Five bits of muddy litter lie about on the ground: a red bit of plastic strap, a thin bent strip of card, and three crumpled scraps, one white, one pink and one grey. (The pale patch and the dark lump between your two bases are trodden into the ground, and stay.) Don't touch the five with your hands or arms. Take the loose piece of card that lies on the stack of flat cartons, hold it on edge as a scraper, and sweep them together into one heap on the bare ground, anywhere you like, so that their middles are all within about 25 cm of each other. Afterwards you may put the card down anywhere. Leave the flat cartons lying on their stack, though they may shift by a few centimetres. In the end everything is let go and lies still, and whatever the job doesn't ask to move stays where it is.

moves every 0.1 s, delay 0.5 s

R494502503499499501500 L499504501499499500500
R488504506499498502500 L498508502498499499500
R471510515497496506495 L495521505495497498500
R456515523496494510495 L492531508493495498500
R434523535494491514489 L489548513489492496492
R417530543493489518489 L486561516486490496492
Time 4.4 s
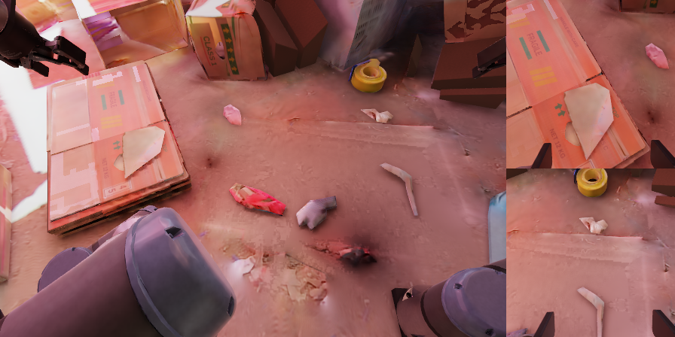C553 R612584369501588548600502495088 L393584383504588548600499495088

R404535550492487521486 L484572519483488495487
R396538554491486522487 L482579521481487494487
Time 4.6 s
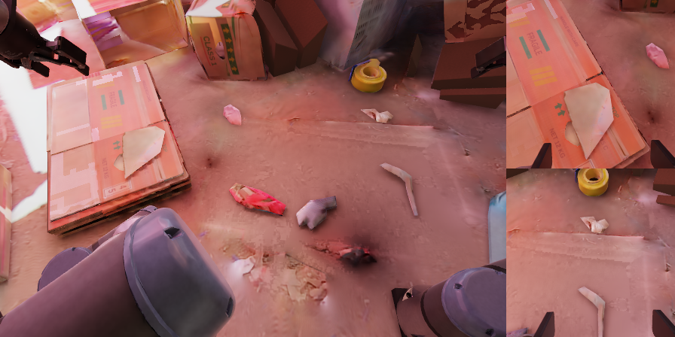C553 R611585369500588548600503496088 L393584383504588547600498495088

R391539556491485523486 L481583522480487494488
R389539557490485524487 L481585522480487493490
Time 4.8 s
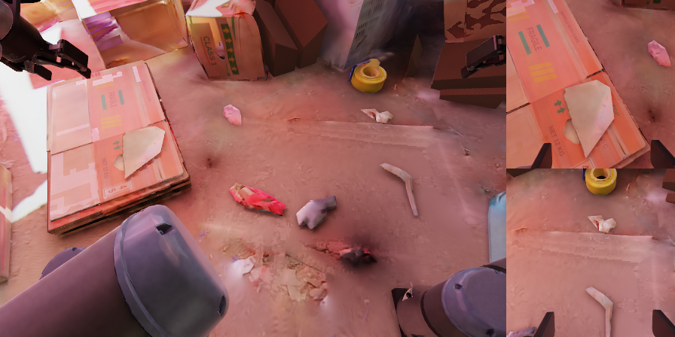C553 R606586372496588546600506498086 L392588384504589545600497497088

R388538557490485524487 L481586522480487494489
R388538556490485524488 L481587522480487494490
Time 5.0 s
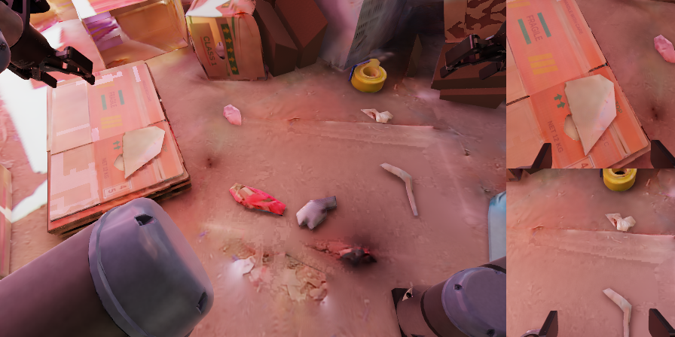C553 R597589377488589544599513502081 L390594386504591540600495501084

R387539554490484524488 L483587521481487494491
R387540552489484524489 L485588520483488495493
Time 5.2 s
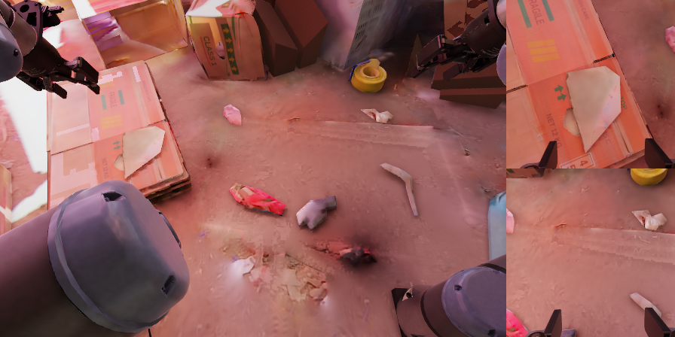C553 R585594384477589540597522507074 L388604389504594533600493507077

R387541549489484523490 L488588518486491496495
R387541547488484523491 L491587516489493497500
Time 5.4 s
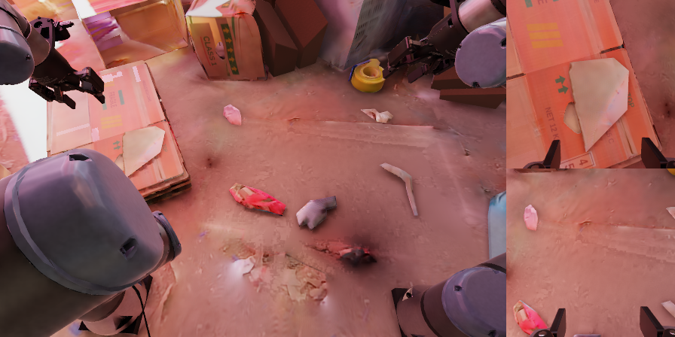C553 R572599391466588534594532512068 L386614391505597526599491513072

R387542543487484522492 L494579513493495498500
R386542540487484522494 L497571510495497499500
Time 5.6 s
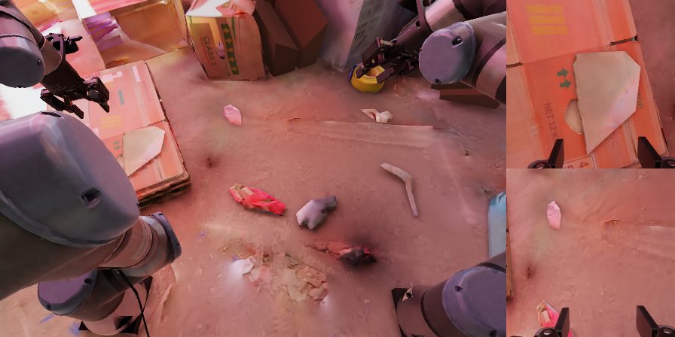C553 R558604398455585528589542516062 L384624394507598518598490519067

R386543535486483521495 L498555507497498499500
R386544532486483521500 L499542505
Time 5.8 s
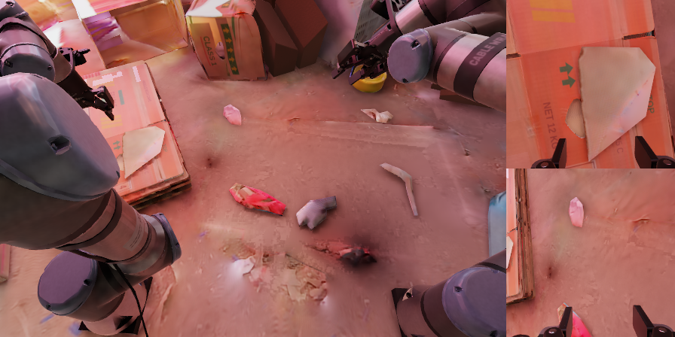C553 R545608404445581521584551520057 L382634397508599511596489525063

R387545528485483520500 L500527503
R387545525485482519500 L500516502
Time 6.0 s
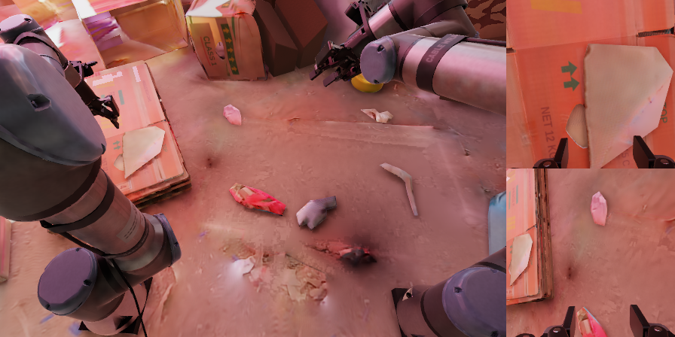C553 R531613410437576513577560522052 L381645399509599506595489529061

R387546522485482519500 L500508501
R388546520484482518500 L500504500
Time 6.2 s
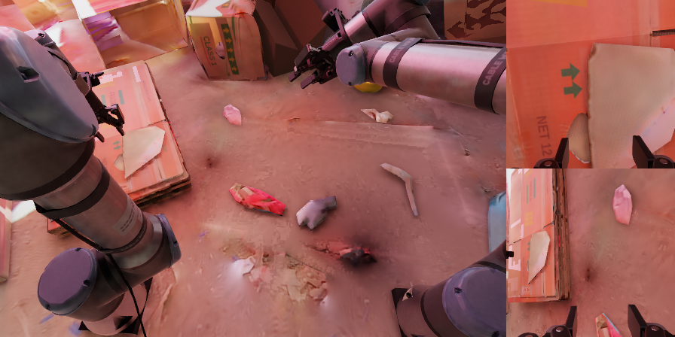C553 R518618415429570505569568524049 L380654400510599504595490530061

R388546519484482518500
R388546518484482518500
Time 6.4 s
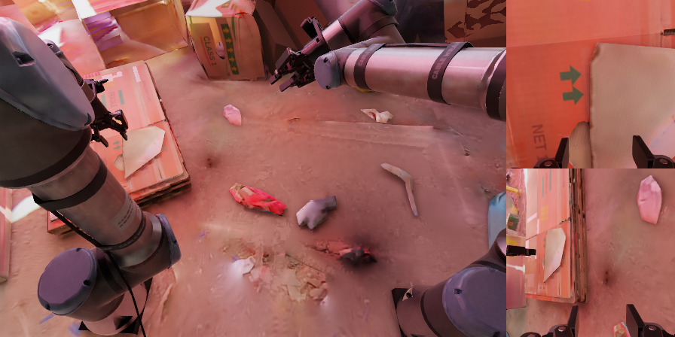C553 R504623420423564496561575524047 L380659401510599503595489531061

R390549512485484517500
R392551506486485515500
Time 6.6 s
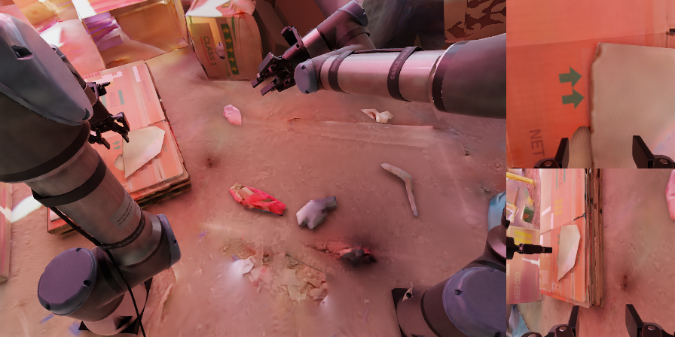C553 R490629423419557486553581524046 L380661401510599503594489531061

R403552495490488511500
R414552486492491508500
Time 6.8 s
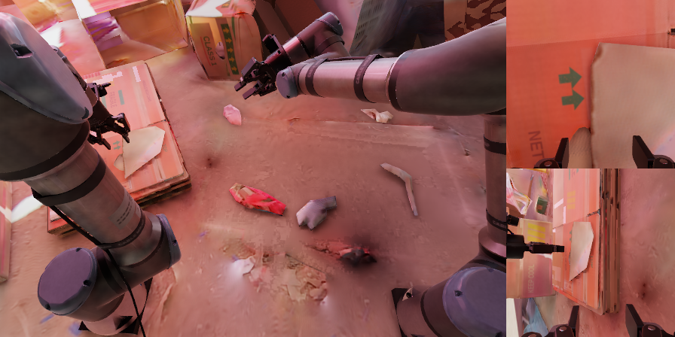C553 R477634426416549477545587522046 L380662401510599503594489531061

R435543483495495505500
R451535483497497503500
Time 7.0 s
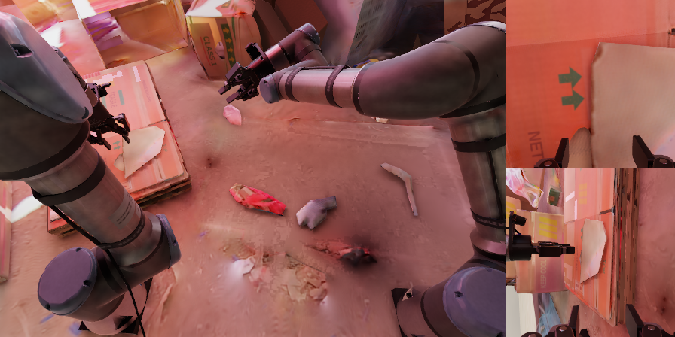C553 R463639429415541467536591519046 L380662401510599503594489531061

R469523487
R482514491
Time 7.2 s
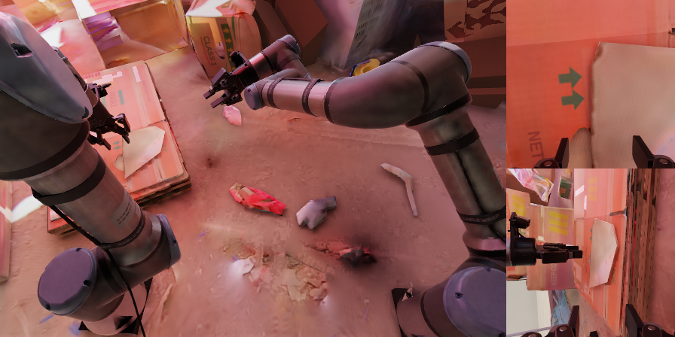C553 R450645430415533460529594516046 L380662401510599503594489531061

R490508495
R495504497
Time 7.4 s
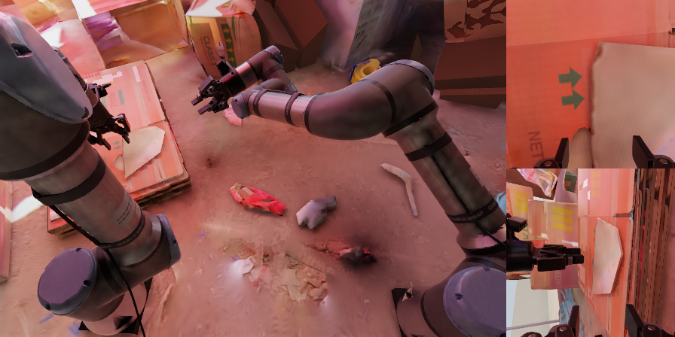C553 R440651429415528455525596513046 L380662401510599503594489531061

R498502499
hold
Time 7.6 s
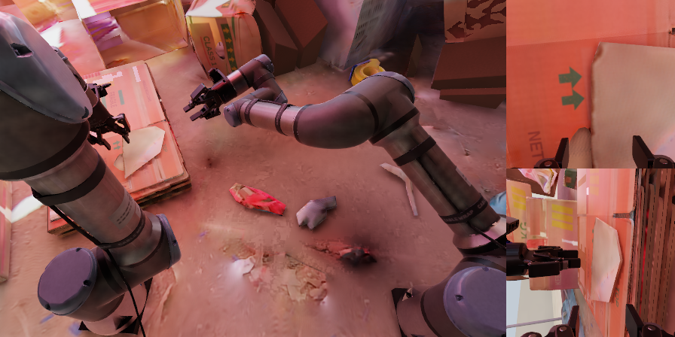C553 R433656427416526454523596512046 L380662401510599503594489531061

hold
hold
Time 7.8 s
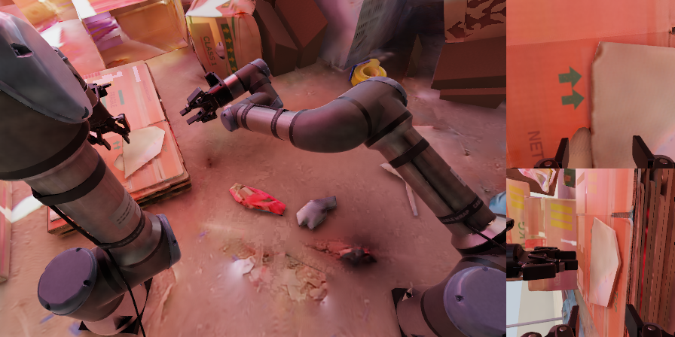C553 R431658426416526453523597512046 L380662401510599503594489531061

hold
R499502499 L500503500
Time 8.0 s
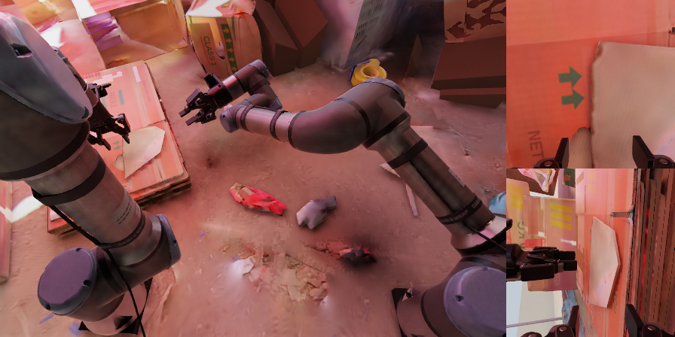C553 R430658425416526453523597512046 L380662401510599503594489531061

R499504499 L500507499
R497511497 L499515498
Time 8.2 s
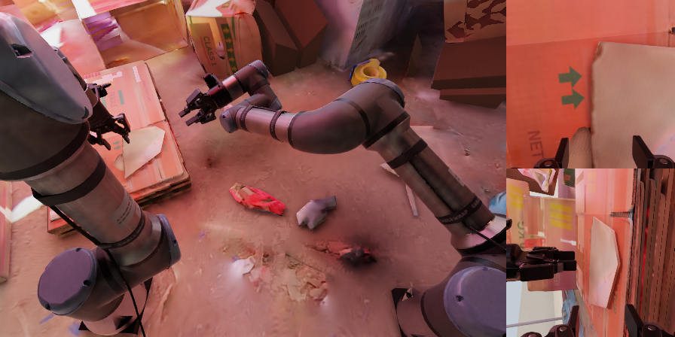C553 R430659425416526453523597512046 L380662401510599503594489531061

R495517496 L499524496
R493525494 L501527496
R492532492 L504527497
R488533490 L510522500
R485532489 L516516503
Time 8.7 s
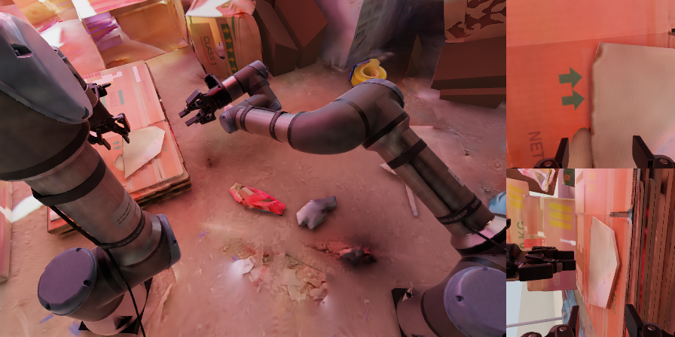C553 R429659425416526453523597512046 L380662401510599503594490531061

R482526487 L524511506
R479519487 L530507508500498500500
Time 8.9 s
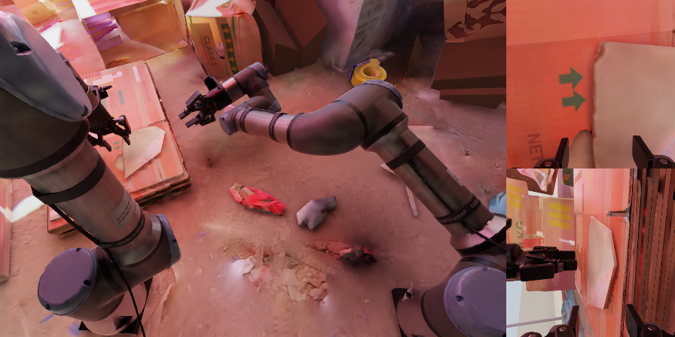C553 R429661425416526453523597512046 L380665401510599503594490531061

R481512488 L534505509500496500500
R484507491 L537503510500495500500
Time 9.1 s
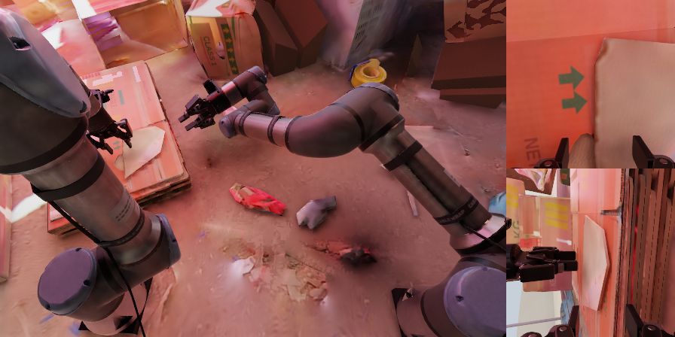C553 R428664424416526453523597512046 L380668401510599503594490531061

R489503494 L539503511500493500500
R494502496 L540502512500493500500
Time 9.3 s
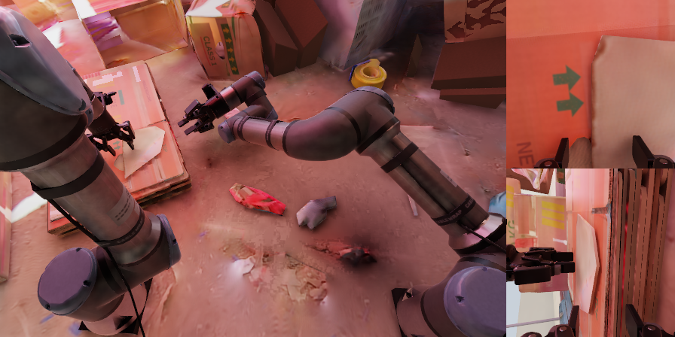C553 R426668423416526453523597512046 L381670401510599503594490531061

R497501498 L539502513500492500500
L538501514500492500500
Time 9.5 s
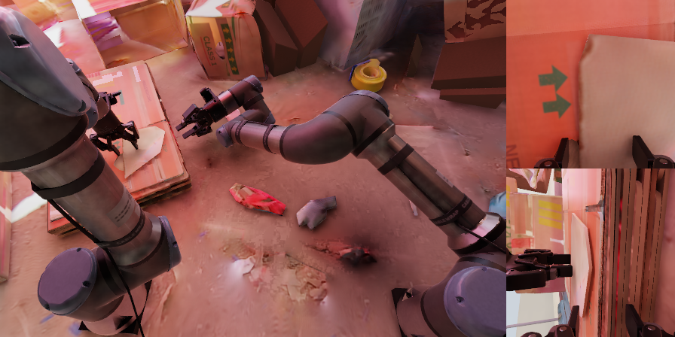C553 R424671421416526453523597512046 L385670402510599503594490531061

L532501512500493500500
L526501510500494500500
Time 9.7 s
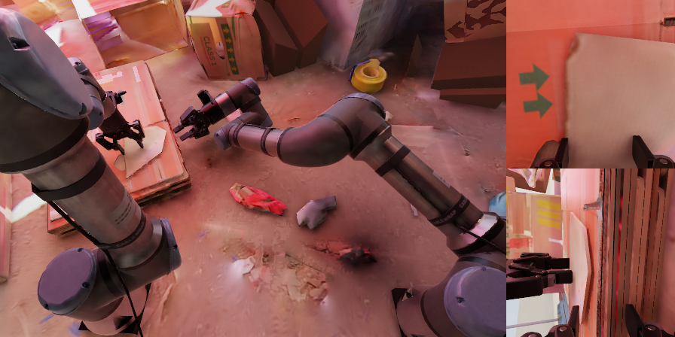C553 R422672420416526453523597512046 L389671403510599503594490533061

L518501506500496499500
L511501504
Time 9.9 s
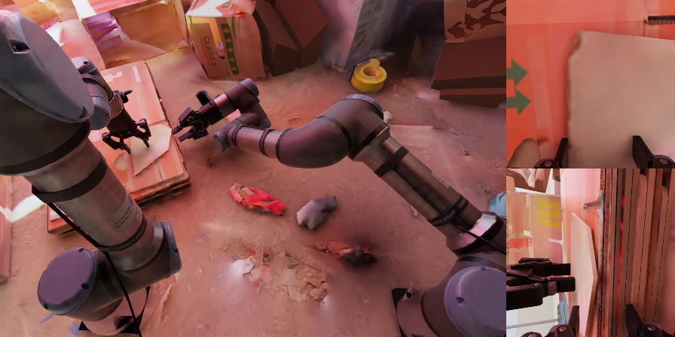C553 R421672419416526453523597512046 L394671404509599504593490536061

L506501502
L504500501
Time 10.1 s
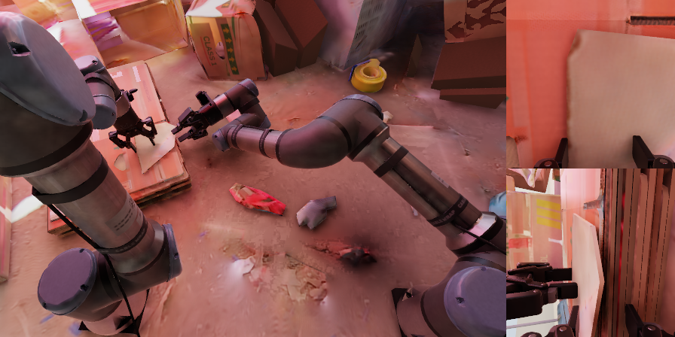C553 R421672419416526453523597512046 L398671406509599504591490539061

L502500501
hold
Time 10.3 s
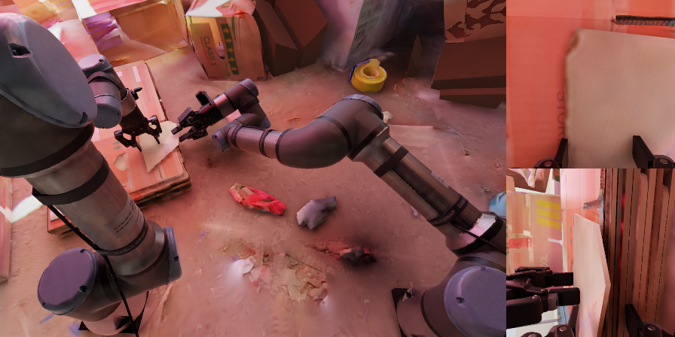C553 R421672419416526453523597512046 L401671407509599504590490542061

hold
hold
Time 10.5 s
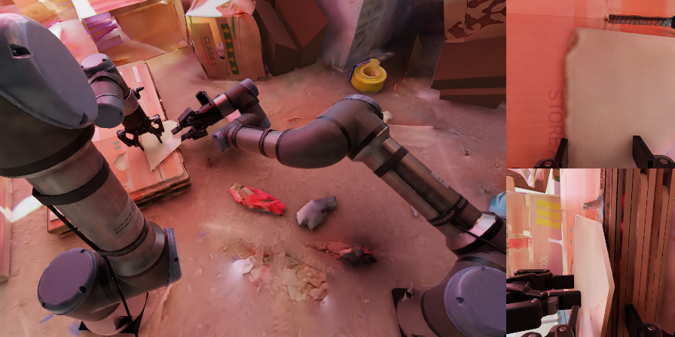C553 R421672419416526453523597512046 L403671408509599504590490543061

hold
R499498499500500500460 L498495499
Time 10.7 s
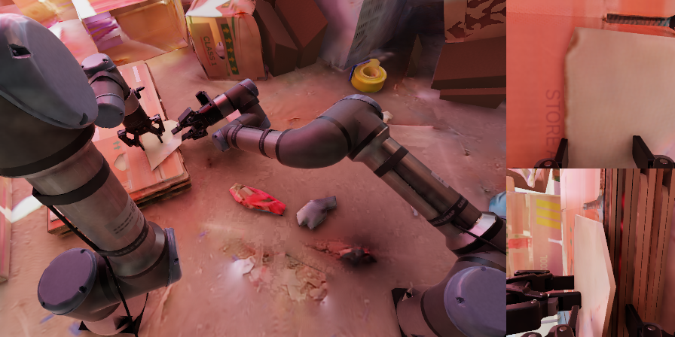C553 R421672419416526453523597512046 L403671408510599505590489543061

R497496499500500500460 L496490498
R497495499500500500460 L489473495
R497493499 L482458493
R498491500501500500466 L470441487
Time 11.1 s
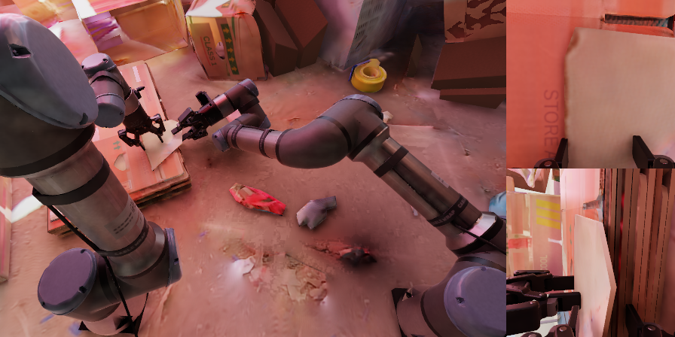C553 R421672419416526453523597512046 L404671408510599505590489543061

R499489500501500500480 L460429483
R499490500501500500488 L451422478
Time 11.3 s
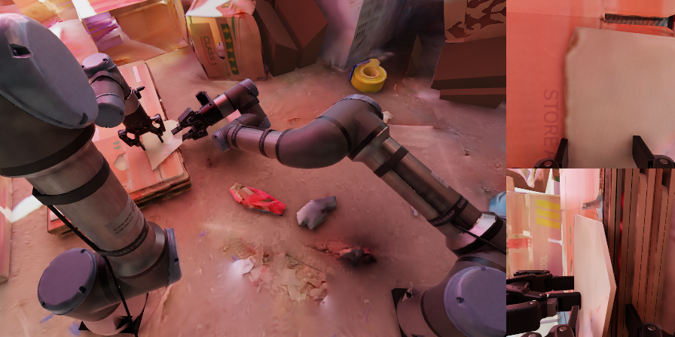C553 R421672419416526453523597512046 L404671408510599504589489543061

R499491500500500500488 L445418475501501501500
R500487500500500500489 L443416471502504502500
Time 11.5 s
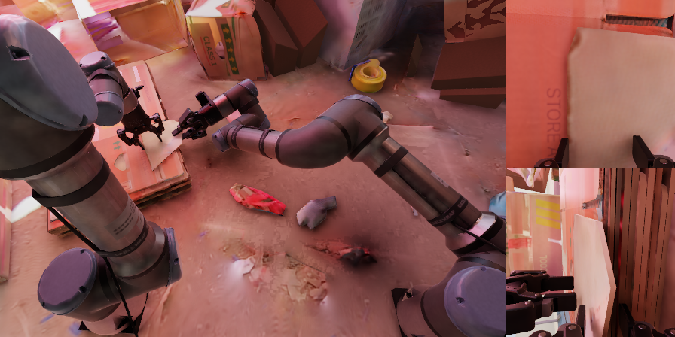C553 R420672419416526453523597512027 L403669407510599504590489543061

R500482500 L444414468503507503500
R501473502500501500490 L448412463506513505509
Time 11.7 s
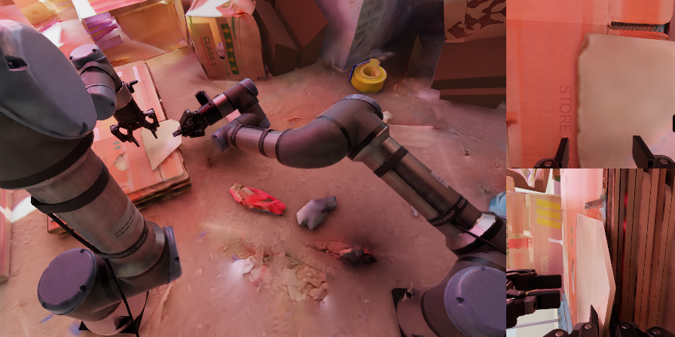C553 R420671419416526453523597512012 L400662406510599504590489543061

R503464503500503499491 L453411460508518506509
R510462511500509496493 L460410456511525508518
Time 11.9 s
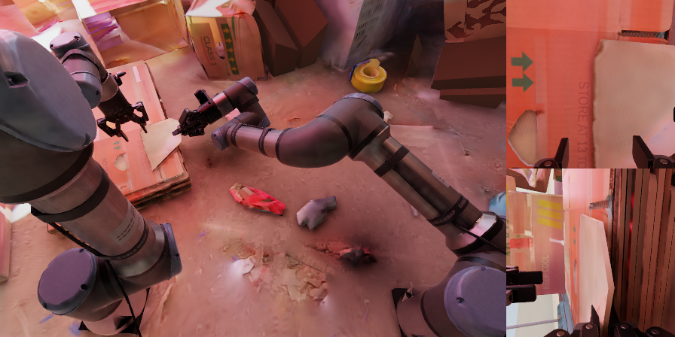C553 R420670419416526453523597512011 L394653404510599504590489543061

R518463519500515493495 L466409453514530510518
R527460531500525488495 L473415454514532510517
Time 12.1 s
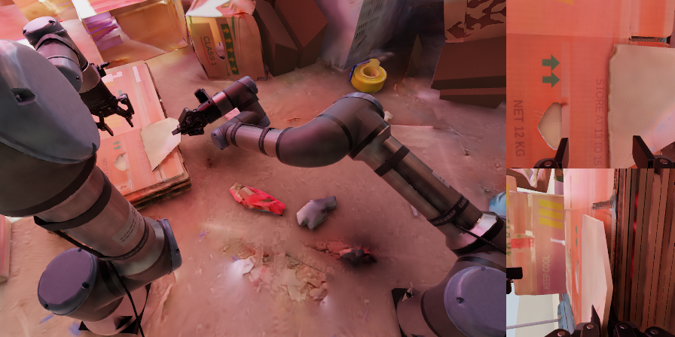C553 R420669419416526453523597512010 L387644401510599505590489542061

R535460541500533485495 L478422457514532510516
R539458549500540481495 L485438465512526509511
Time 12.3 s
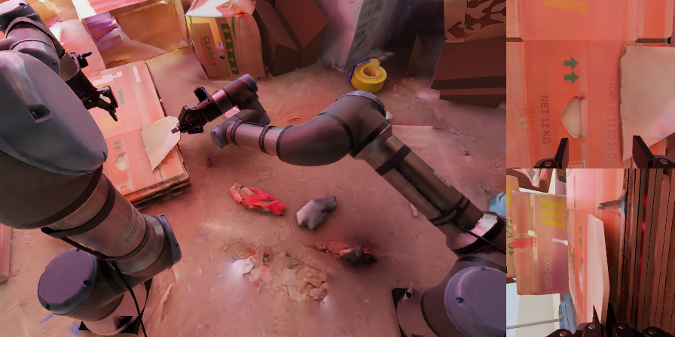C553 R420666419416526453523597512007 L381633397509599506592490538061

R542456554500544480495 L489453473509521507509
R542460556499547479495 L493469482506514505500
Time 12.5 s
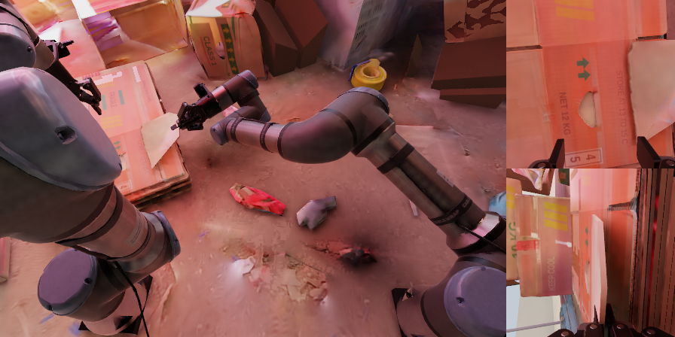C553 R421662419415527455525596511006 L376622392507599510595491529069

R542464557497548478495 L496482489504508503500
R541472557495549479495 L498490494502504502500
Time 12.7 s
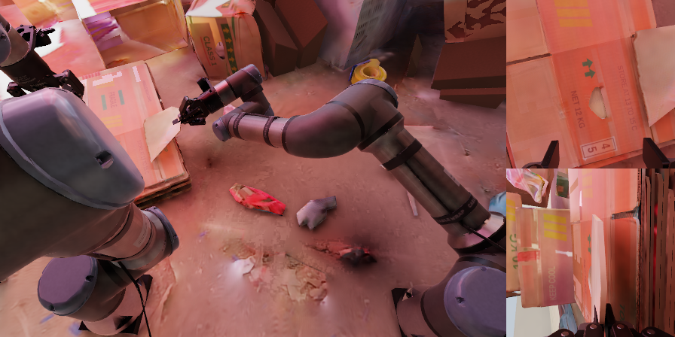C553 R423658423413531463530595509006 L372612387504599515599493515078

R540479556493549479495 L499495497
R540489556490550480495 L499497498
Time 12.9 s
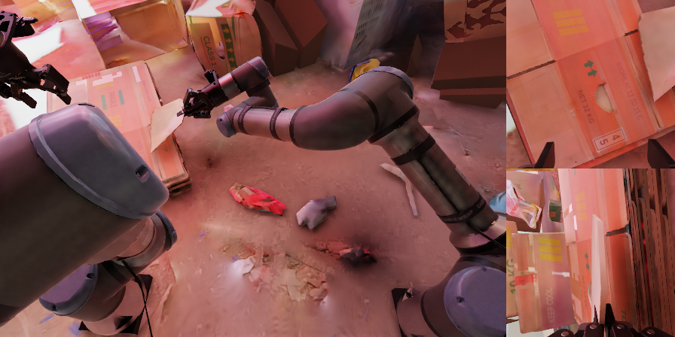C553 R428654428411538477538592504006 L370604382503598520600496503084

R540497556488550481495 L500498499
R539504557487550481495
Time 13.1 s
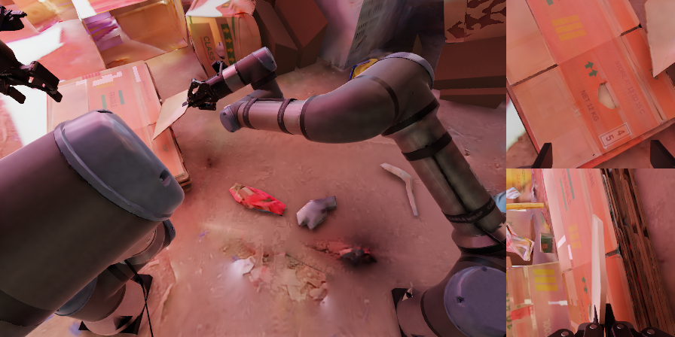C553 R433649435412546494547588495006 L369599380502597523600499496087

R538508559486549482495
R536511561486548483495
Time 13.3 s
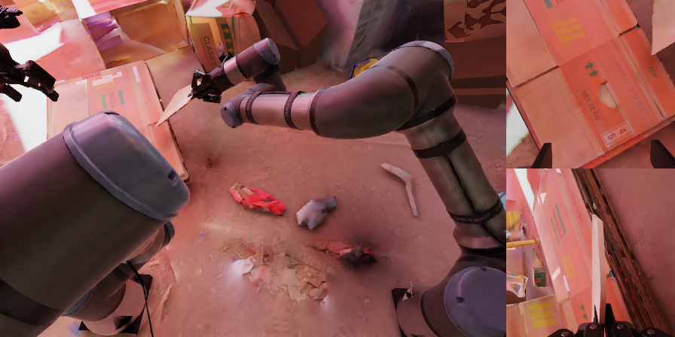C553 R437646442417554510552583483006 L368598379502597524600499494087

R535514562486547484495
R533528554488538487495
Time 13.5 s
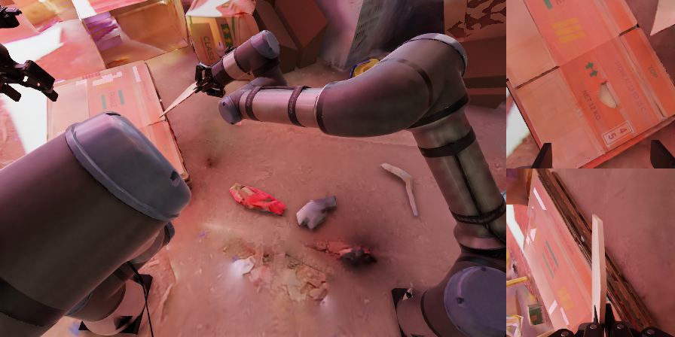C553 R442645449425562524555578469006 L368598379502597524600500493087

R532538547491530489495
R526538533494520493495
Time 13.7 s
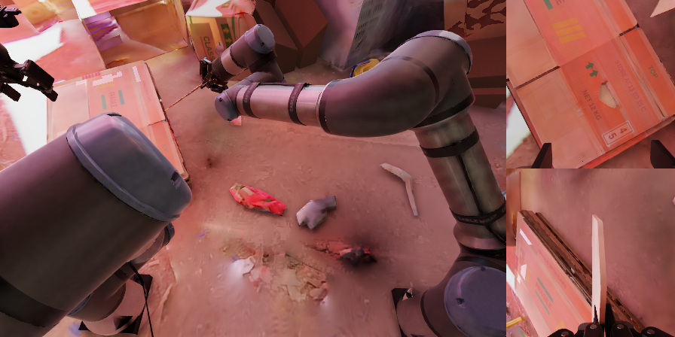C553 R447646455437570535553571453006 L368598379502597524600500493087

R521536523497512496495
R514526514498507498495
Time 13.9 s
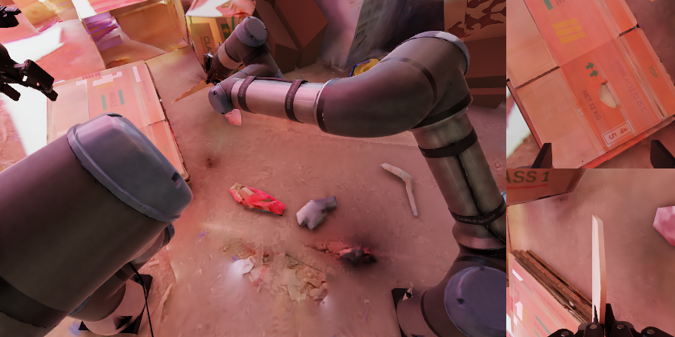C553 R451646463450576542546564439006 L368597379502597524600500493087

R508516508499503499495
R504508505
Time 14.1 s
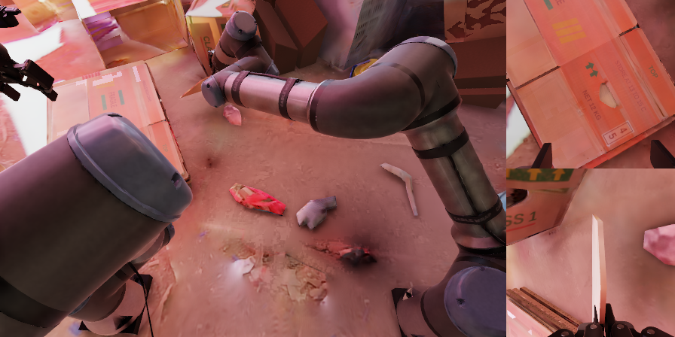C553 R455649470463581545538558428006 L368597379501597524600500493087

R502504503
R501501502
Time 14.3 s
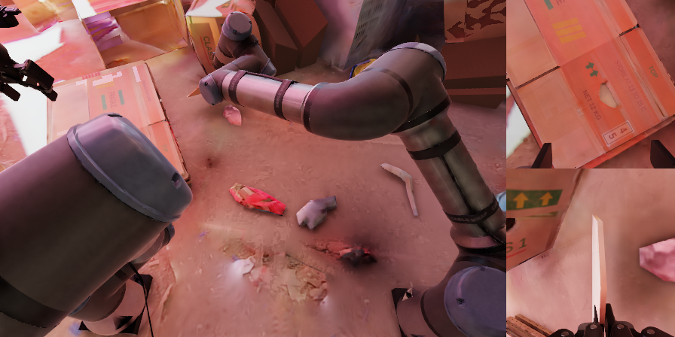C553 R459654474470584546533554423006 L368597379501597524600500494087

hold
hold
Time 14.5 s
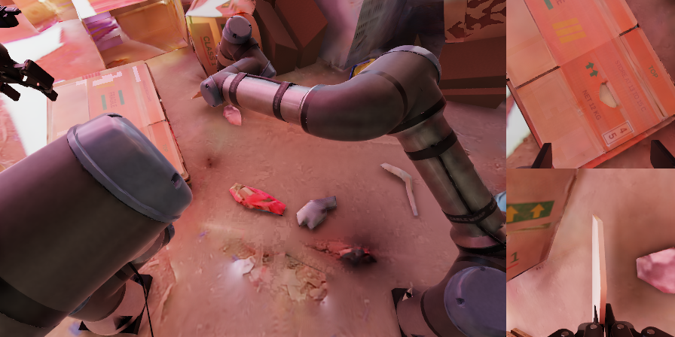C553 R461658476472584546531553421006 L368597379501597524600500494087

hold
hold
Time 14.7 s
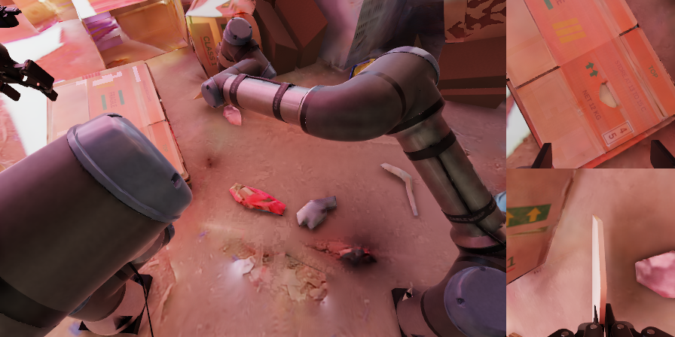C553 R461659476473585546531553421006 L368597379501597524600500494087

hold
R504506499
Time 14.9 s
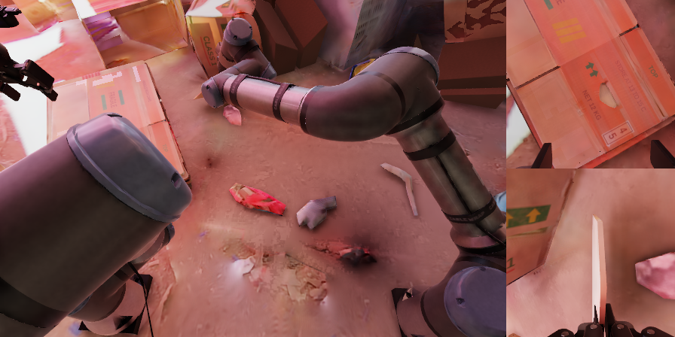C553 R461659477473585546531553421006 L368597379501597524600500494087

R508512499
R513520492
R517525486
R519523474
R520518464
R522512452
R523506443501501500495
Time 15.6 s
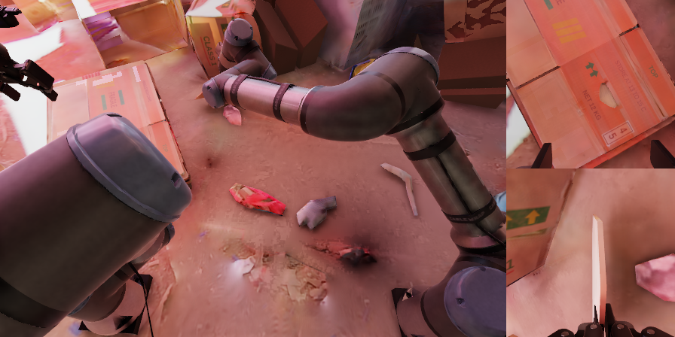C553 R462661477473585546531553421006 L368597379501597524600500493087

R526503433
R529502425
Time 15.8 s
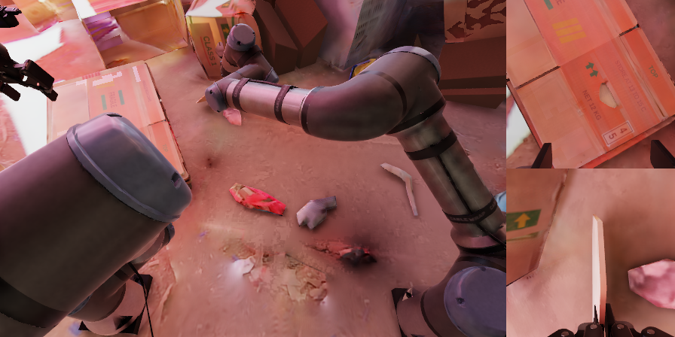C553 R464664475473585546531552421006 L368597379501597524600500493087

R532501419
R533501415500501500495
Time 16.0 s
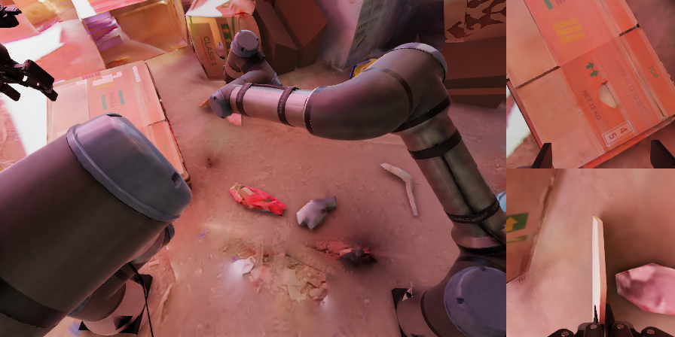C553 R467667472473585546531552421006 L368597379501597524600500493087

R534500413
R534500412
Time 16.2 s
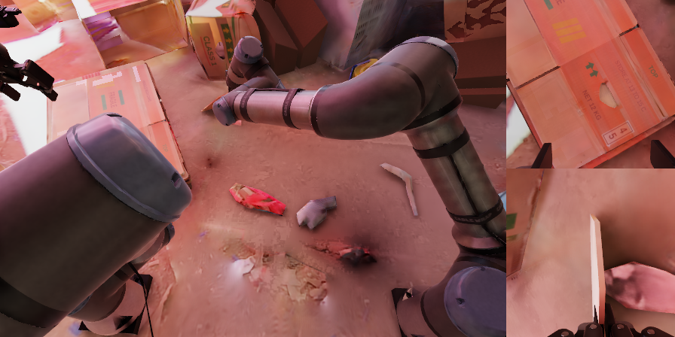C553 R469668465473585546531553421006 L368597379501597524600500493087

R535500411
R535500411
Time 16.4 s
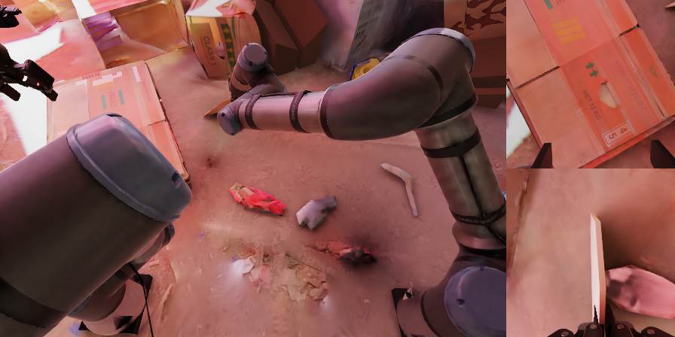C553 R472668457473584547530553421006 L368597379501597524600500493087

R535500412
R535500412
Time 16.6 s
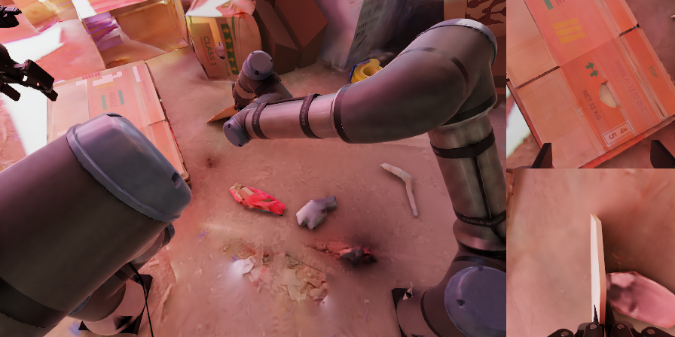C553 R476668447473584547530553421006 L368597379501597524600500493087

R535501412
R535501412
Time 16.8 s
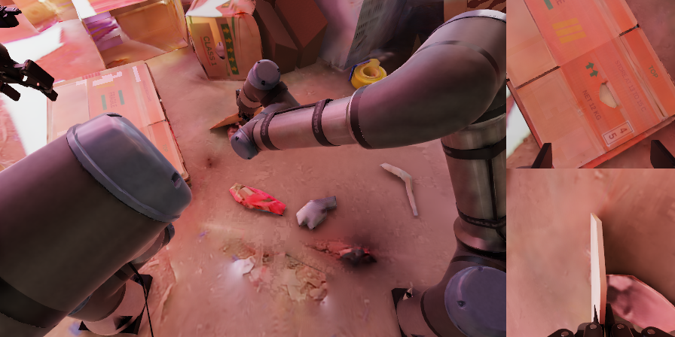C553 R480668437474584547530553421006 L368597379501597524600500493087

R534501414
R534501416499499500494
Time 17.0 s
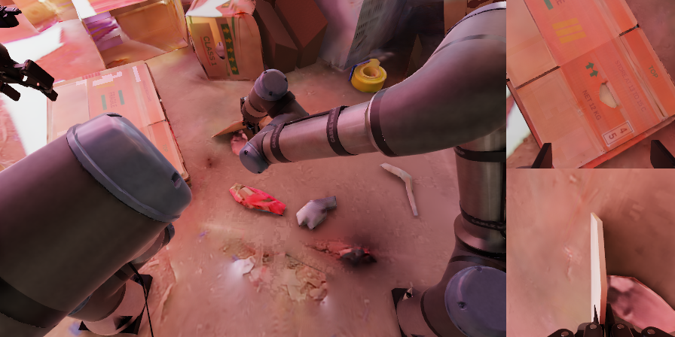C553 R484668426474584547530553421006 L368597379501597524600500493087

R529501431
R524501444
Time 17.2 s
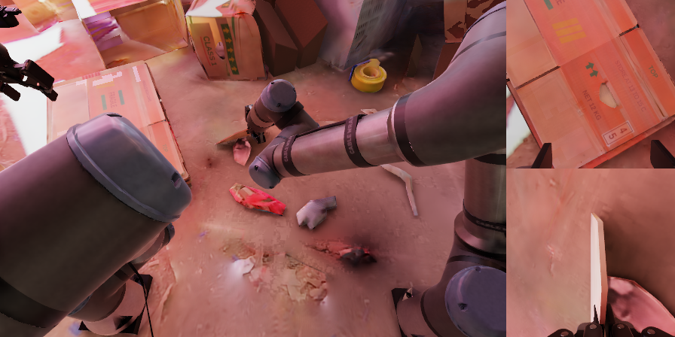C553 R487667416474584547530553421006 L368597379501597524600500493087

R516501463
R510502477
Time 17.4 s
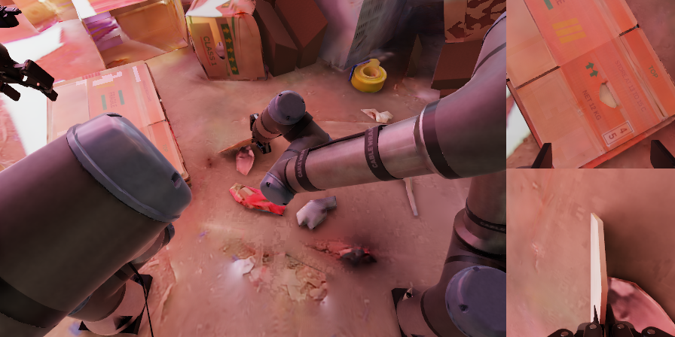C553 R491667405474584547530553421006 L368597379501597524600500493087

R506502487
R504501493
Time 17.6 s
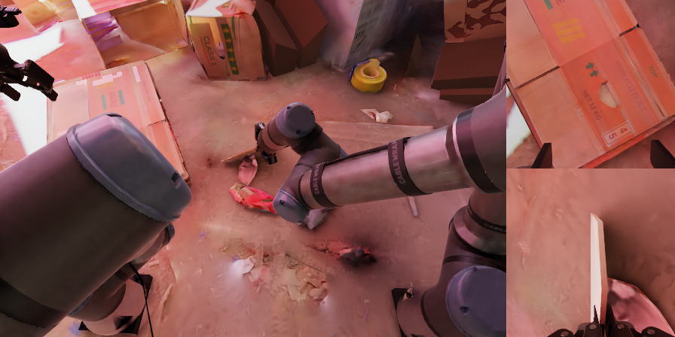C553 R495667395473584547530553421006 L368597379501597524600500493087

R502501495
R502501497
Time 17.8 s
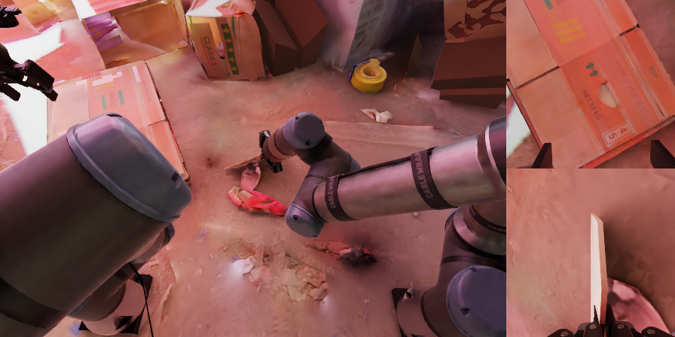C553 R498667388473584546530553421006 L368597379501597524600500493087

R501501498
R501501498
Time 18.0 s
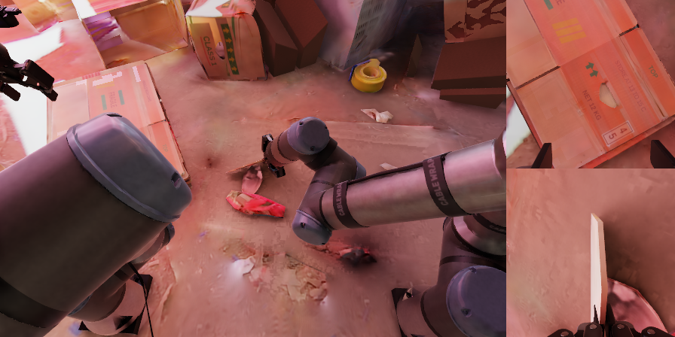C553 R499667385473584546530553421006 L368597379501597524600500493087

R501501498
R500494500
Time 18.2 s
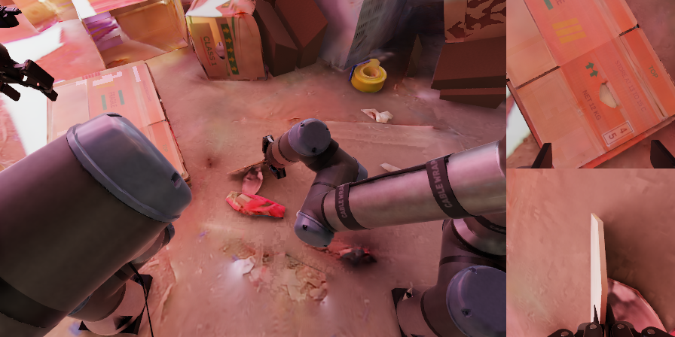C553 R500667384473584546530553421006 L368597379502597524600500493087

R500487502
R500470509500499499494
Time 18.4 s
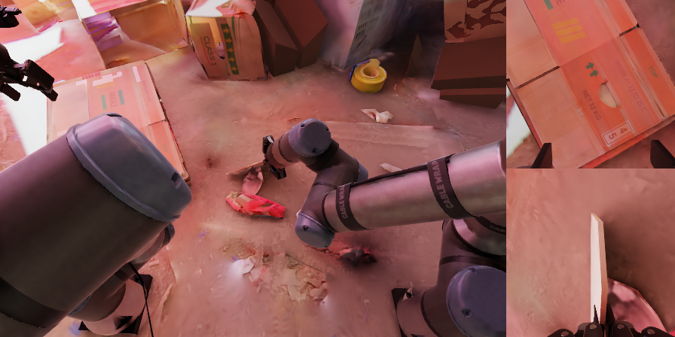C553 R500667384473584546530553421006 L368597379502597524600500493087

R501455515500498499495
R514451525498493495495
R528452532497489491495
R550459542495481486495
R568464551493476481495
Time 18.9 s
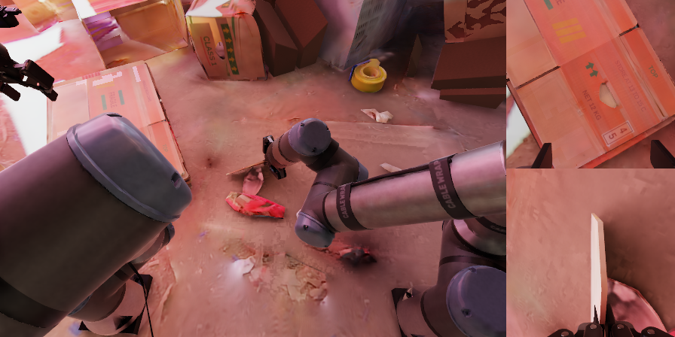C553 R500667384473585546530553421006 L368597379502597524600500493087

R584468559491470477495
R594470564490466474495
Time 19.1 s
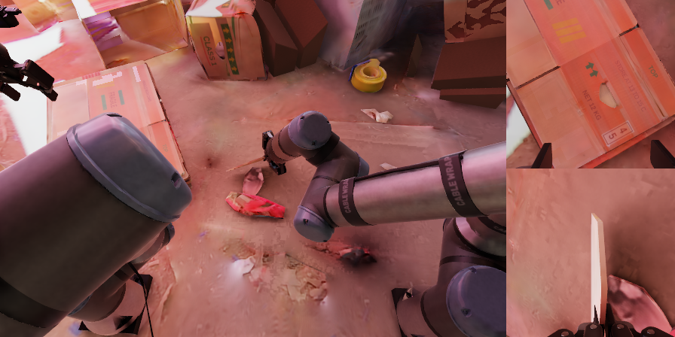C553 R500662385473585546531552421006 L368597379502597524600500493087

R600471567489464472495
R602473568488462471495
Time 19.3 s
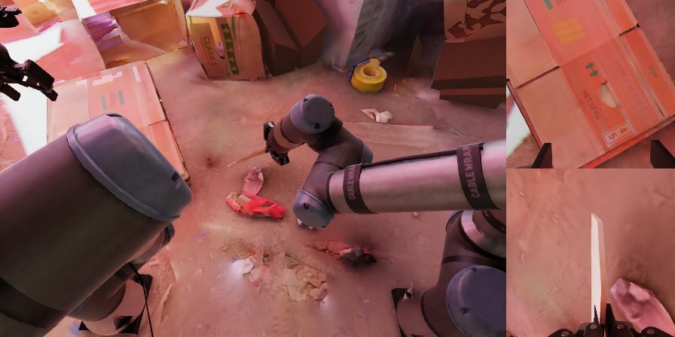C553 R502656389475586544536550422006 L368597379502597524600500493087

R603477567488462470495
R603480566487462470495
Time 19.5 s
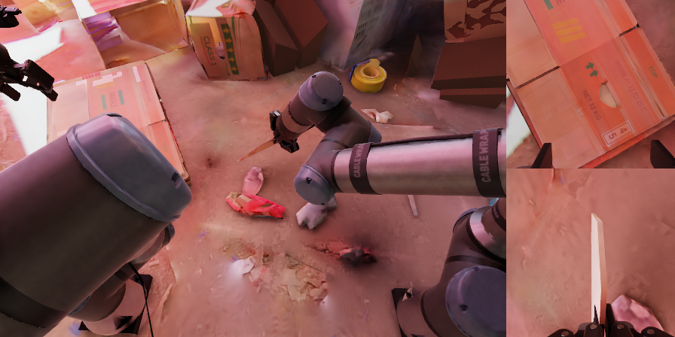C553 R510652395477589539547545424006 L368597379502597524600500493087

R603485565487462470495
R602490564488462471495
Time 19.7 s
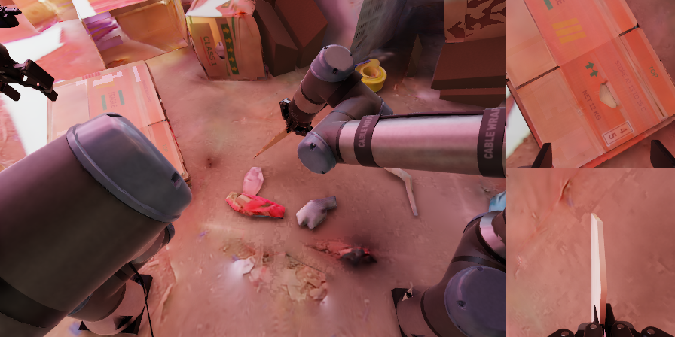C553 R520649403483593533562536430006 L368597379502597524600500493087

R602496562488463471495
R601501560488463471495
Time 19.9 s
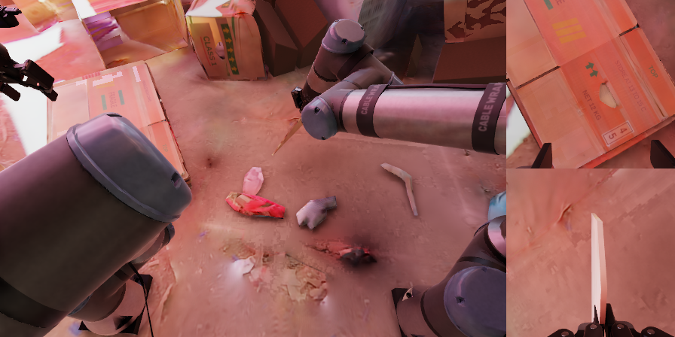C553 R533645411490596526576524439006 L368597379502597524600500493087

R602506559488464471495
R602510557488464472495
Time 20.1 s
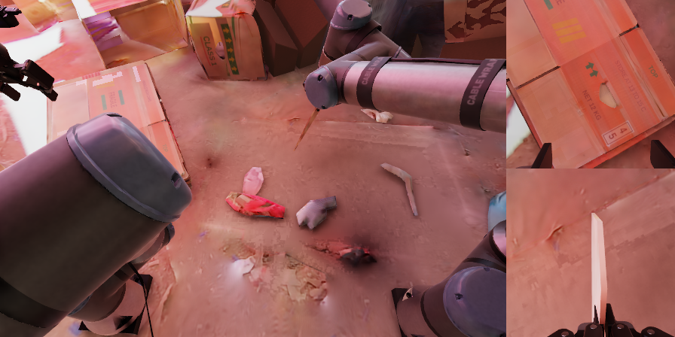C553 R545643419498598520587511451006 L368597379502597524600500493087

R602513555488465472495
R602515554489465472495
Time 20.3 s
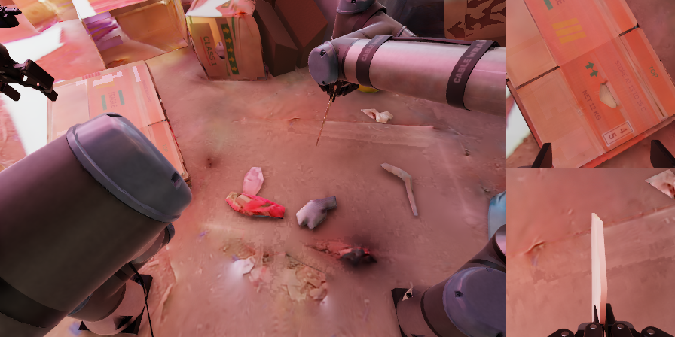C553 R557642427508599515594498465006 L368597379502597524600500493087

R597518550490467474495
R593521546490469476495
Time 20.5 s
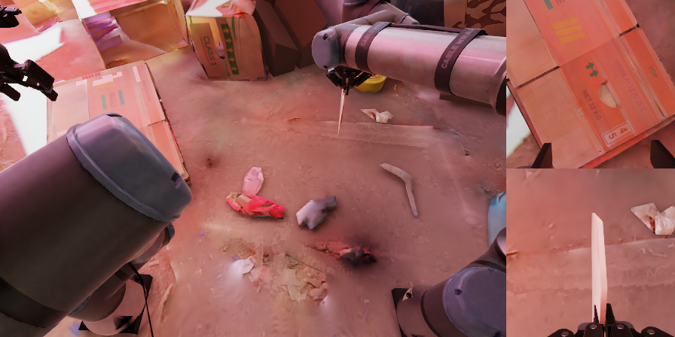C553 R569642434518598513597485481006 L368597379502597524600500493087

R581531539493476481495
R571541532494482486495
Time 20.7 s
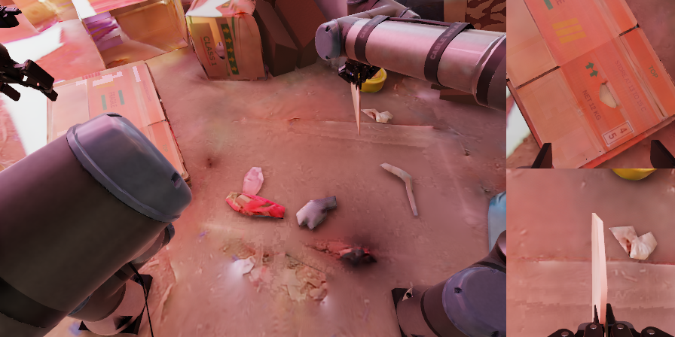C553 R581643441527596511596473496006 L368597379502597524600500493087

R554541524497489491495
R540539516498494494495
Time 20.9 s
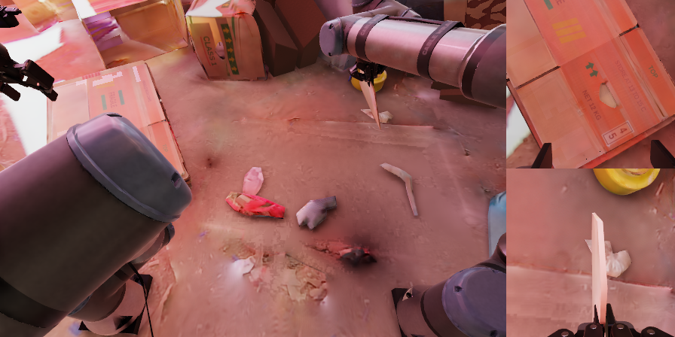C553 R594645448536592511592462512006 L368597379502597524600500493087

R525528509499497497495
R515518505
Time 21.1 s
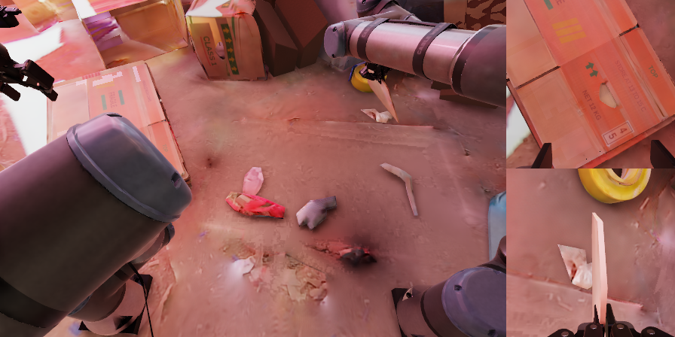C553 R605647453544589513585454525006 L368597379502597524600500493087

R508510502
R504505501
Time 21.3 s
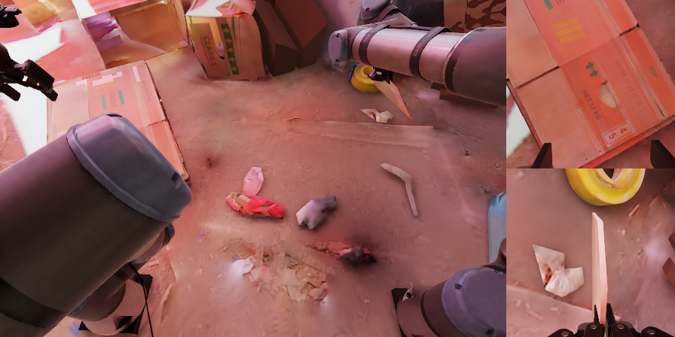C553 R614651458548586515580450534006 L368597379502597524600500493087

R502503500
hold
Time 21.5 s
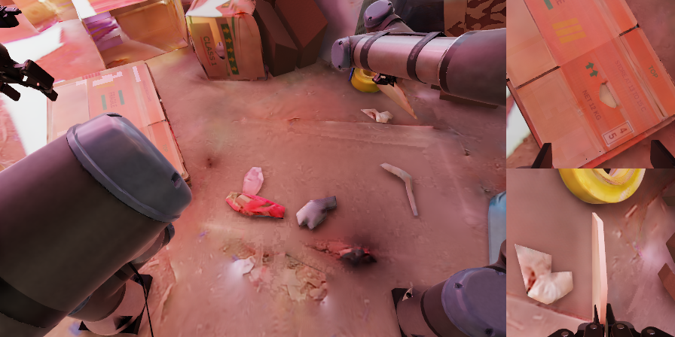C553 R619656460550585515577448537006 L368597379502597524600500493087

hold
hold
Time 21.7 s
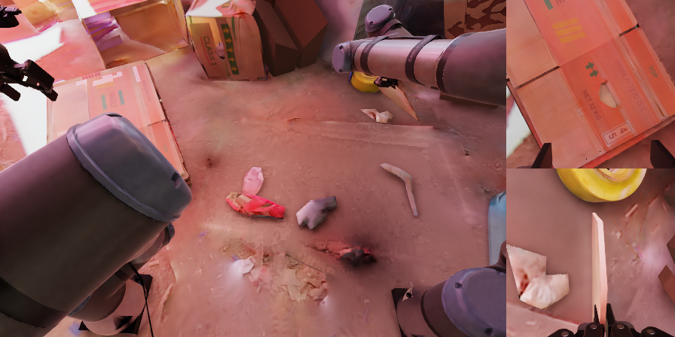C553 R621659460551585516576447537006 L368597379502597524600500493087

hold
hold
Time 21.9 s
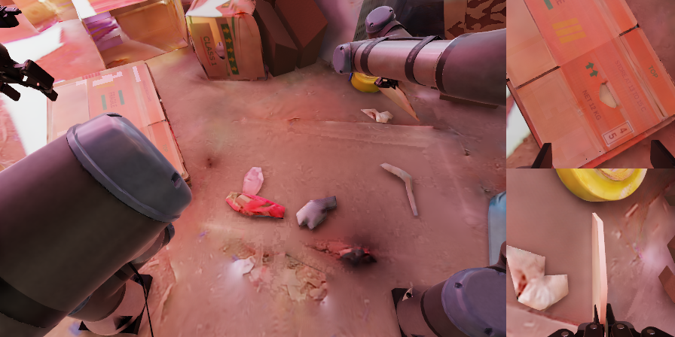C553 R622659461551585516576447537006 L368597379502597524600500493087

hold
R499506499
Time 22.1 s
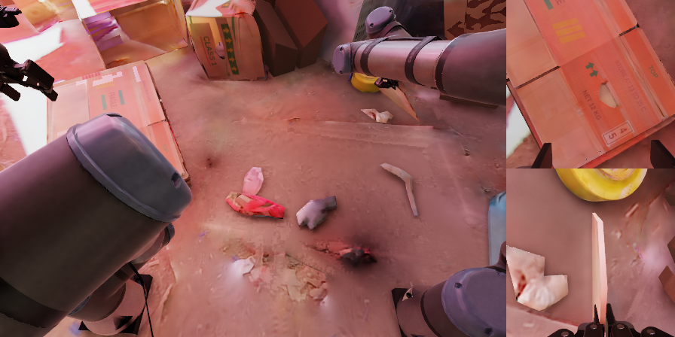C553 R622660461551585516576447537006 L368597379502597524600500493087

R498513499
R490520495
R482525492
R471523486
R462520482
R452514476
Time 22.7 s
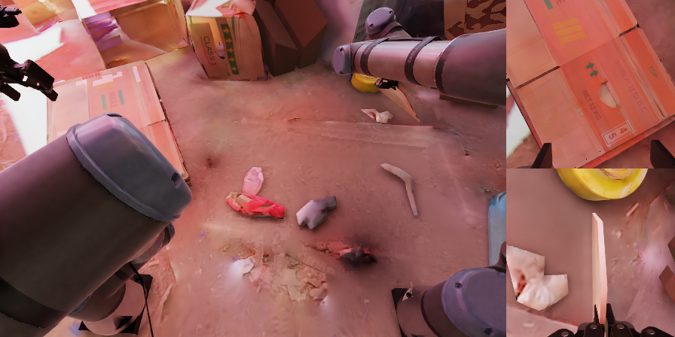C553 R622660460551585516576447537006 L368597379502597524600500493087

R444507472
R434503467500498500495
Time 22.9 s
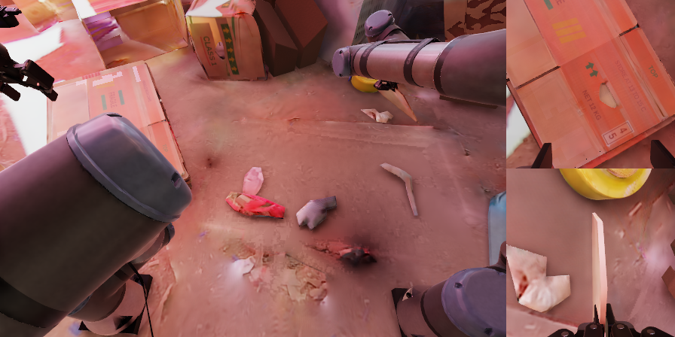C553 R621662460551585516576447537006 L368597379502597524600500493087

R426502462500497500495
R421501457499494500494
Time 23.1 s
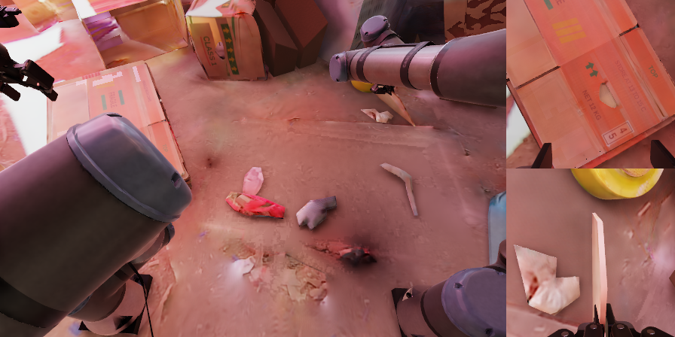C553 R618665459551585515576447537006 L368597379502597524600500493087

R418501454499492500494
R417500450499488500494
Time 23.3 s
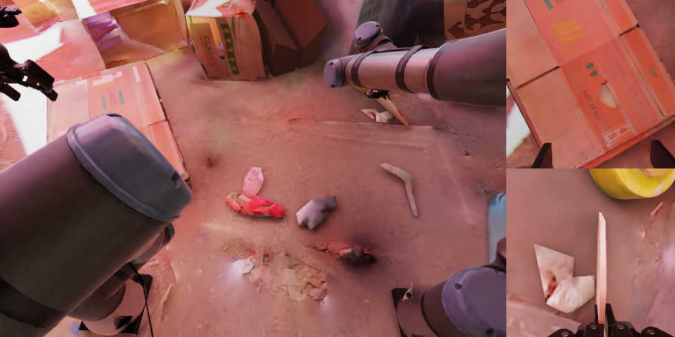C553 R613668456551584515576447537006 L368597379502597524600500493087

R417500447500486501494
R419500444500482501494
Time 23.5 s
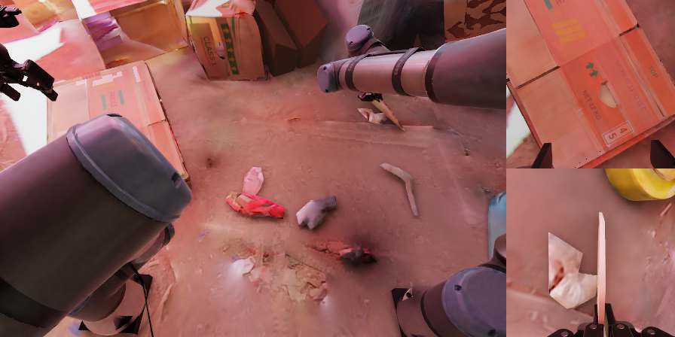C553 R606668453551584516576447537006 L368597379502597524600500493087

R421500441500480501494
R424501437500479501494
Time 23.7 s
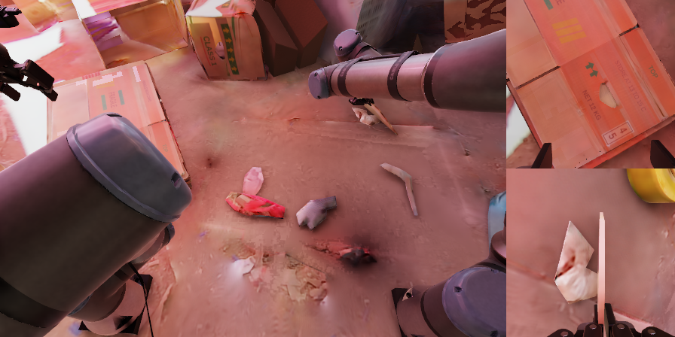C553 R597668448551584517575447539006 L368597379502597524600500493087

R427501434500478500494
R430501430499479500494
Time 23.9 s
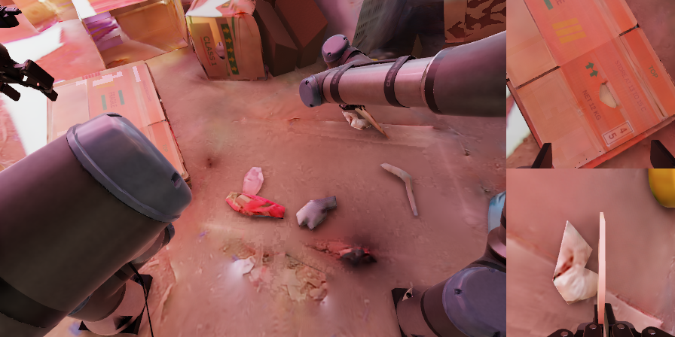C553 R587668443551584519573446542006 L368597379502597524600500493087

R433501428499480500494
R436500425499482500494
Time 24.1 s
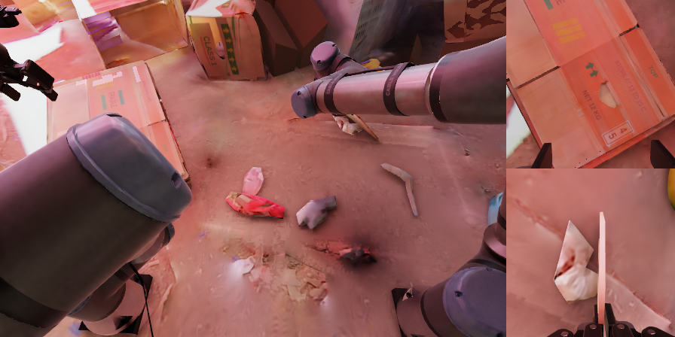C553 R577668436549584522570447547006 L368597379502597524600500493087

R439500424499484501494
R441500422500487501494
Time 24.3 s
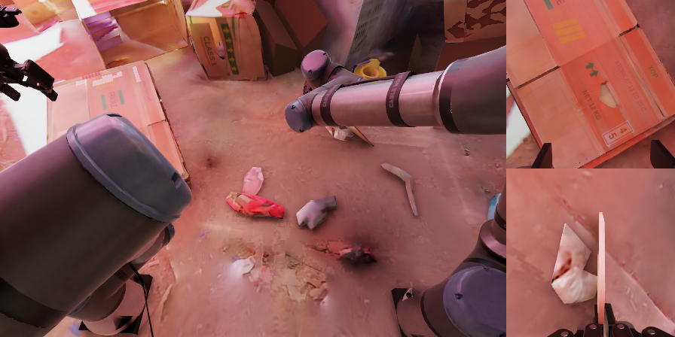C553 R568668429547584527566447553006 L368597379502597524600500493087

R443500421500489501494
R449501426500491500494
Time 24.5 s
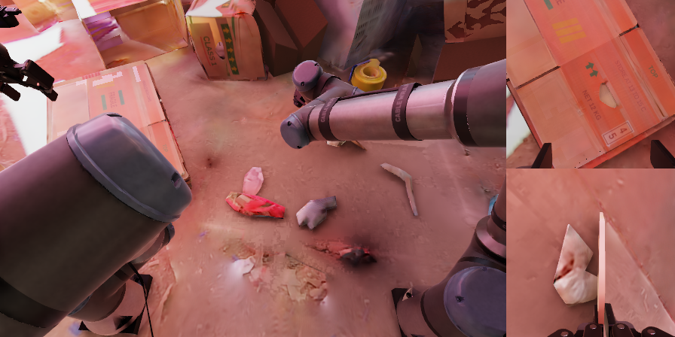C553 R559668421544584531561446559006 L368597379502597524600500493087

R455501432500493500494
R467496450499495500494
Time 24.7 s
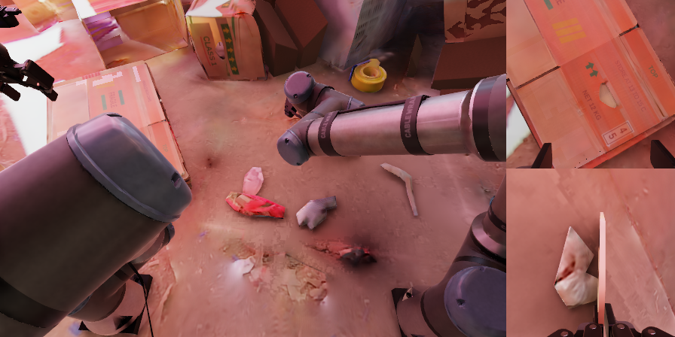C553 R551668413542584534556447563006 L368597379502597524600500493087

R478490465499497500494
R491475483
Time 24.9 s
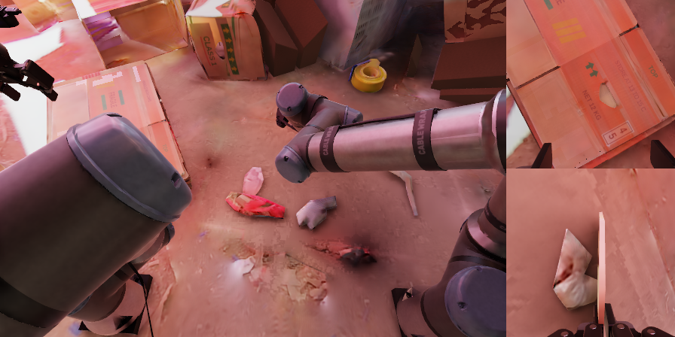C553 R544668404540584536552447567006 L368597379502597524600500493087

R501461496500500500495
R517458502500506500495
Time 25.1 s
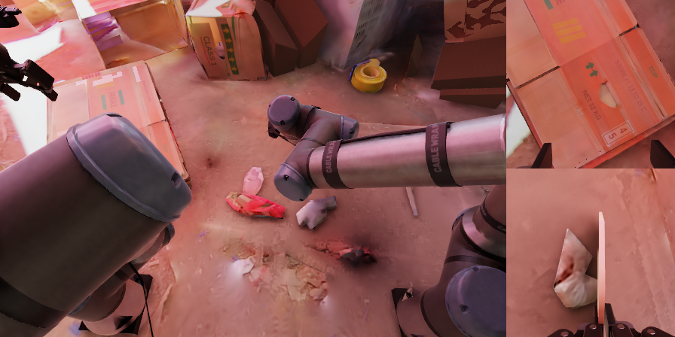C553 R538668395538584538550447568006 L368597379502597524600500493087

R530459503500512501495
R551466500500521501495
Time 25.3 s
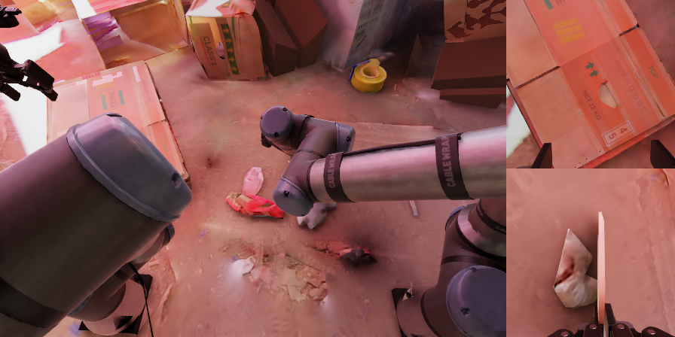C553 R533668388537584539548447570006 L368597379502597524600500493087

R567473496500528501495
R585478493500535500495
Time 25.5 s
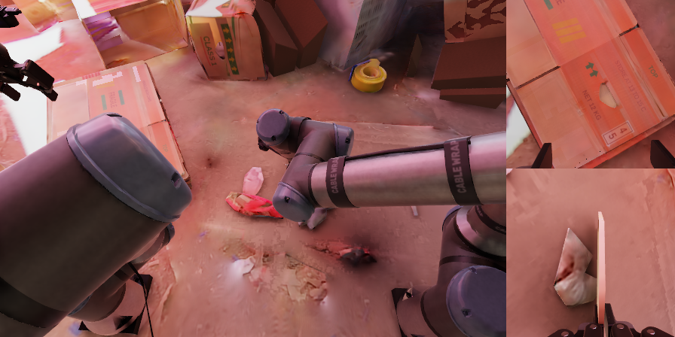C553 R532666385537584539547447570006 L368597379502597524600500493087

R597481491500540500495
R607485488500543500495
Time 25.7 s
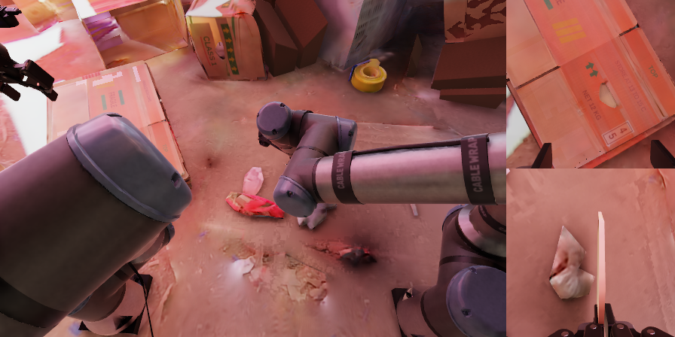C553 R533661385538584538548447570006 L368597379502597524600500493087

R613489485500545500495
R616494480500545500495
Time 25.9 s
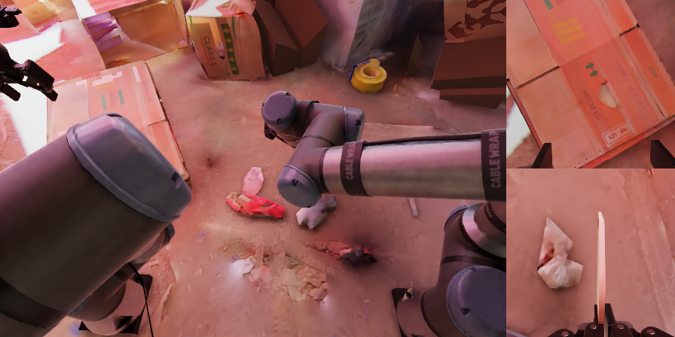C553 R538657386540584535553447566006 L368597379502597524600500493087

R619499476500545500495
R617504473500543500495
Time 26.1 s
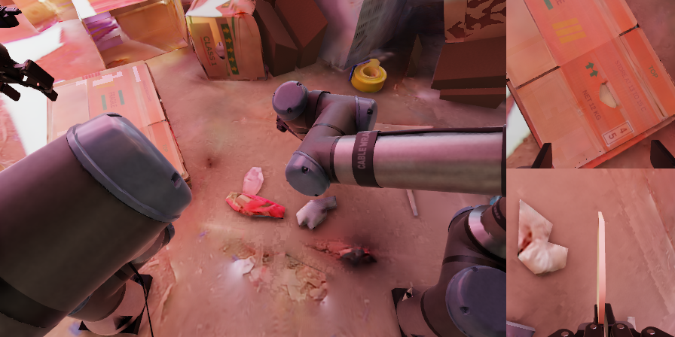C553 R548654385545584530562447558006 L368597379502597524600500493087

R614506471500541500495
R602514473500534500495
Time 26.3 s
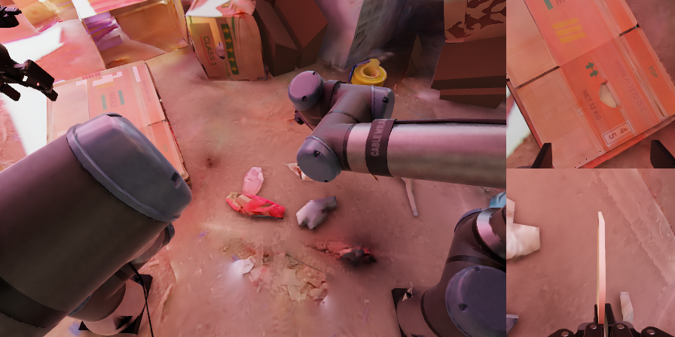C553 R560652384549584521571447546006 L368597379502597524600500493087

R590520476500528500495
R568523481500519500495
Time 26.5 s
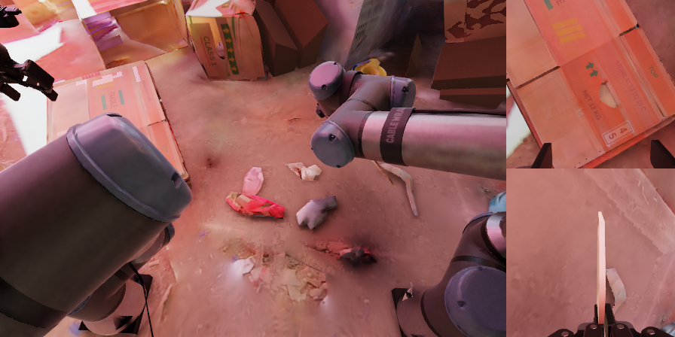C553 R574651382552584512578447532006 L368597379502597524600500493087

R550524487501512500495
R531519491500506500495
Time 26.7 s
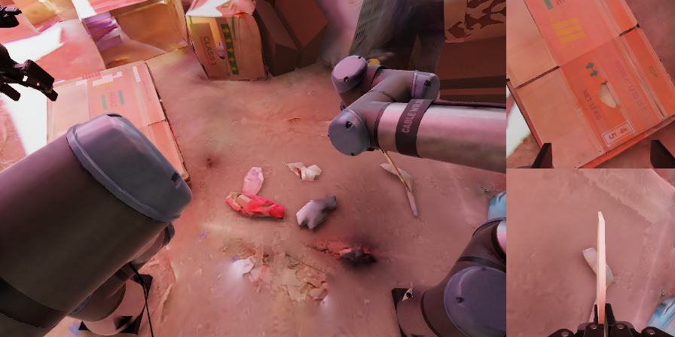C553 R589652379554584502583447517006 L368597379502597524600500493087

R518512495
R509507497
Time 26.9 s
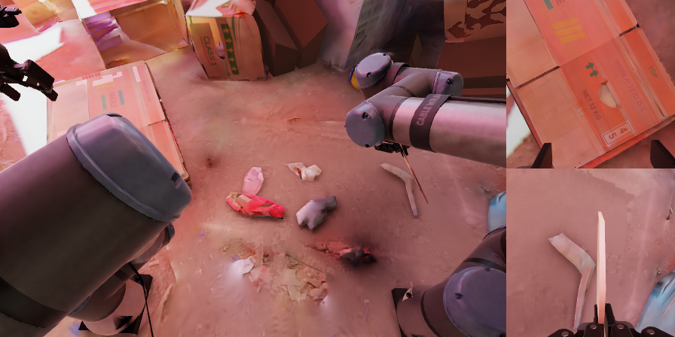C553 R602653375553584494585447504006 L368597379502597524600500493087

R504503499
R502501500
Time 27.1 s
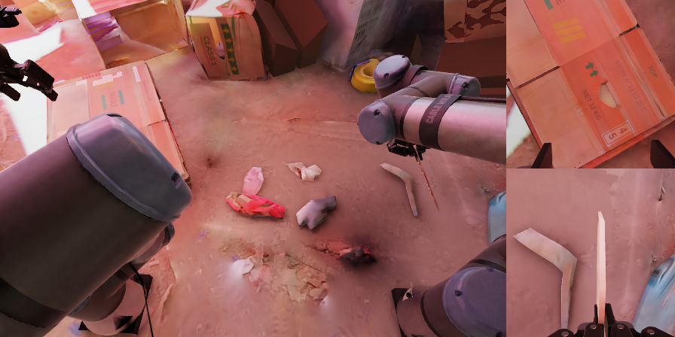C553 R611656373553584489585447496006 L368597379502597524600500493087

hold
hold
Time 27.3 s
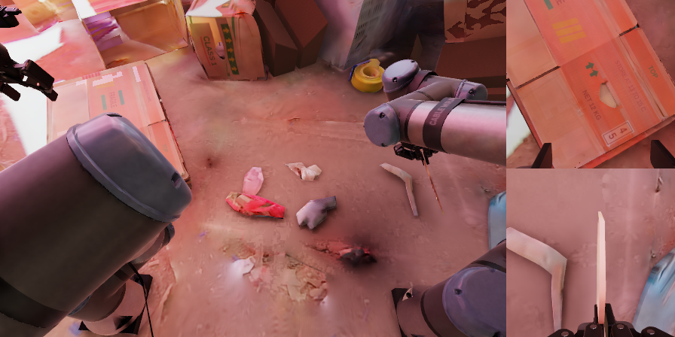C553 R615658372552584487584447494006 L368597379502597524600500493087

hold
hold
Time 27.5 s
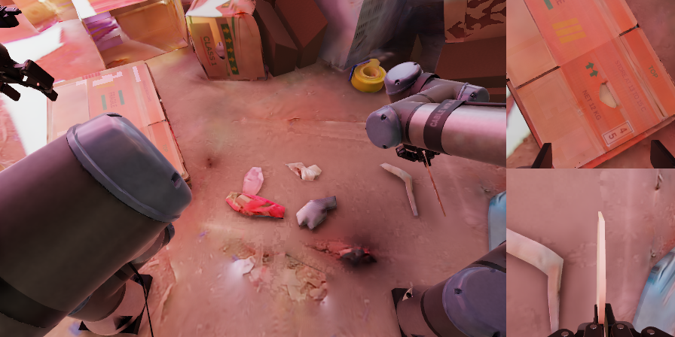C553 R616659371552584487584447493006 L368597379502597524600500493087

hold
R498506500
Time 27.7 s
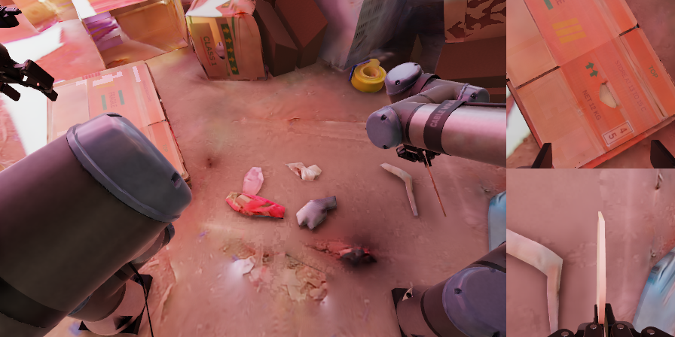C553 R617659371552584487584447493006 L368597379502597524600500493087

R496513500
R488520501
R480526501
R469524502500501500495
R460521503
R451515504500503500495
R443509505500504500495
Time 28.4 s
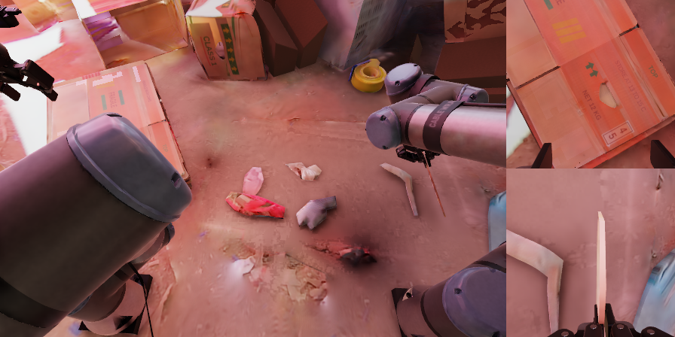C553 R617661371552584487584447493006 L368597379502597524600500493087

R435505507500504500495
R429502508500504500495
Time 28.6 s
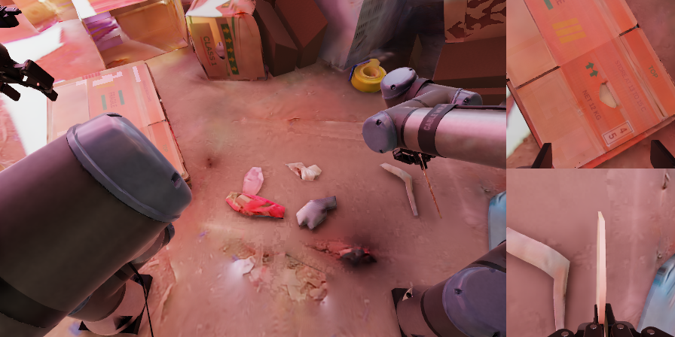C553 R615663372552584487584447493006 L368597379502597524600500493087

R424501508500502501495
R421501508500500501494
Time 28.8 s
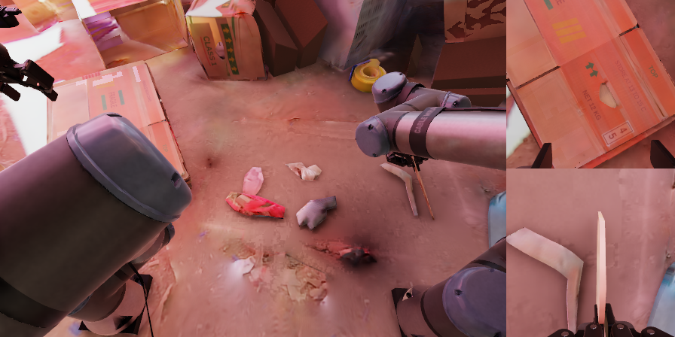C553 R610666372552584486584447493006 L368597379502597524600500493087

R419501507500497501494
R418501506500494501494
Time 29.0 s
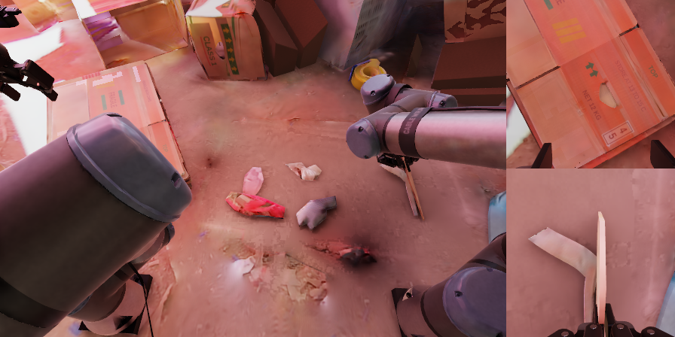C553 R604667373552584486584447492006 L368597379502597524600500493087

R417501504500492500493
R416500502500490500493
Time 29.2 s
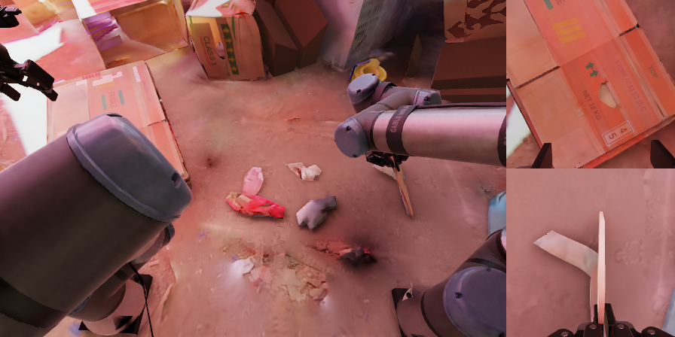C553 R596668374552584485584446490006 L368597379502597524600500493087

R416500500500490500493
R416500498500490500493
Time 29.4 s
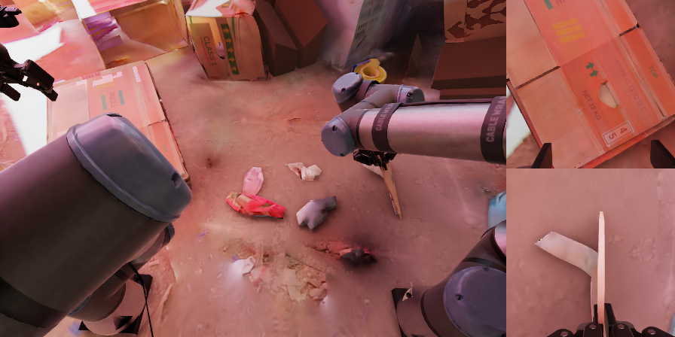C553 R587668375552584485584447490007 L368597379502597524600500493087

R417500497500490500493
R418500496500491501493
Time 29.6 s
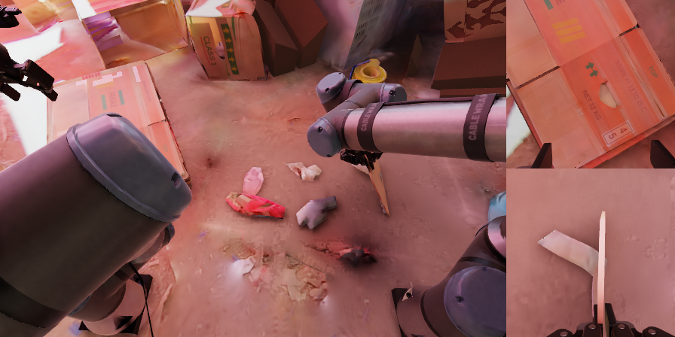C553 R577668376552584486584447492007 L368597379502597524600500493087

R423501495500493501493
R428501494500494501494
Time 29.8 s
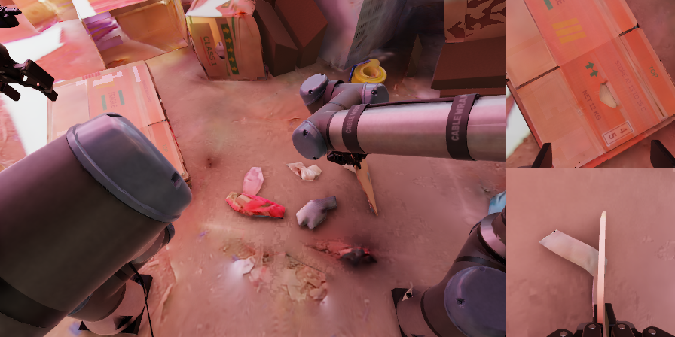C553 R568668377553584488584447495007 L368597379502597524600500493087

R440501494500496501494
R450501495500497500494
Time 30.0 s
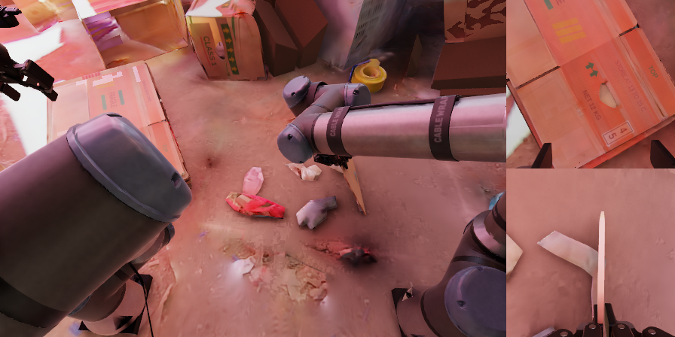C553 R558668377553584490584446499007 L368597379502597524600500493087

R466500496
R478500497
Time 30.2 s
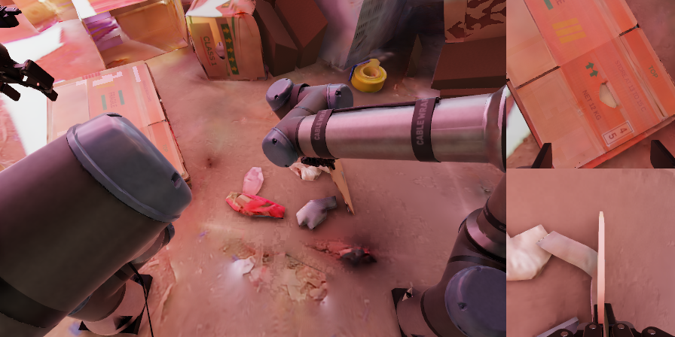C553 R548668377554584493584446502007 L368597379502597524600500493087

R487500498
R493500498
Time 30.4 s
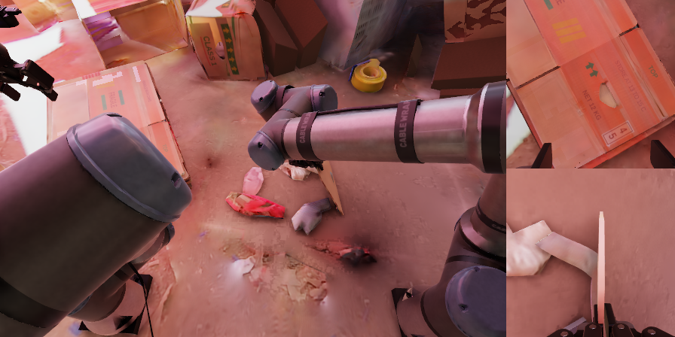C553 R540668376553584494585447504007 L368597379502597524600500493087

R496501499
R497501499
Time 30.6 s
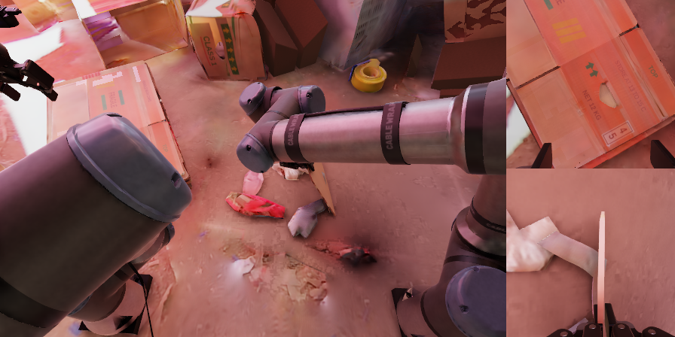C553 R533668376554584495584447505007 L368597379502597524600500493087

R498501499
R498501499
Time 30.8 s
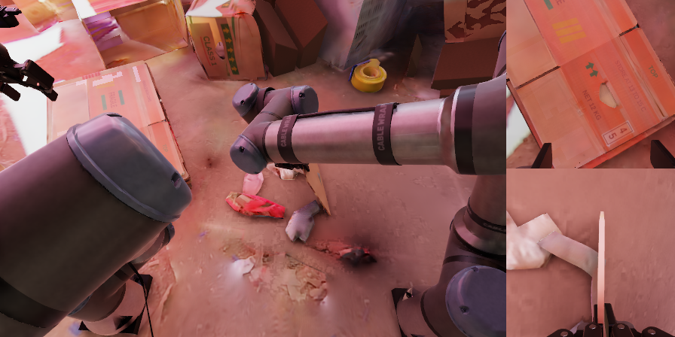C553 R531668376554584495584447506007 L368597379502597524600500493087

R500494499
R502487499
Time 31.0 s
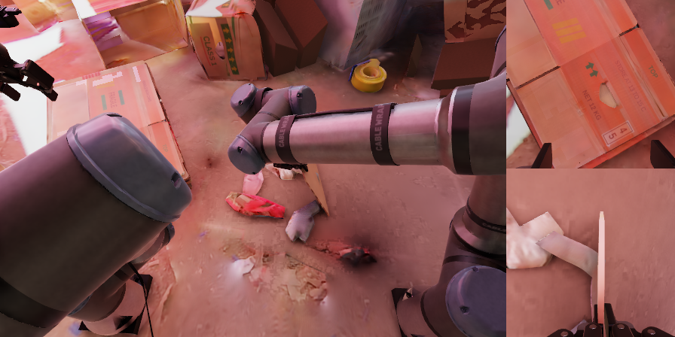C553 R530668375554584495584446506006 L368597379502597524600500493087

R506470500
R510454501500500502494
R501447506499499506495
R491444511498498511495
R472449517495497518495
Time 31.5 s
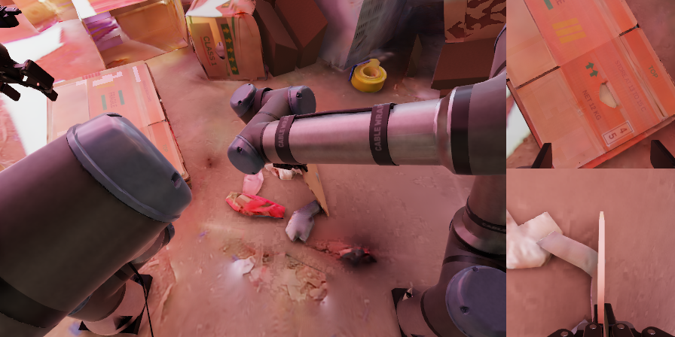C553 R530668375554584495584446506006 L368597379502597524600500493087

R457454523494497524495
R441458529492496531495
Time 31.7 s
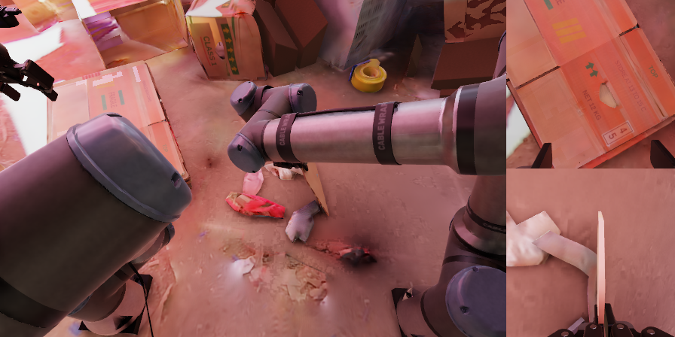C553 R530665375554584495584447506006 L368597379502597524600500493087

R430459535491495536495
R422462539491495540495
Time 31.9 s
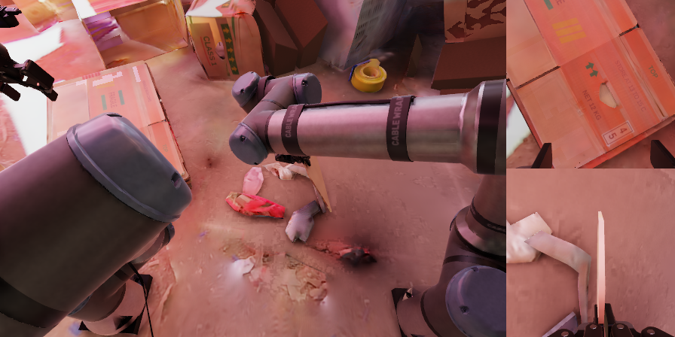C553 R531659376552585495585448506006 L368597379502597524600500493087

R418465541490494542495
R415471542490494543495
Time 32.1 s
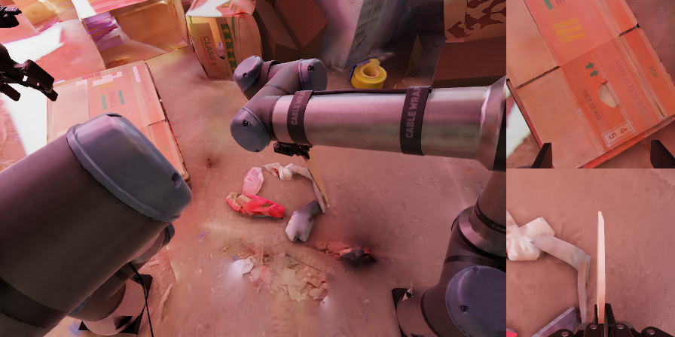C553 R528653378547588494588453508006 L368597379502597524600500493087

R414476543490494543495
R413483542490494544495
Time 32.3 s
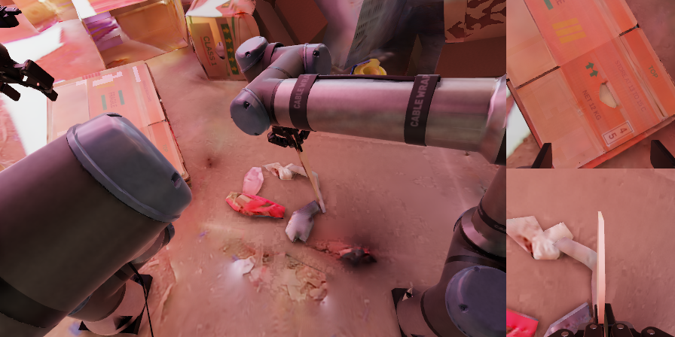C553 R522648381536593492593465511006 L368597379502597524600500493087

R413490541490494544495
R412498539490494544495
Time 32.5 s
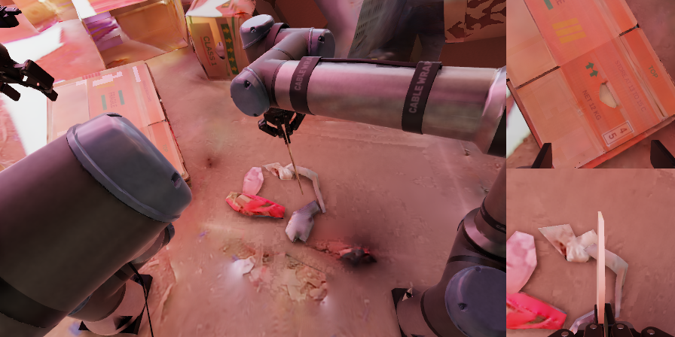C553 R513643385521597489597481514006 L368597379502597524600500493087

R411505538490494544495
R410513536490494544495
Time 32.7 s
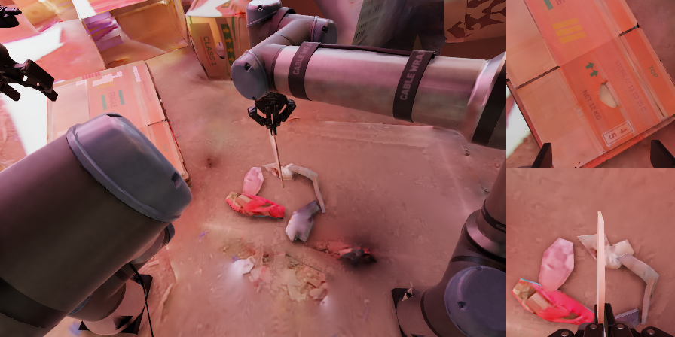C553 R503640390504599485599499516006 L368597379502597524600500493087

R408519535490494544495
R407526532490494543495
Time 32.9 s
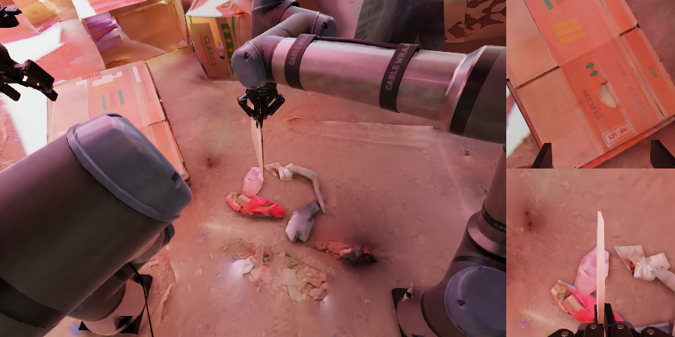C553 R492638395486597480597517518006 L368597379502597524600500493087

R405531531490493543495
R403536529490493543495
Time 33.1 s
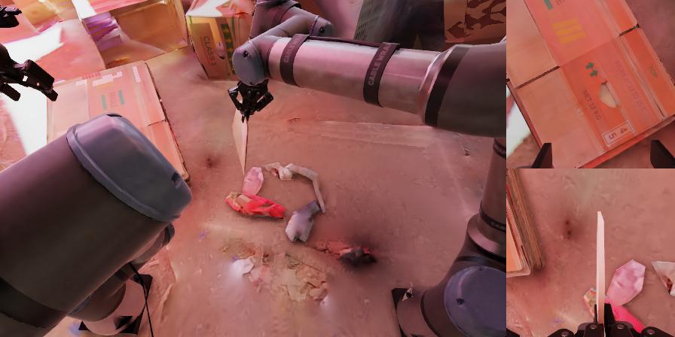C553 R482638400469592476591535519006 L368597379502597524600500493087

R402540527490493543495
R409540523491494539495
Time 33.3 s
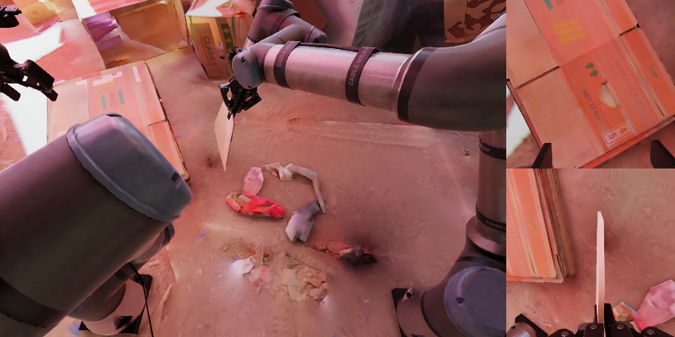C553 R471639405454584471583552519006 L368597379502597524600500493087

R417539519491495535495
R434540511493496526495
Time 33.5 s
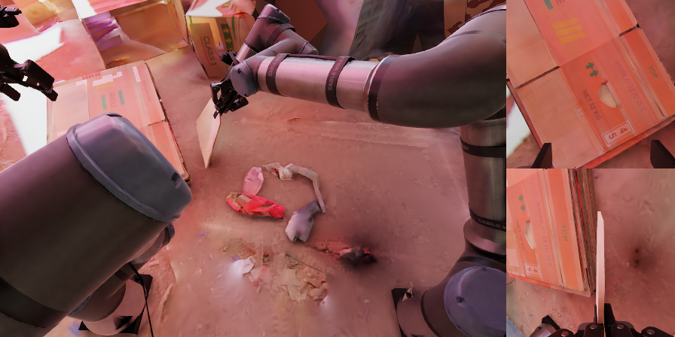C553 R459642409440573467572567519006 L368597379502597524600500493087

R450542506495496519495
R467539501497497512495
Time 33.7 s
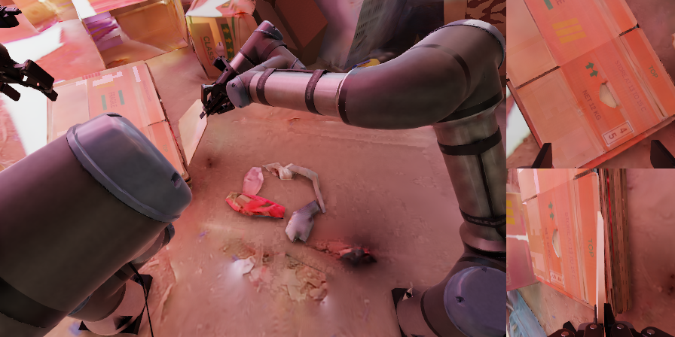C553 R447646413429560463558580518006 L368597379502597524600500493087

R480534498498498507495
R488524497499499504495
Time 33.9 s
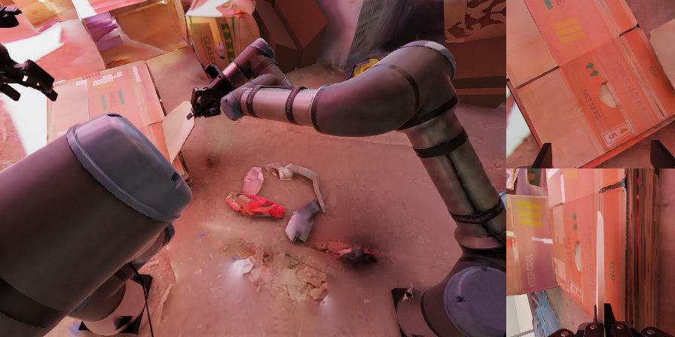C553 R435651417421545459543589516006 L368597379502597524600500493087

R494515497
R497508498
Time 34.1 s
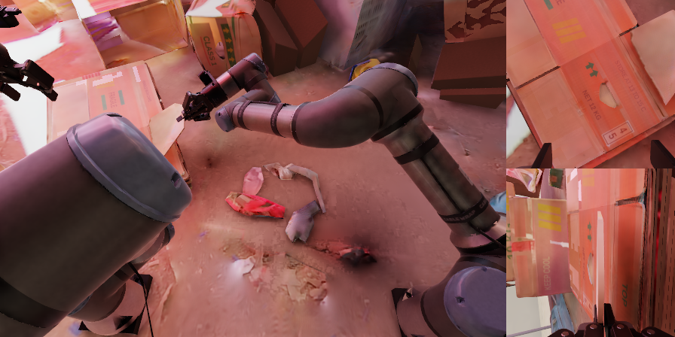C553 R426655419416534457531594513006 L368597379502597524600500493087

R498504498
R499502499
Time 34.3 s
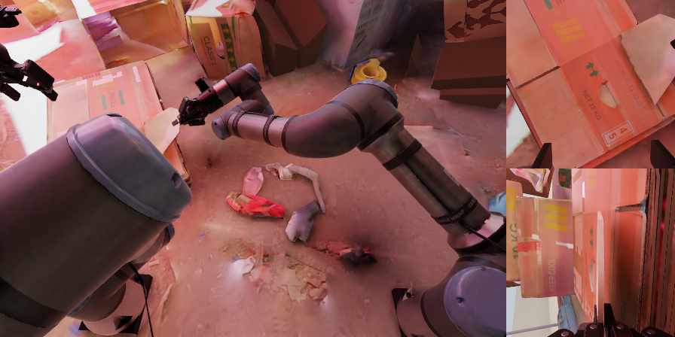C553 R422660420415528455525596512006 L368597379502597524600500493087

R499501499
hold
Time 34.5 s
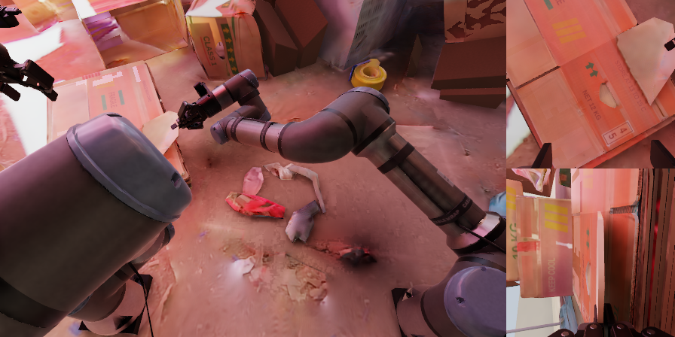C553 R420663420415526455523596512006 L368597379502597524600500493087

hold
hold
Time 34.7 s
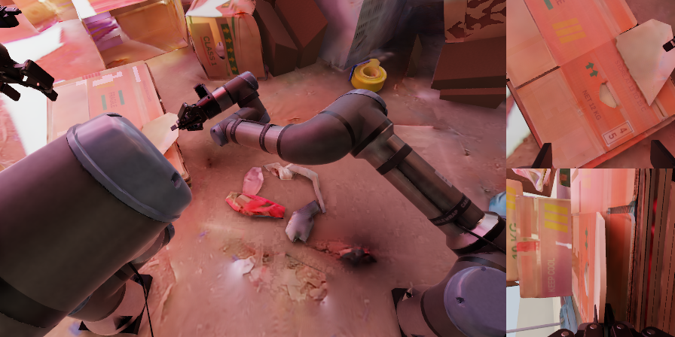C553 R420665420415526455523597512006 L368597379502597524600500493087

hold
hold
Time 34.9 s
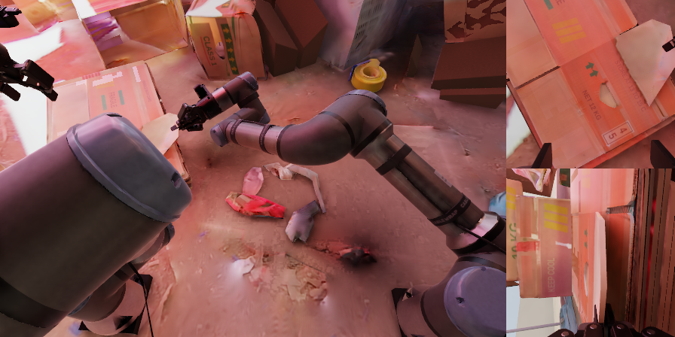C553 R420665419415526455523597512006 L368597379502597524600500493087

R500503500500500500540
R500505500500500500540
R500508500500500500540
R500511500500500500540
R500512500500500500534
R500512500500500500520
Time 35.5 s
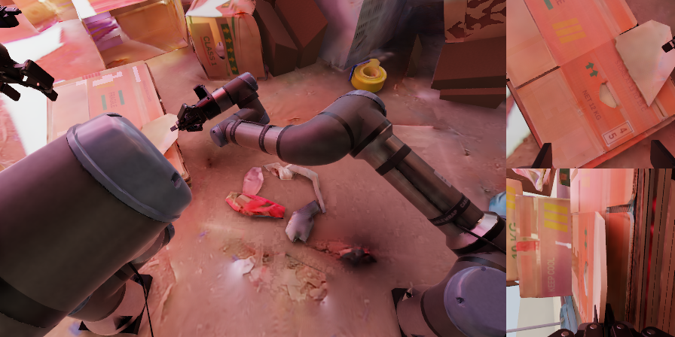C553 R420665419415526454523597512006 L368597379502597524600500493087

R506508504500500500507
R512505507
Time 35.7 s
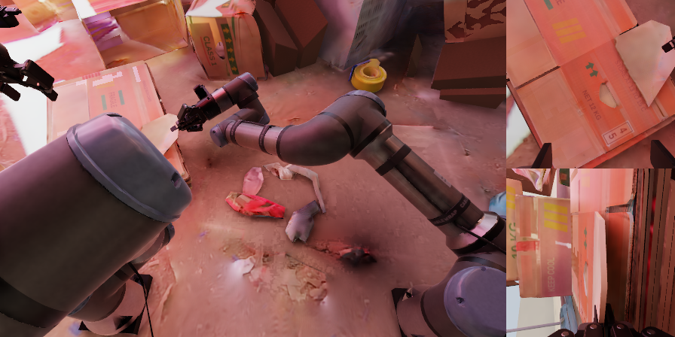C553 R420665419415526454523597512011 L368597379502597524600500493087

R527500515
R540497522
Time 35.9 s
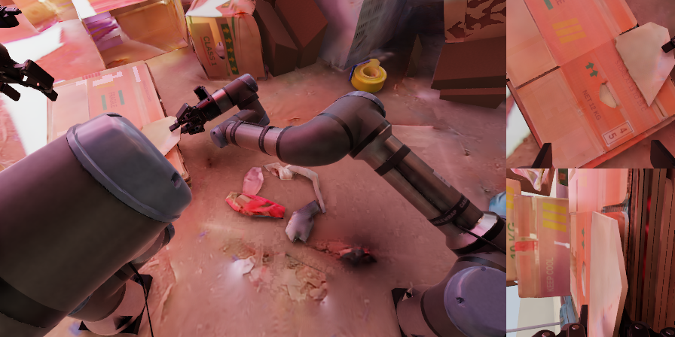C553 R420667419415526454523597512037 L368597379502597524600500493087

R544482525500500500508
R545470525501500500508
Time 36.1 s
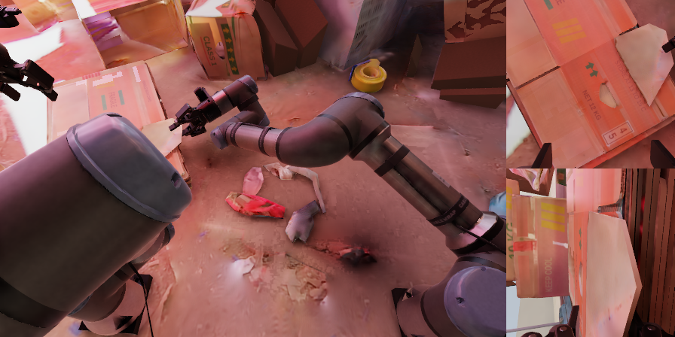C553 R420668419415526454523597512047 L368597379502597524600500493087

R540450522500500500522
R536433520501500500522
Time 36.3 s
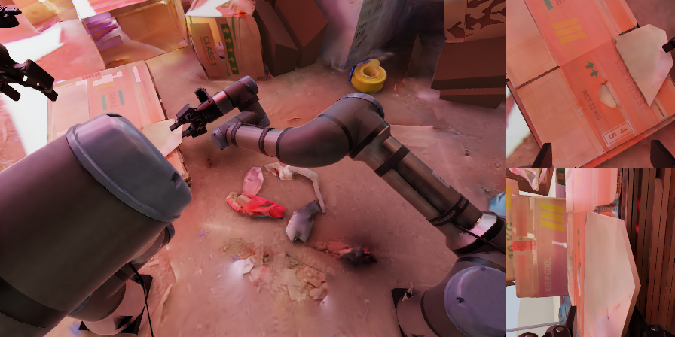C553 R421669420415526454523597512050 L368597379502597524600500493087

R532423517500500500528
R529418515500500500526
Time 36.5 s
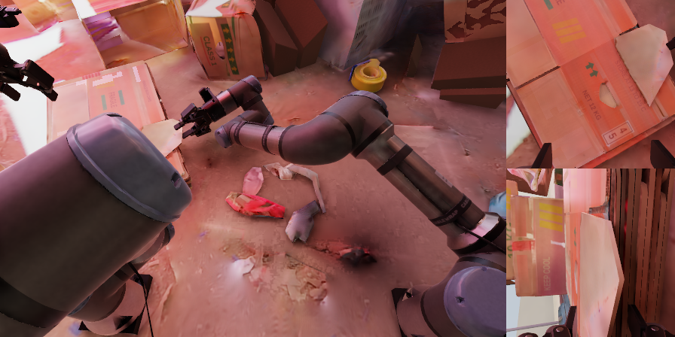C553 R425669422415526454523597512050 L368597379502597524600500493087

R523430512500500500520
R518443509500500500516
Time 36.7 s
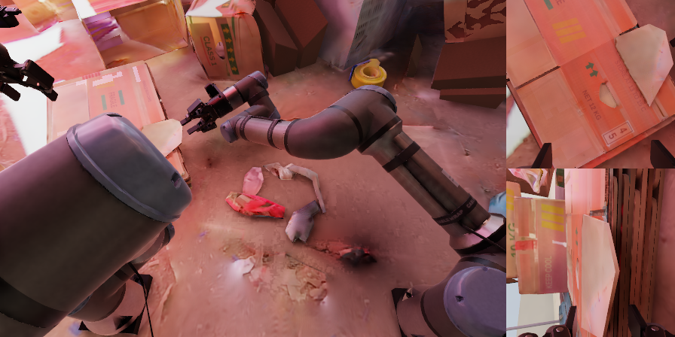C553 R430666425415526454523597512053 L368597379502597524600500493087

R512461506500500500507
R508476504
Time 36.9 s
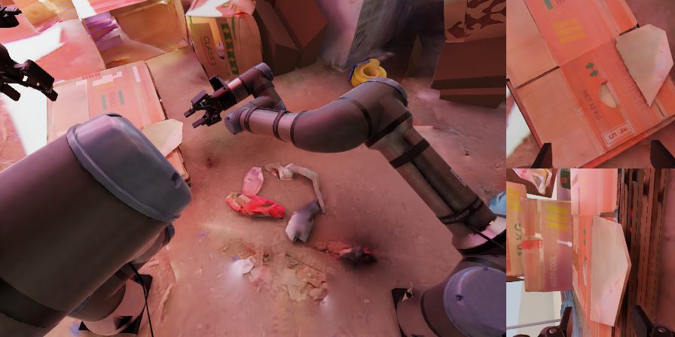C553 R434659427415526454523597512063 L368597379502597524600500493087

R505486502
R503491501
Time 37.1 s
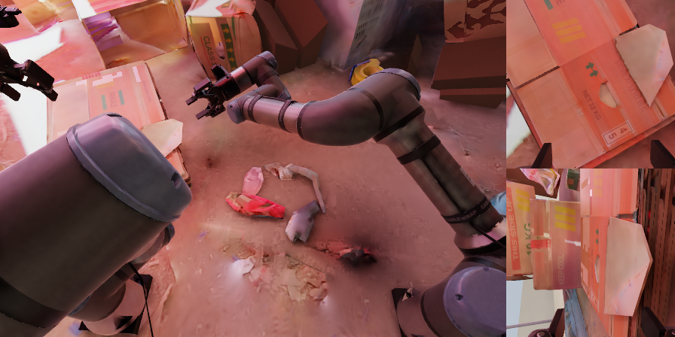C553 R438650429415526454523597512077 L368597379502597524600500493087

R502494501
R501495501
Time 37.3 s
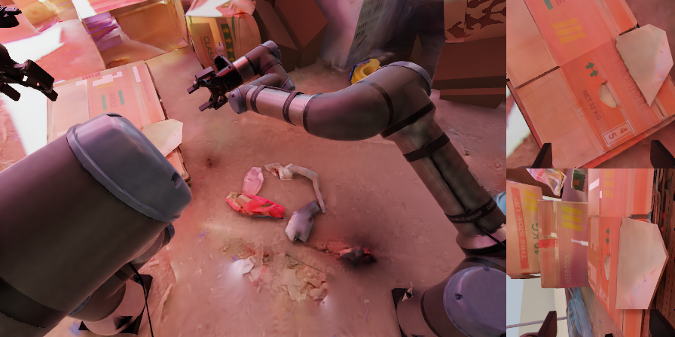C553 R440643430415526454523597512086 L368597379502597524600500493087

R501497501
R501498501
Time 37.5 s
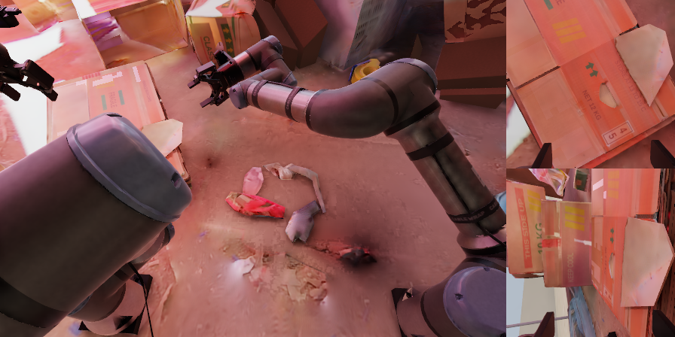C553 R441640431415526454523597511088 L368597379502597524600500493087

hold
hold
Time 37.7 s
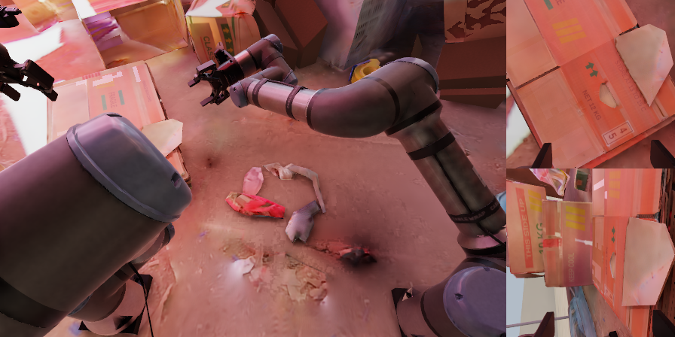C553 R441639431415526454523597511088 L368597379502597524600500493087

hold
hold
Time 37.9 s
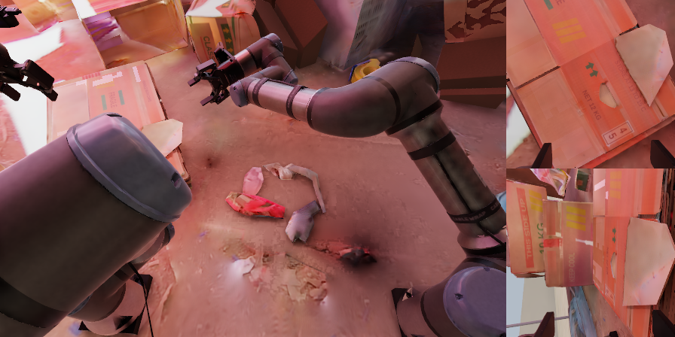C553 R441638431415526454523597511088 L368597379502597524600500493087

hold
hold
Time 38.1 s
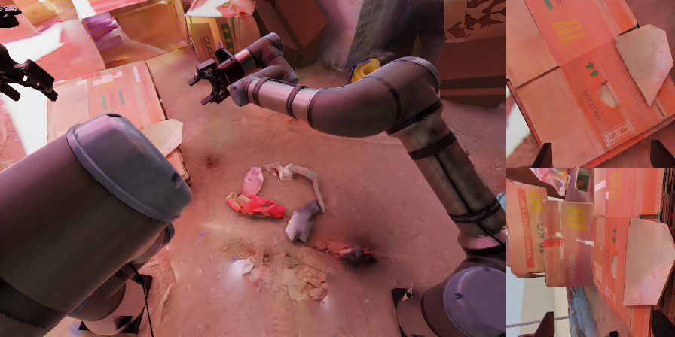C553 R442638431415526454523597512088 L368597379502597524600500493087

hold
hold
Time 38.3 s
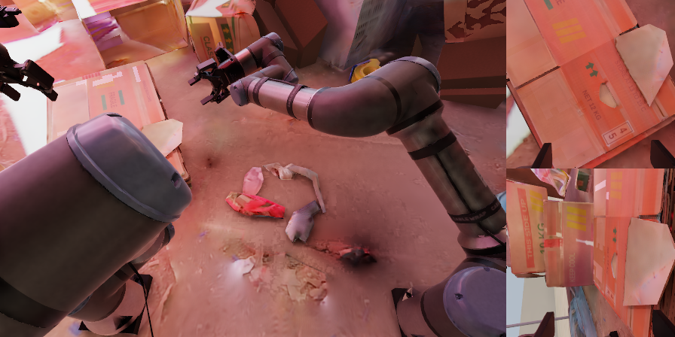C553 R442638431415526454523597512088 L368597379502597524600500493087

hold
hold
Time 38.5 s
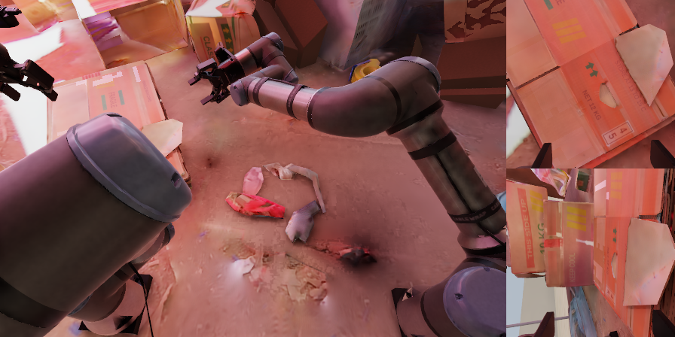C553 R442638431415526454523597512088 L368597379502597524600500493087

hold
hold
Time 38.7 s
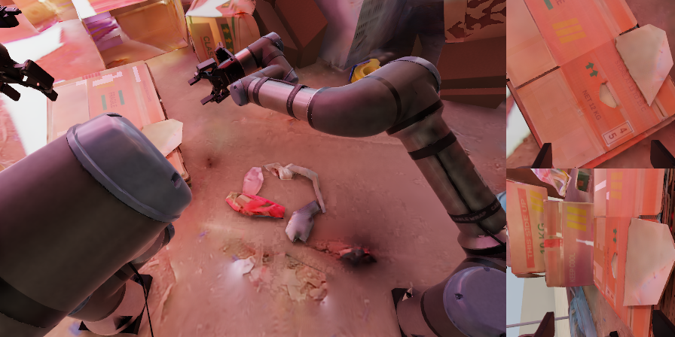C553 R442638431415526454523597512088 L368597379502597524600500493087

hold
hold
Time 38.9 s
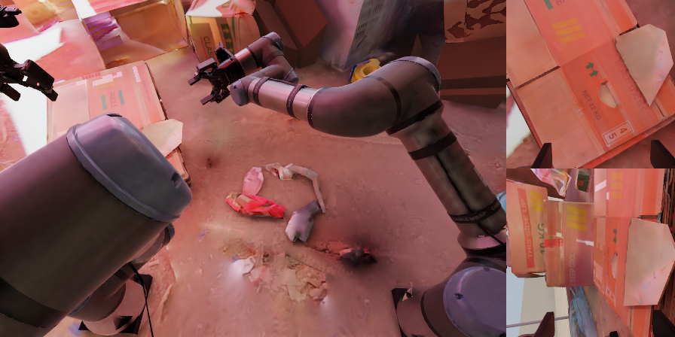C553 R442638431415526454523597512088 L368597379502597524600500493087

done
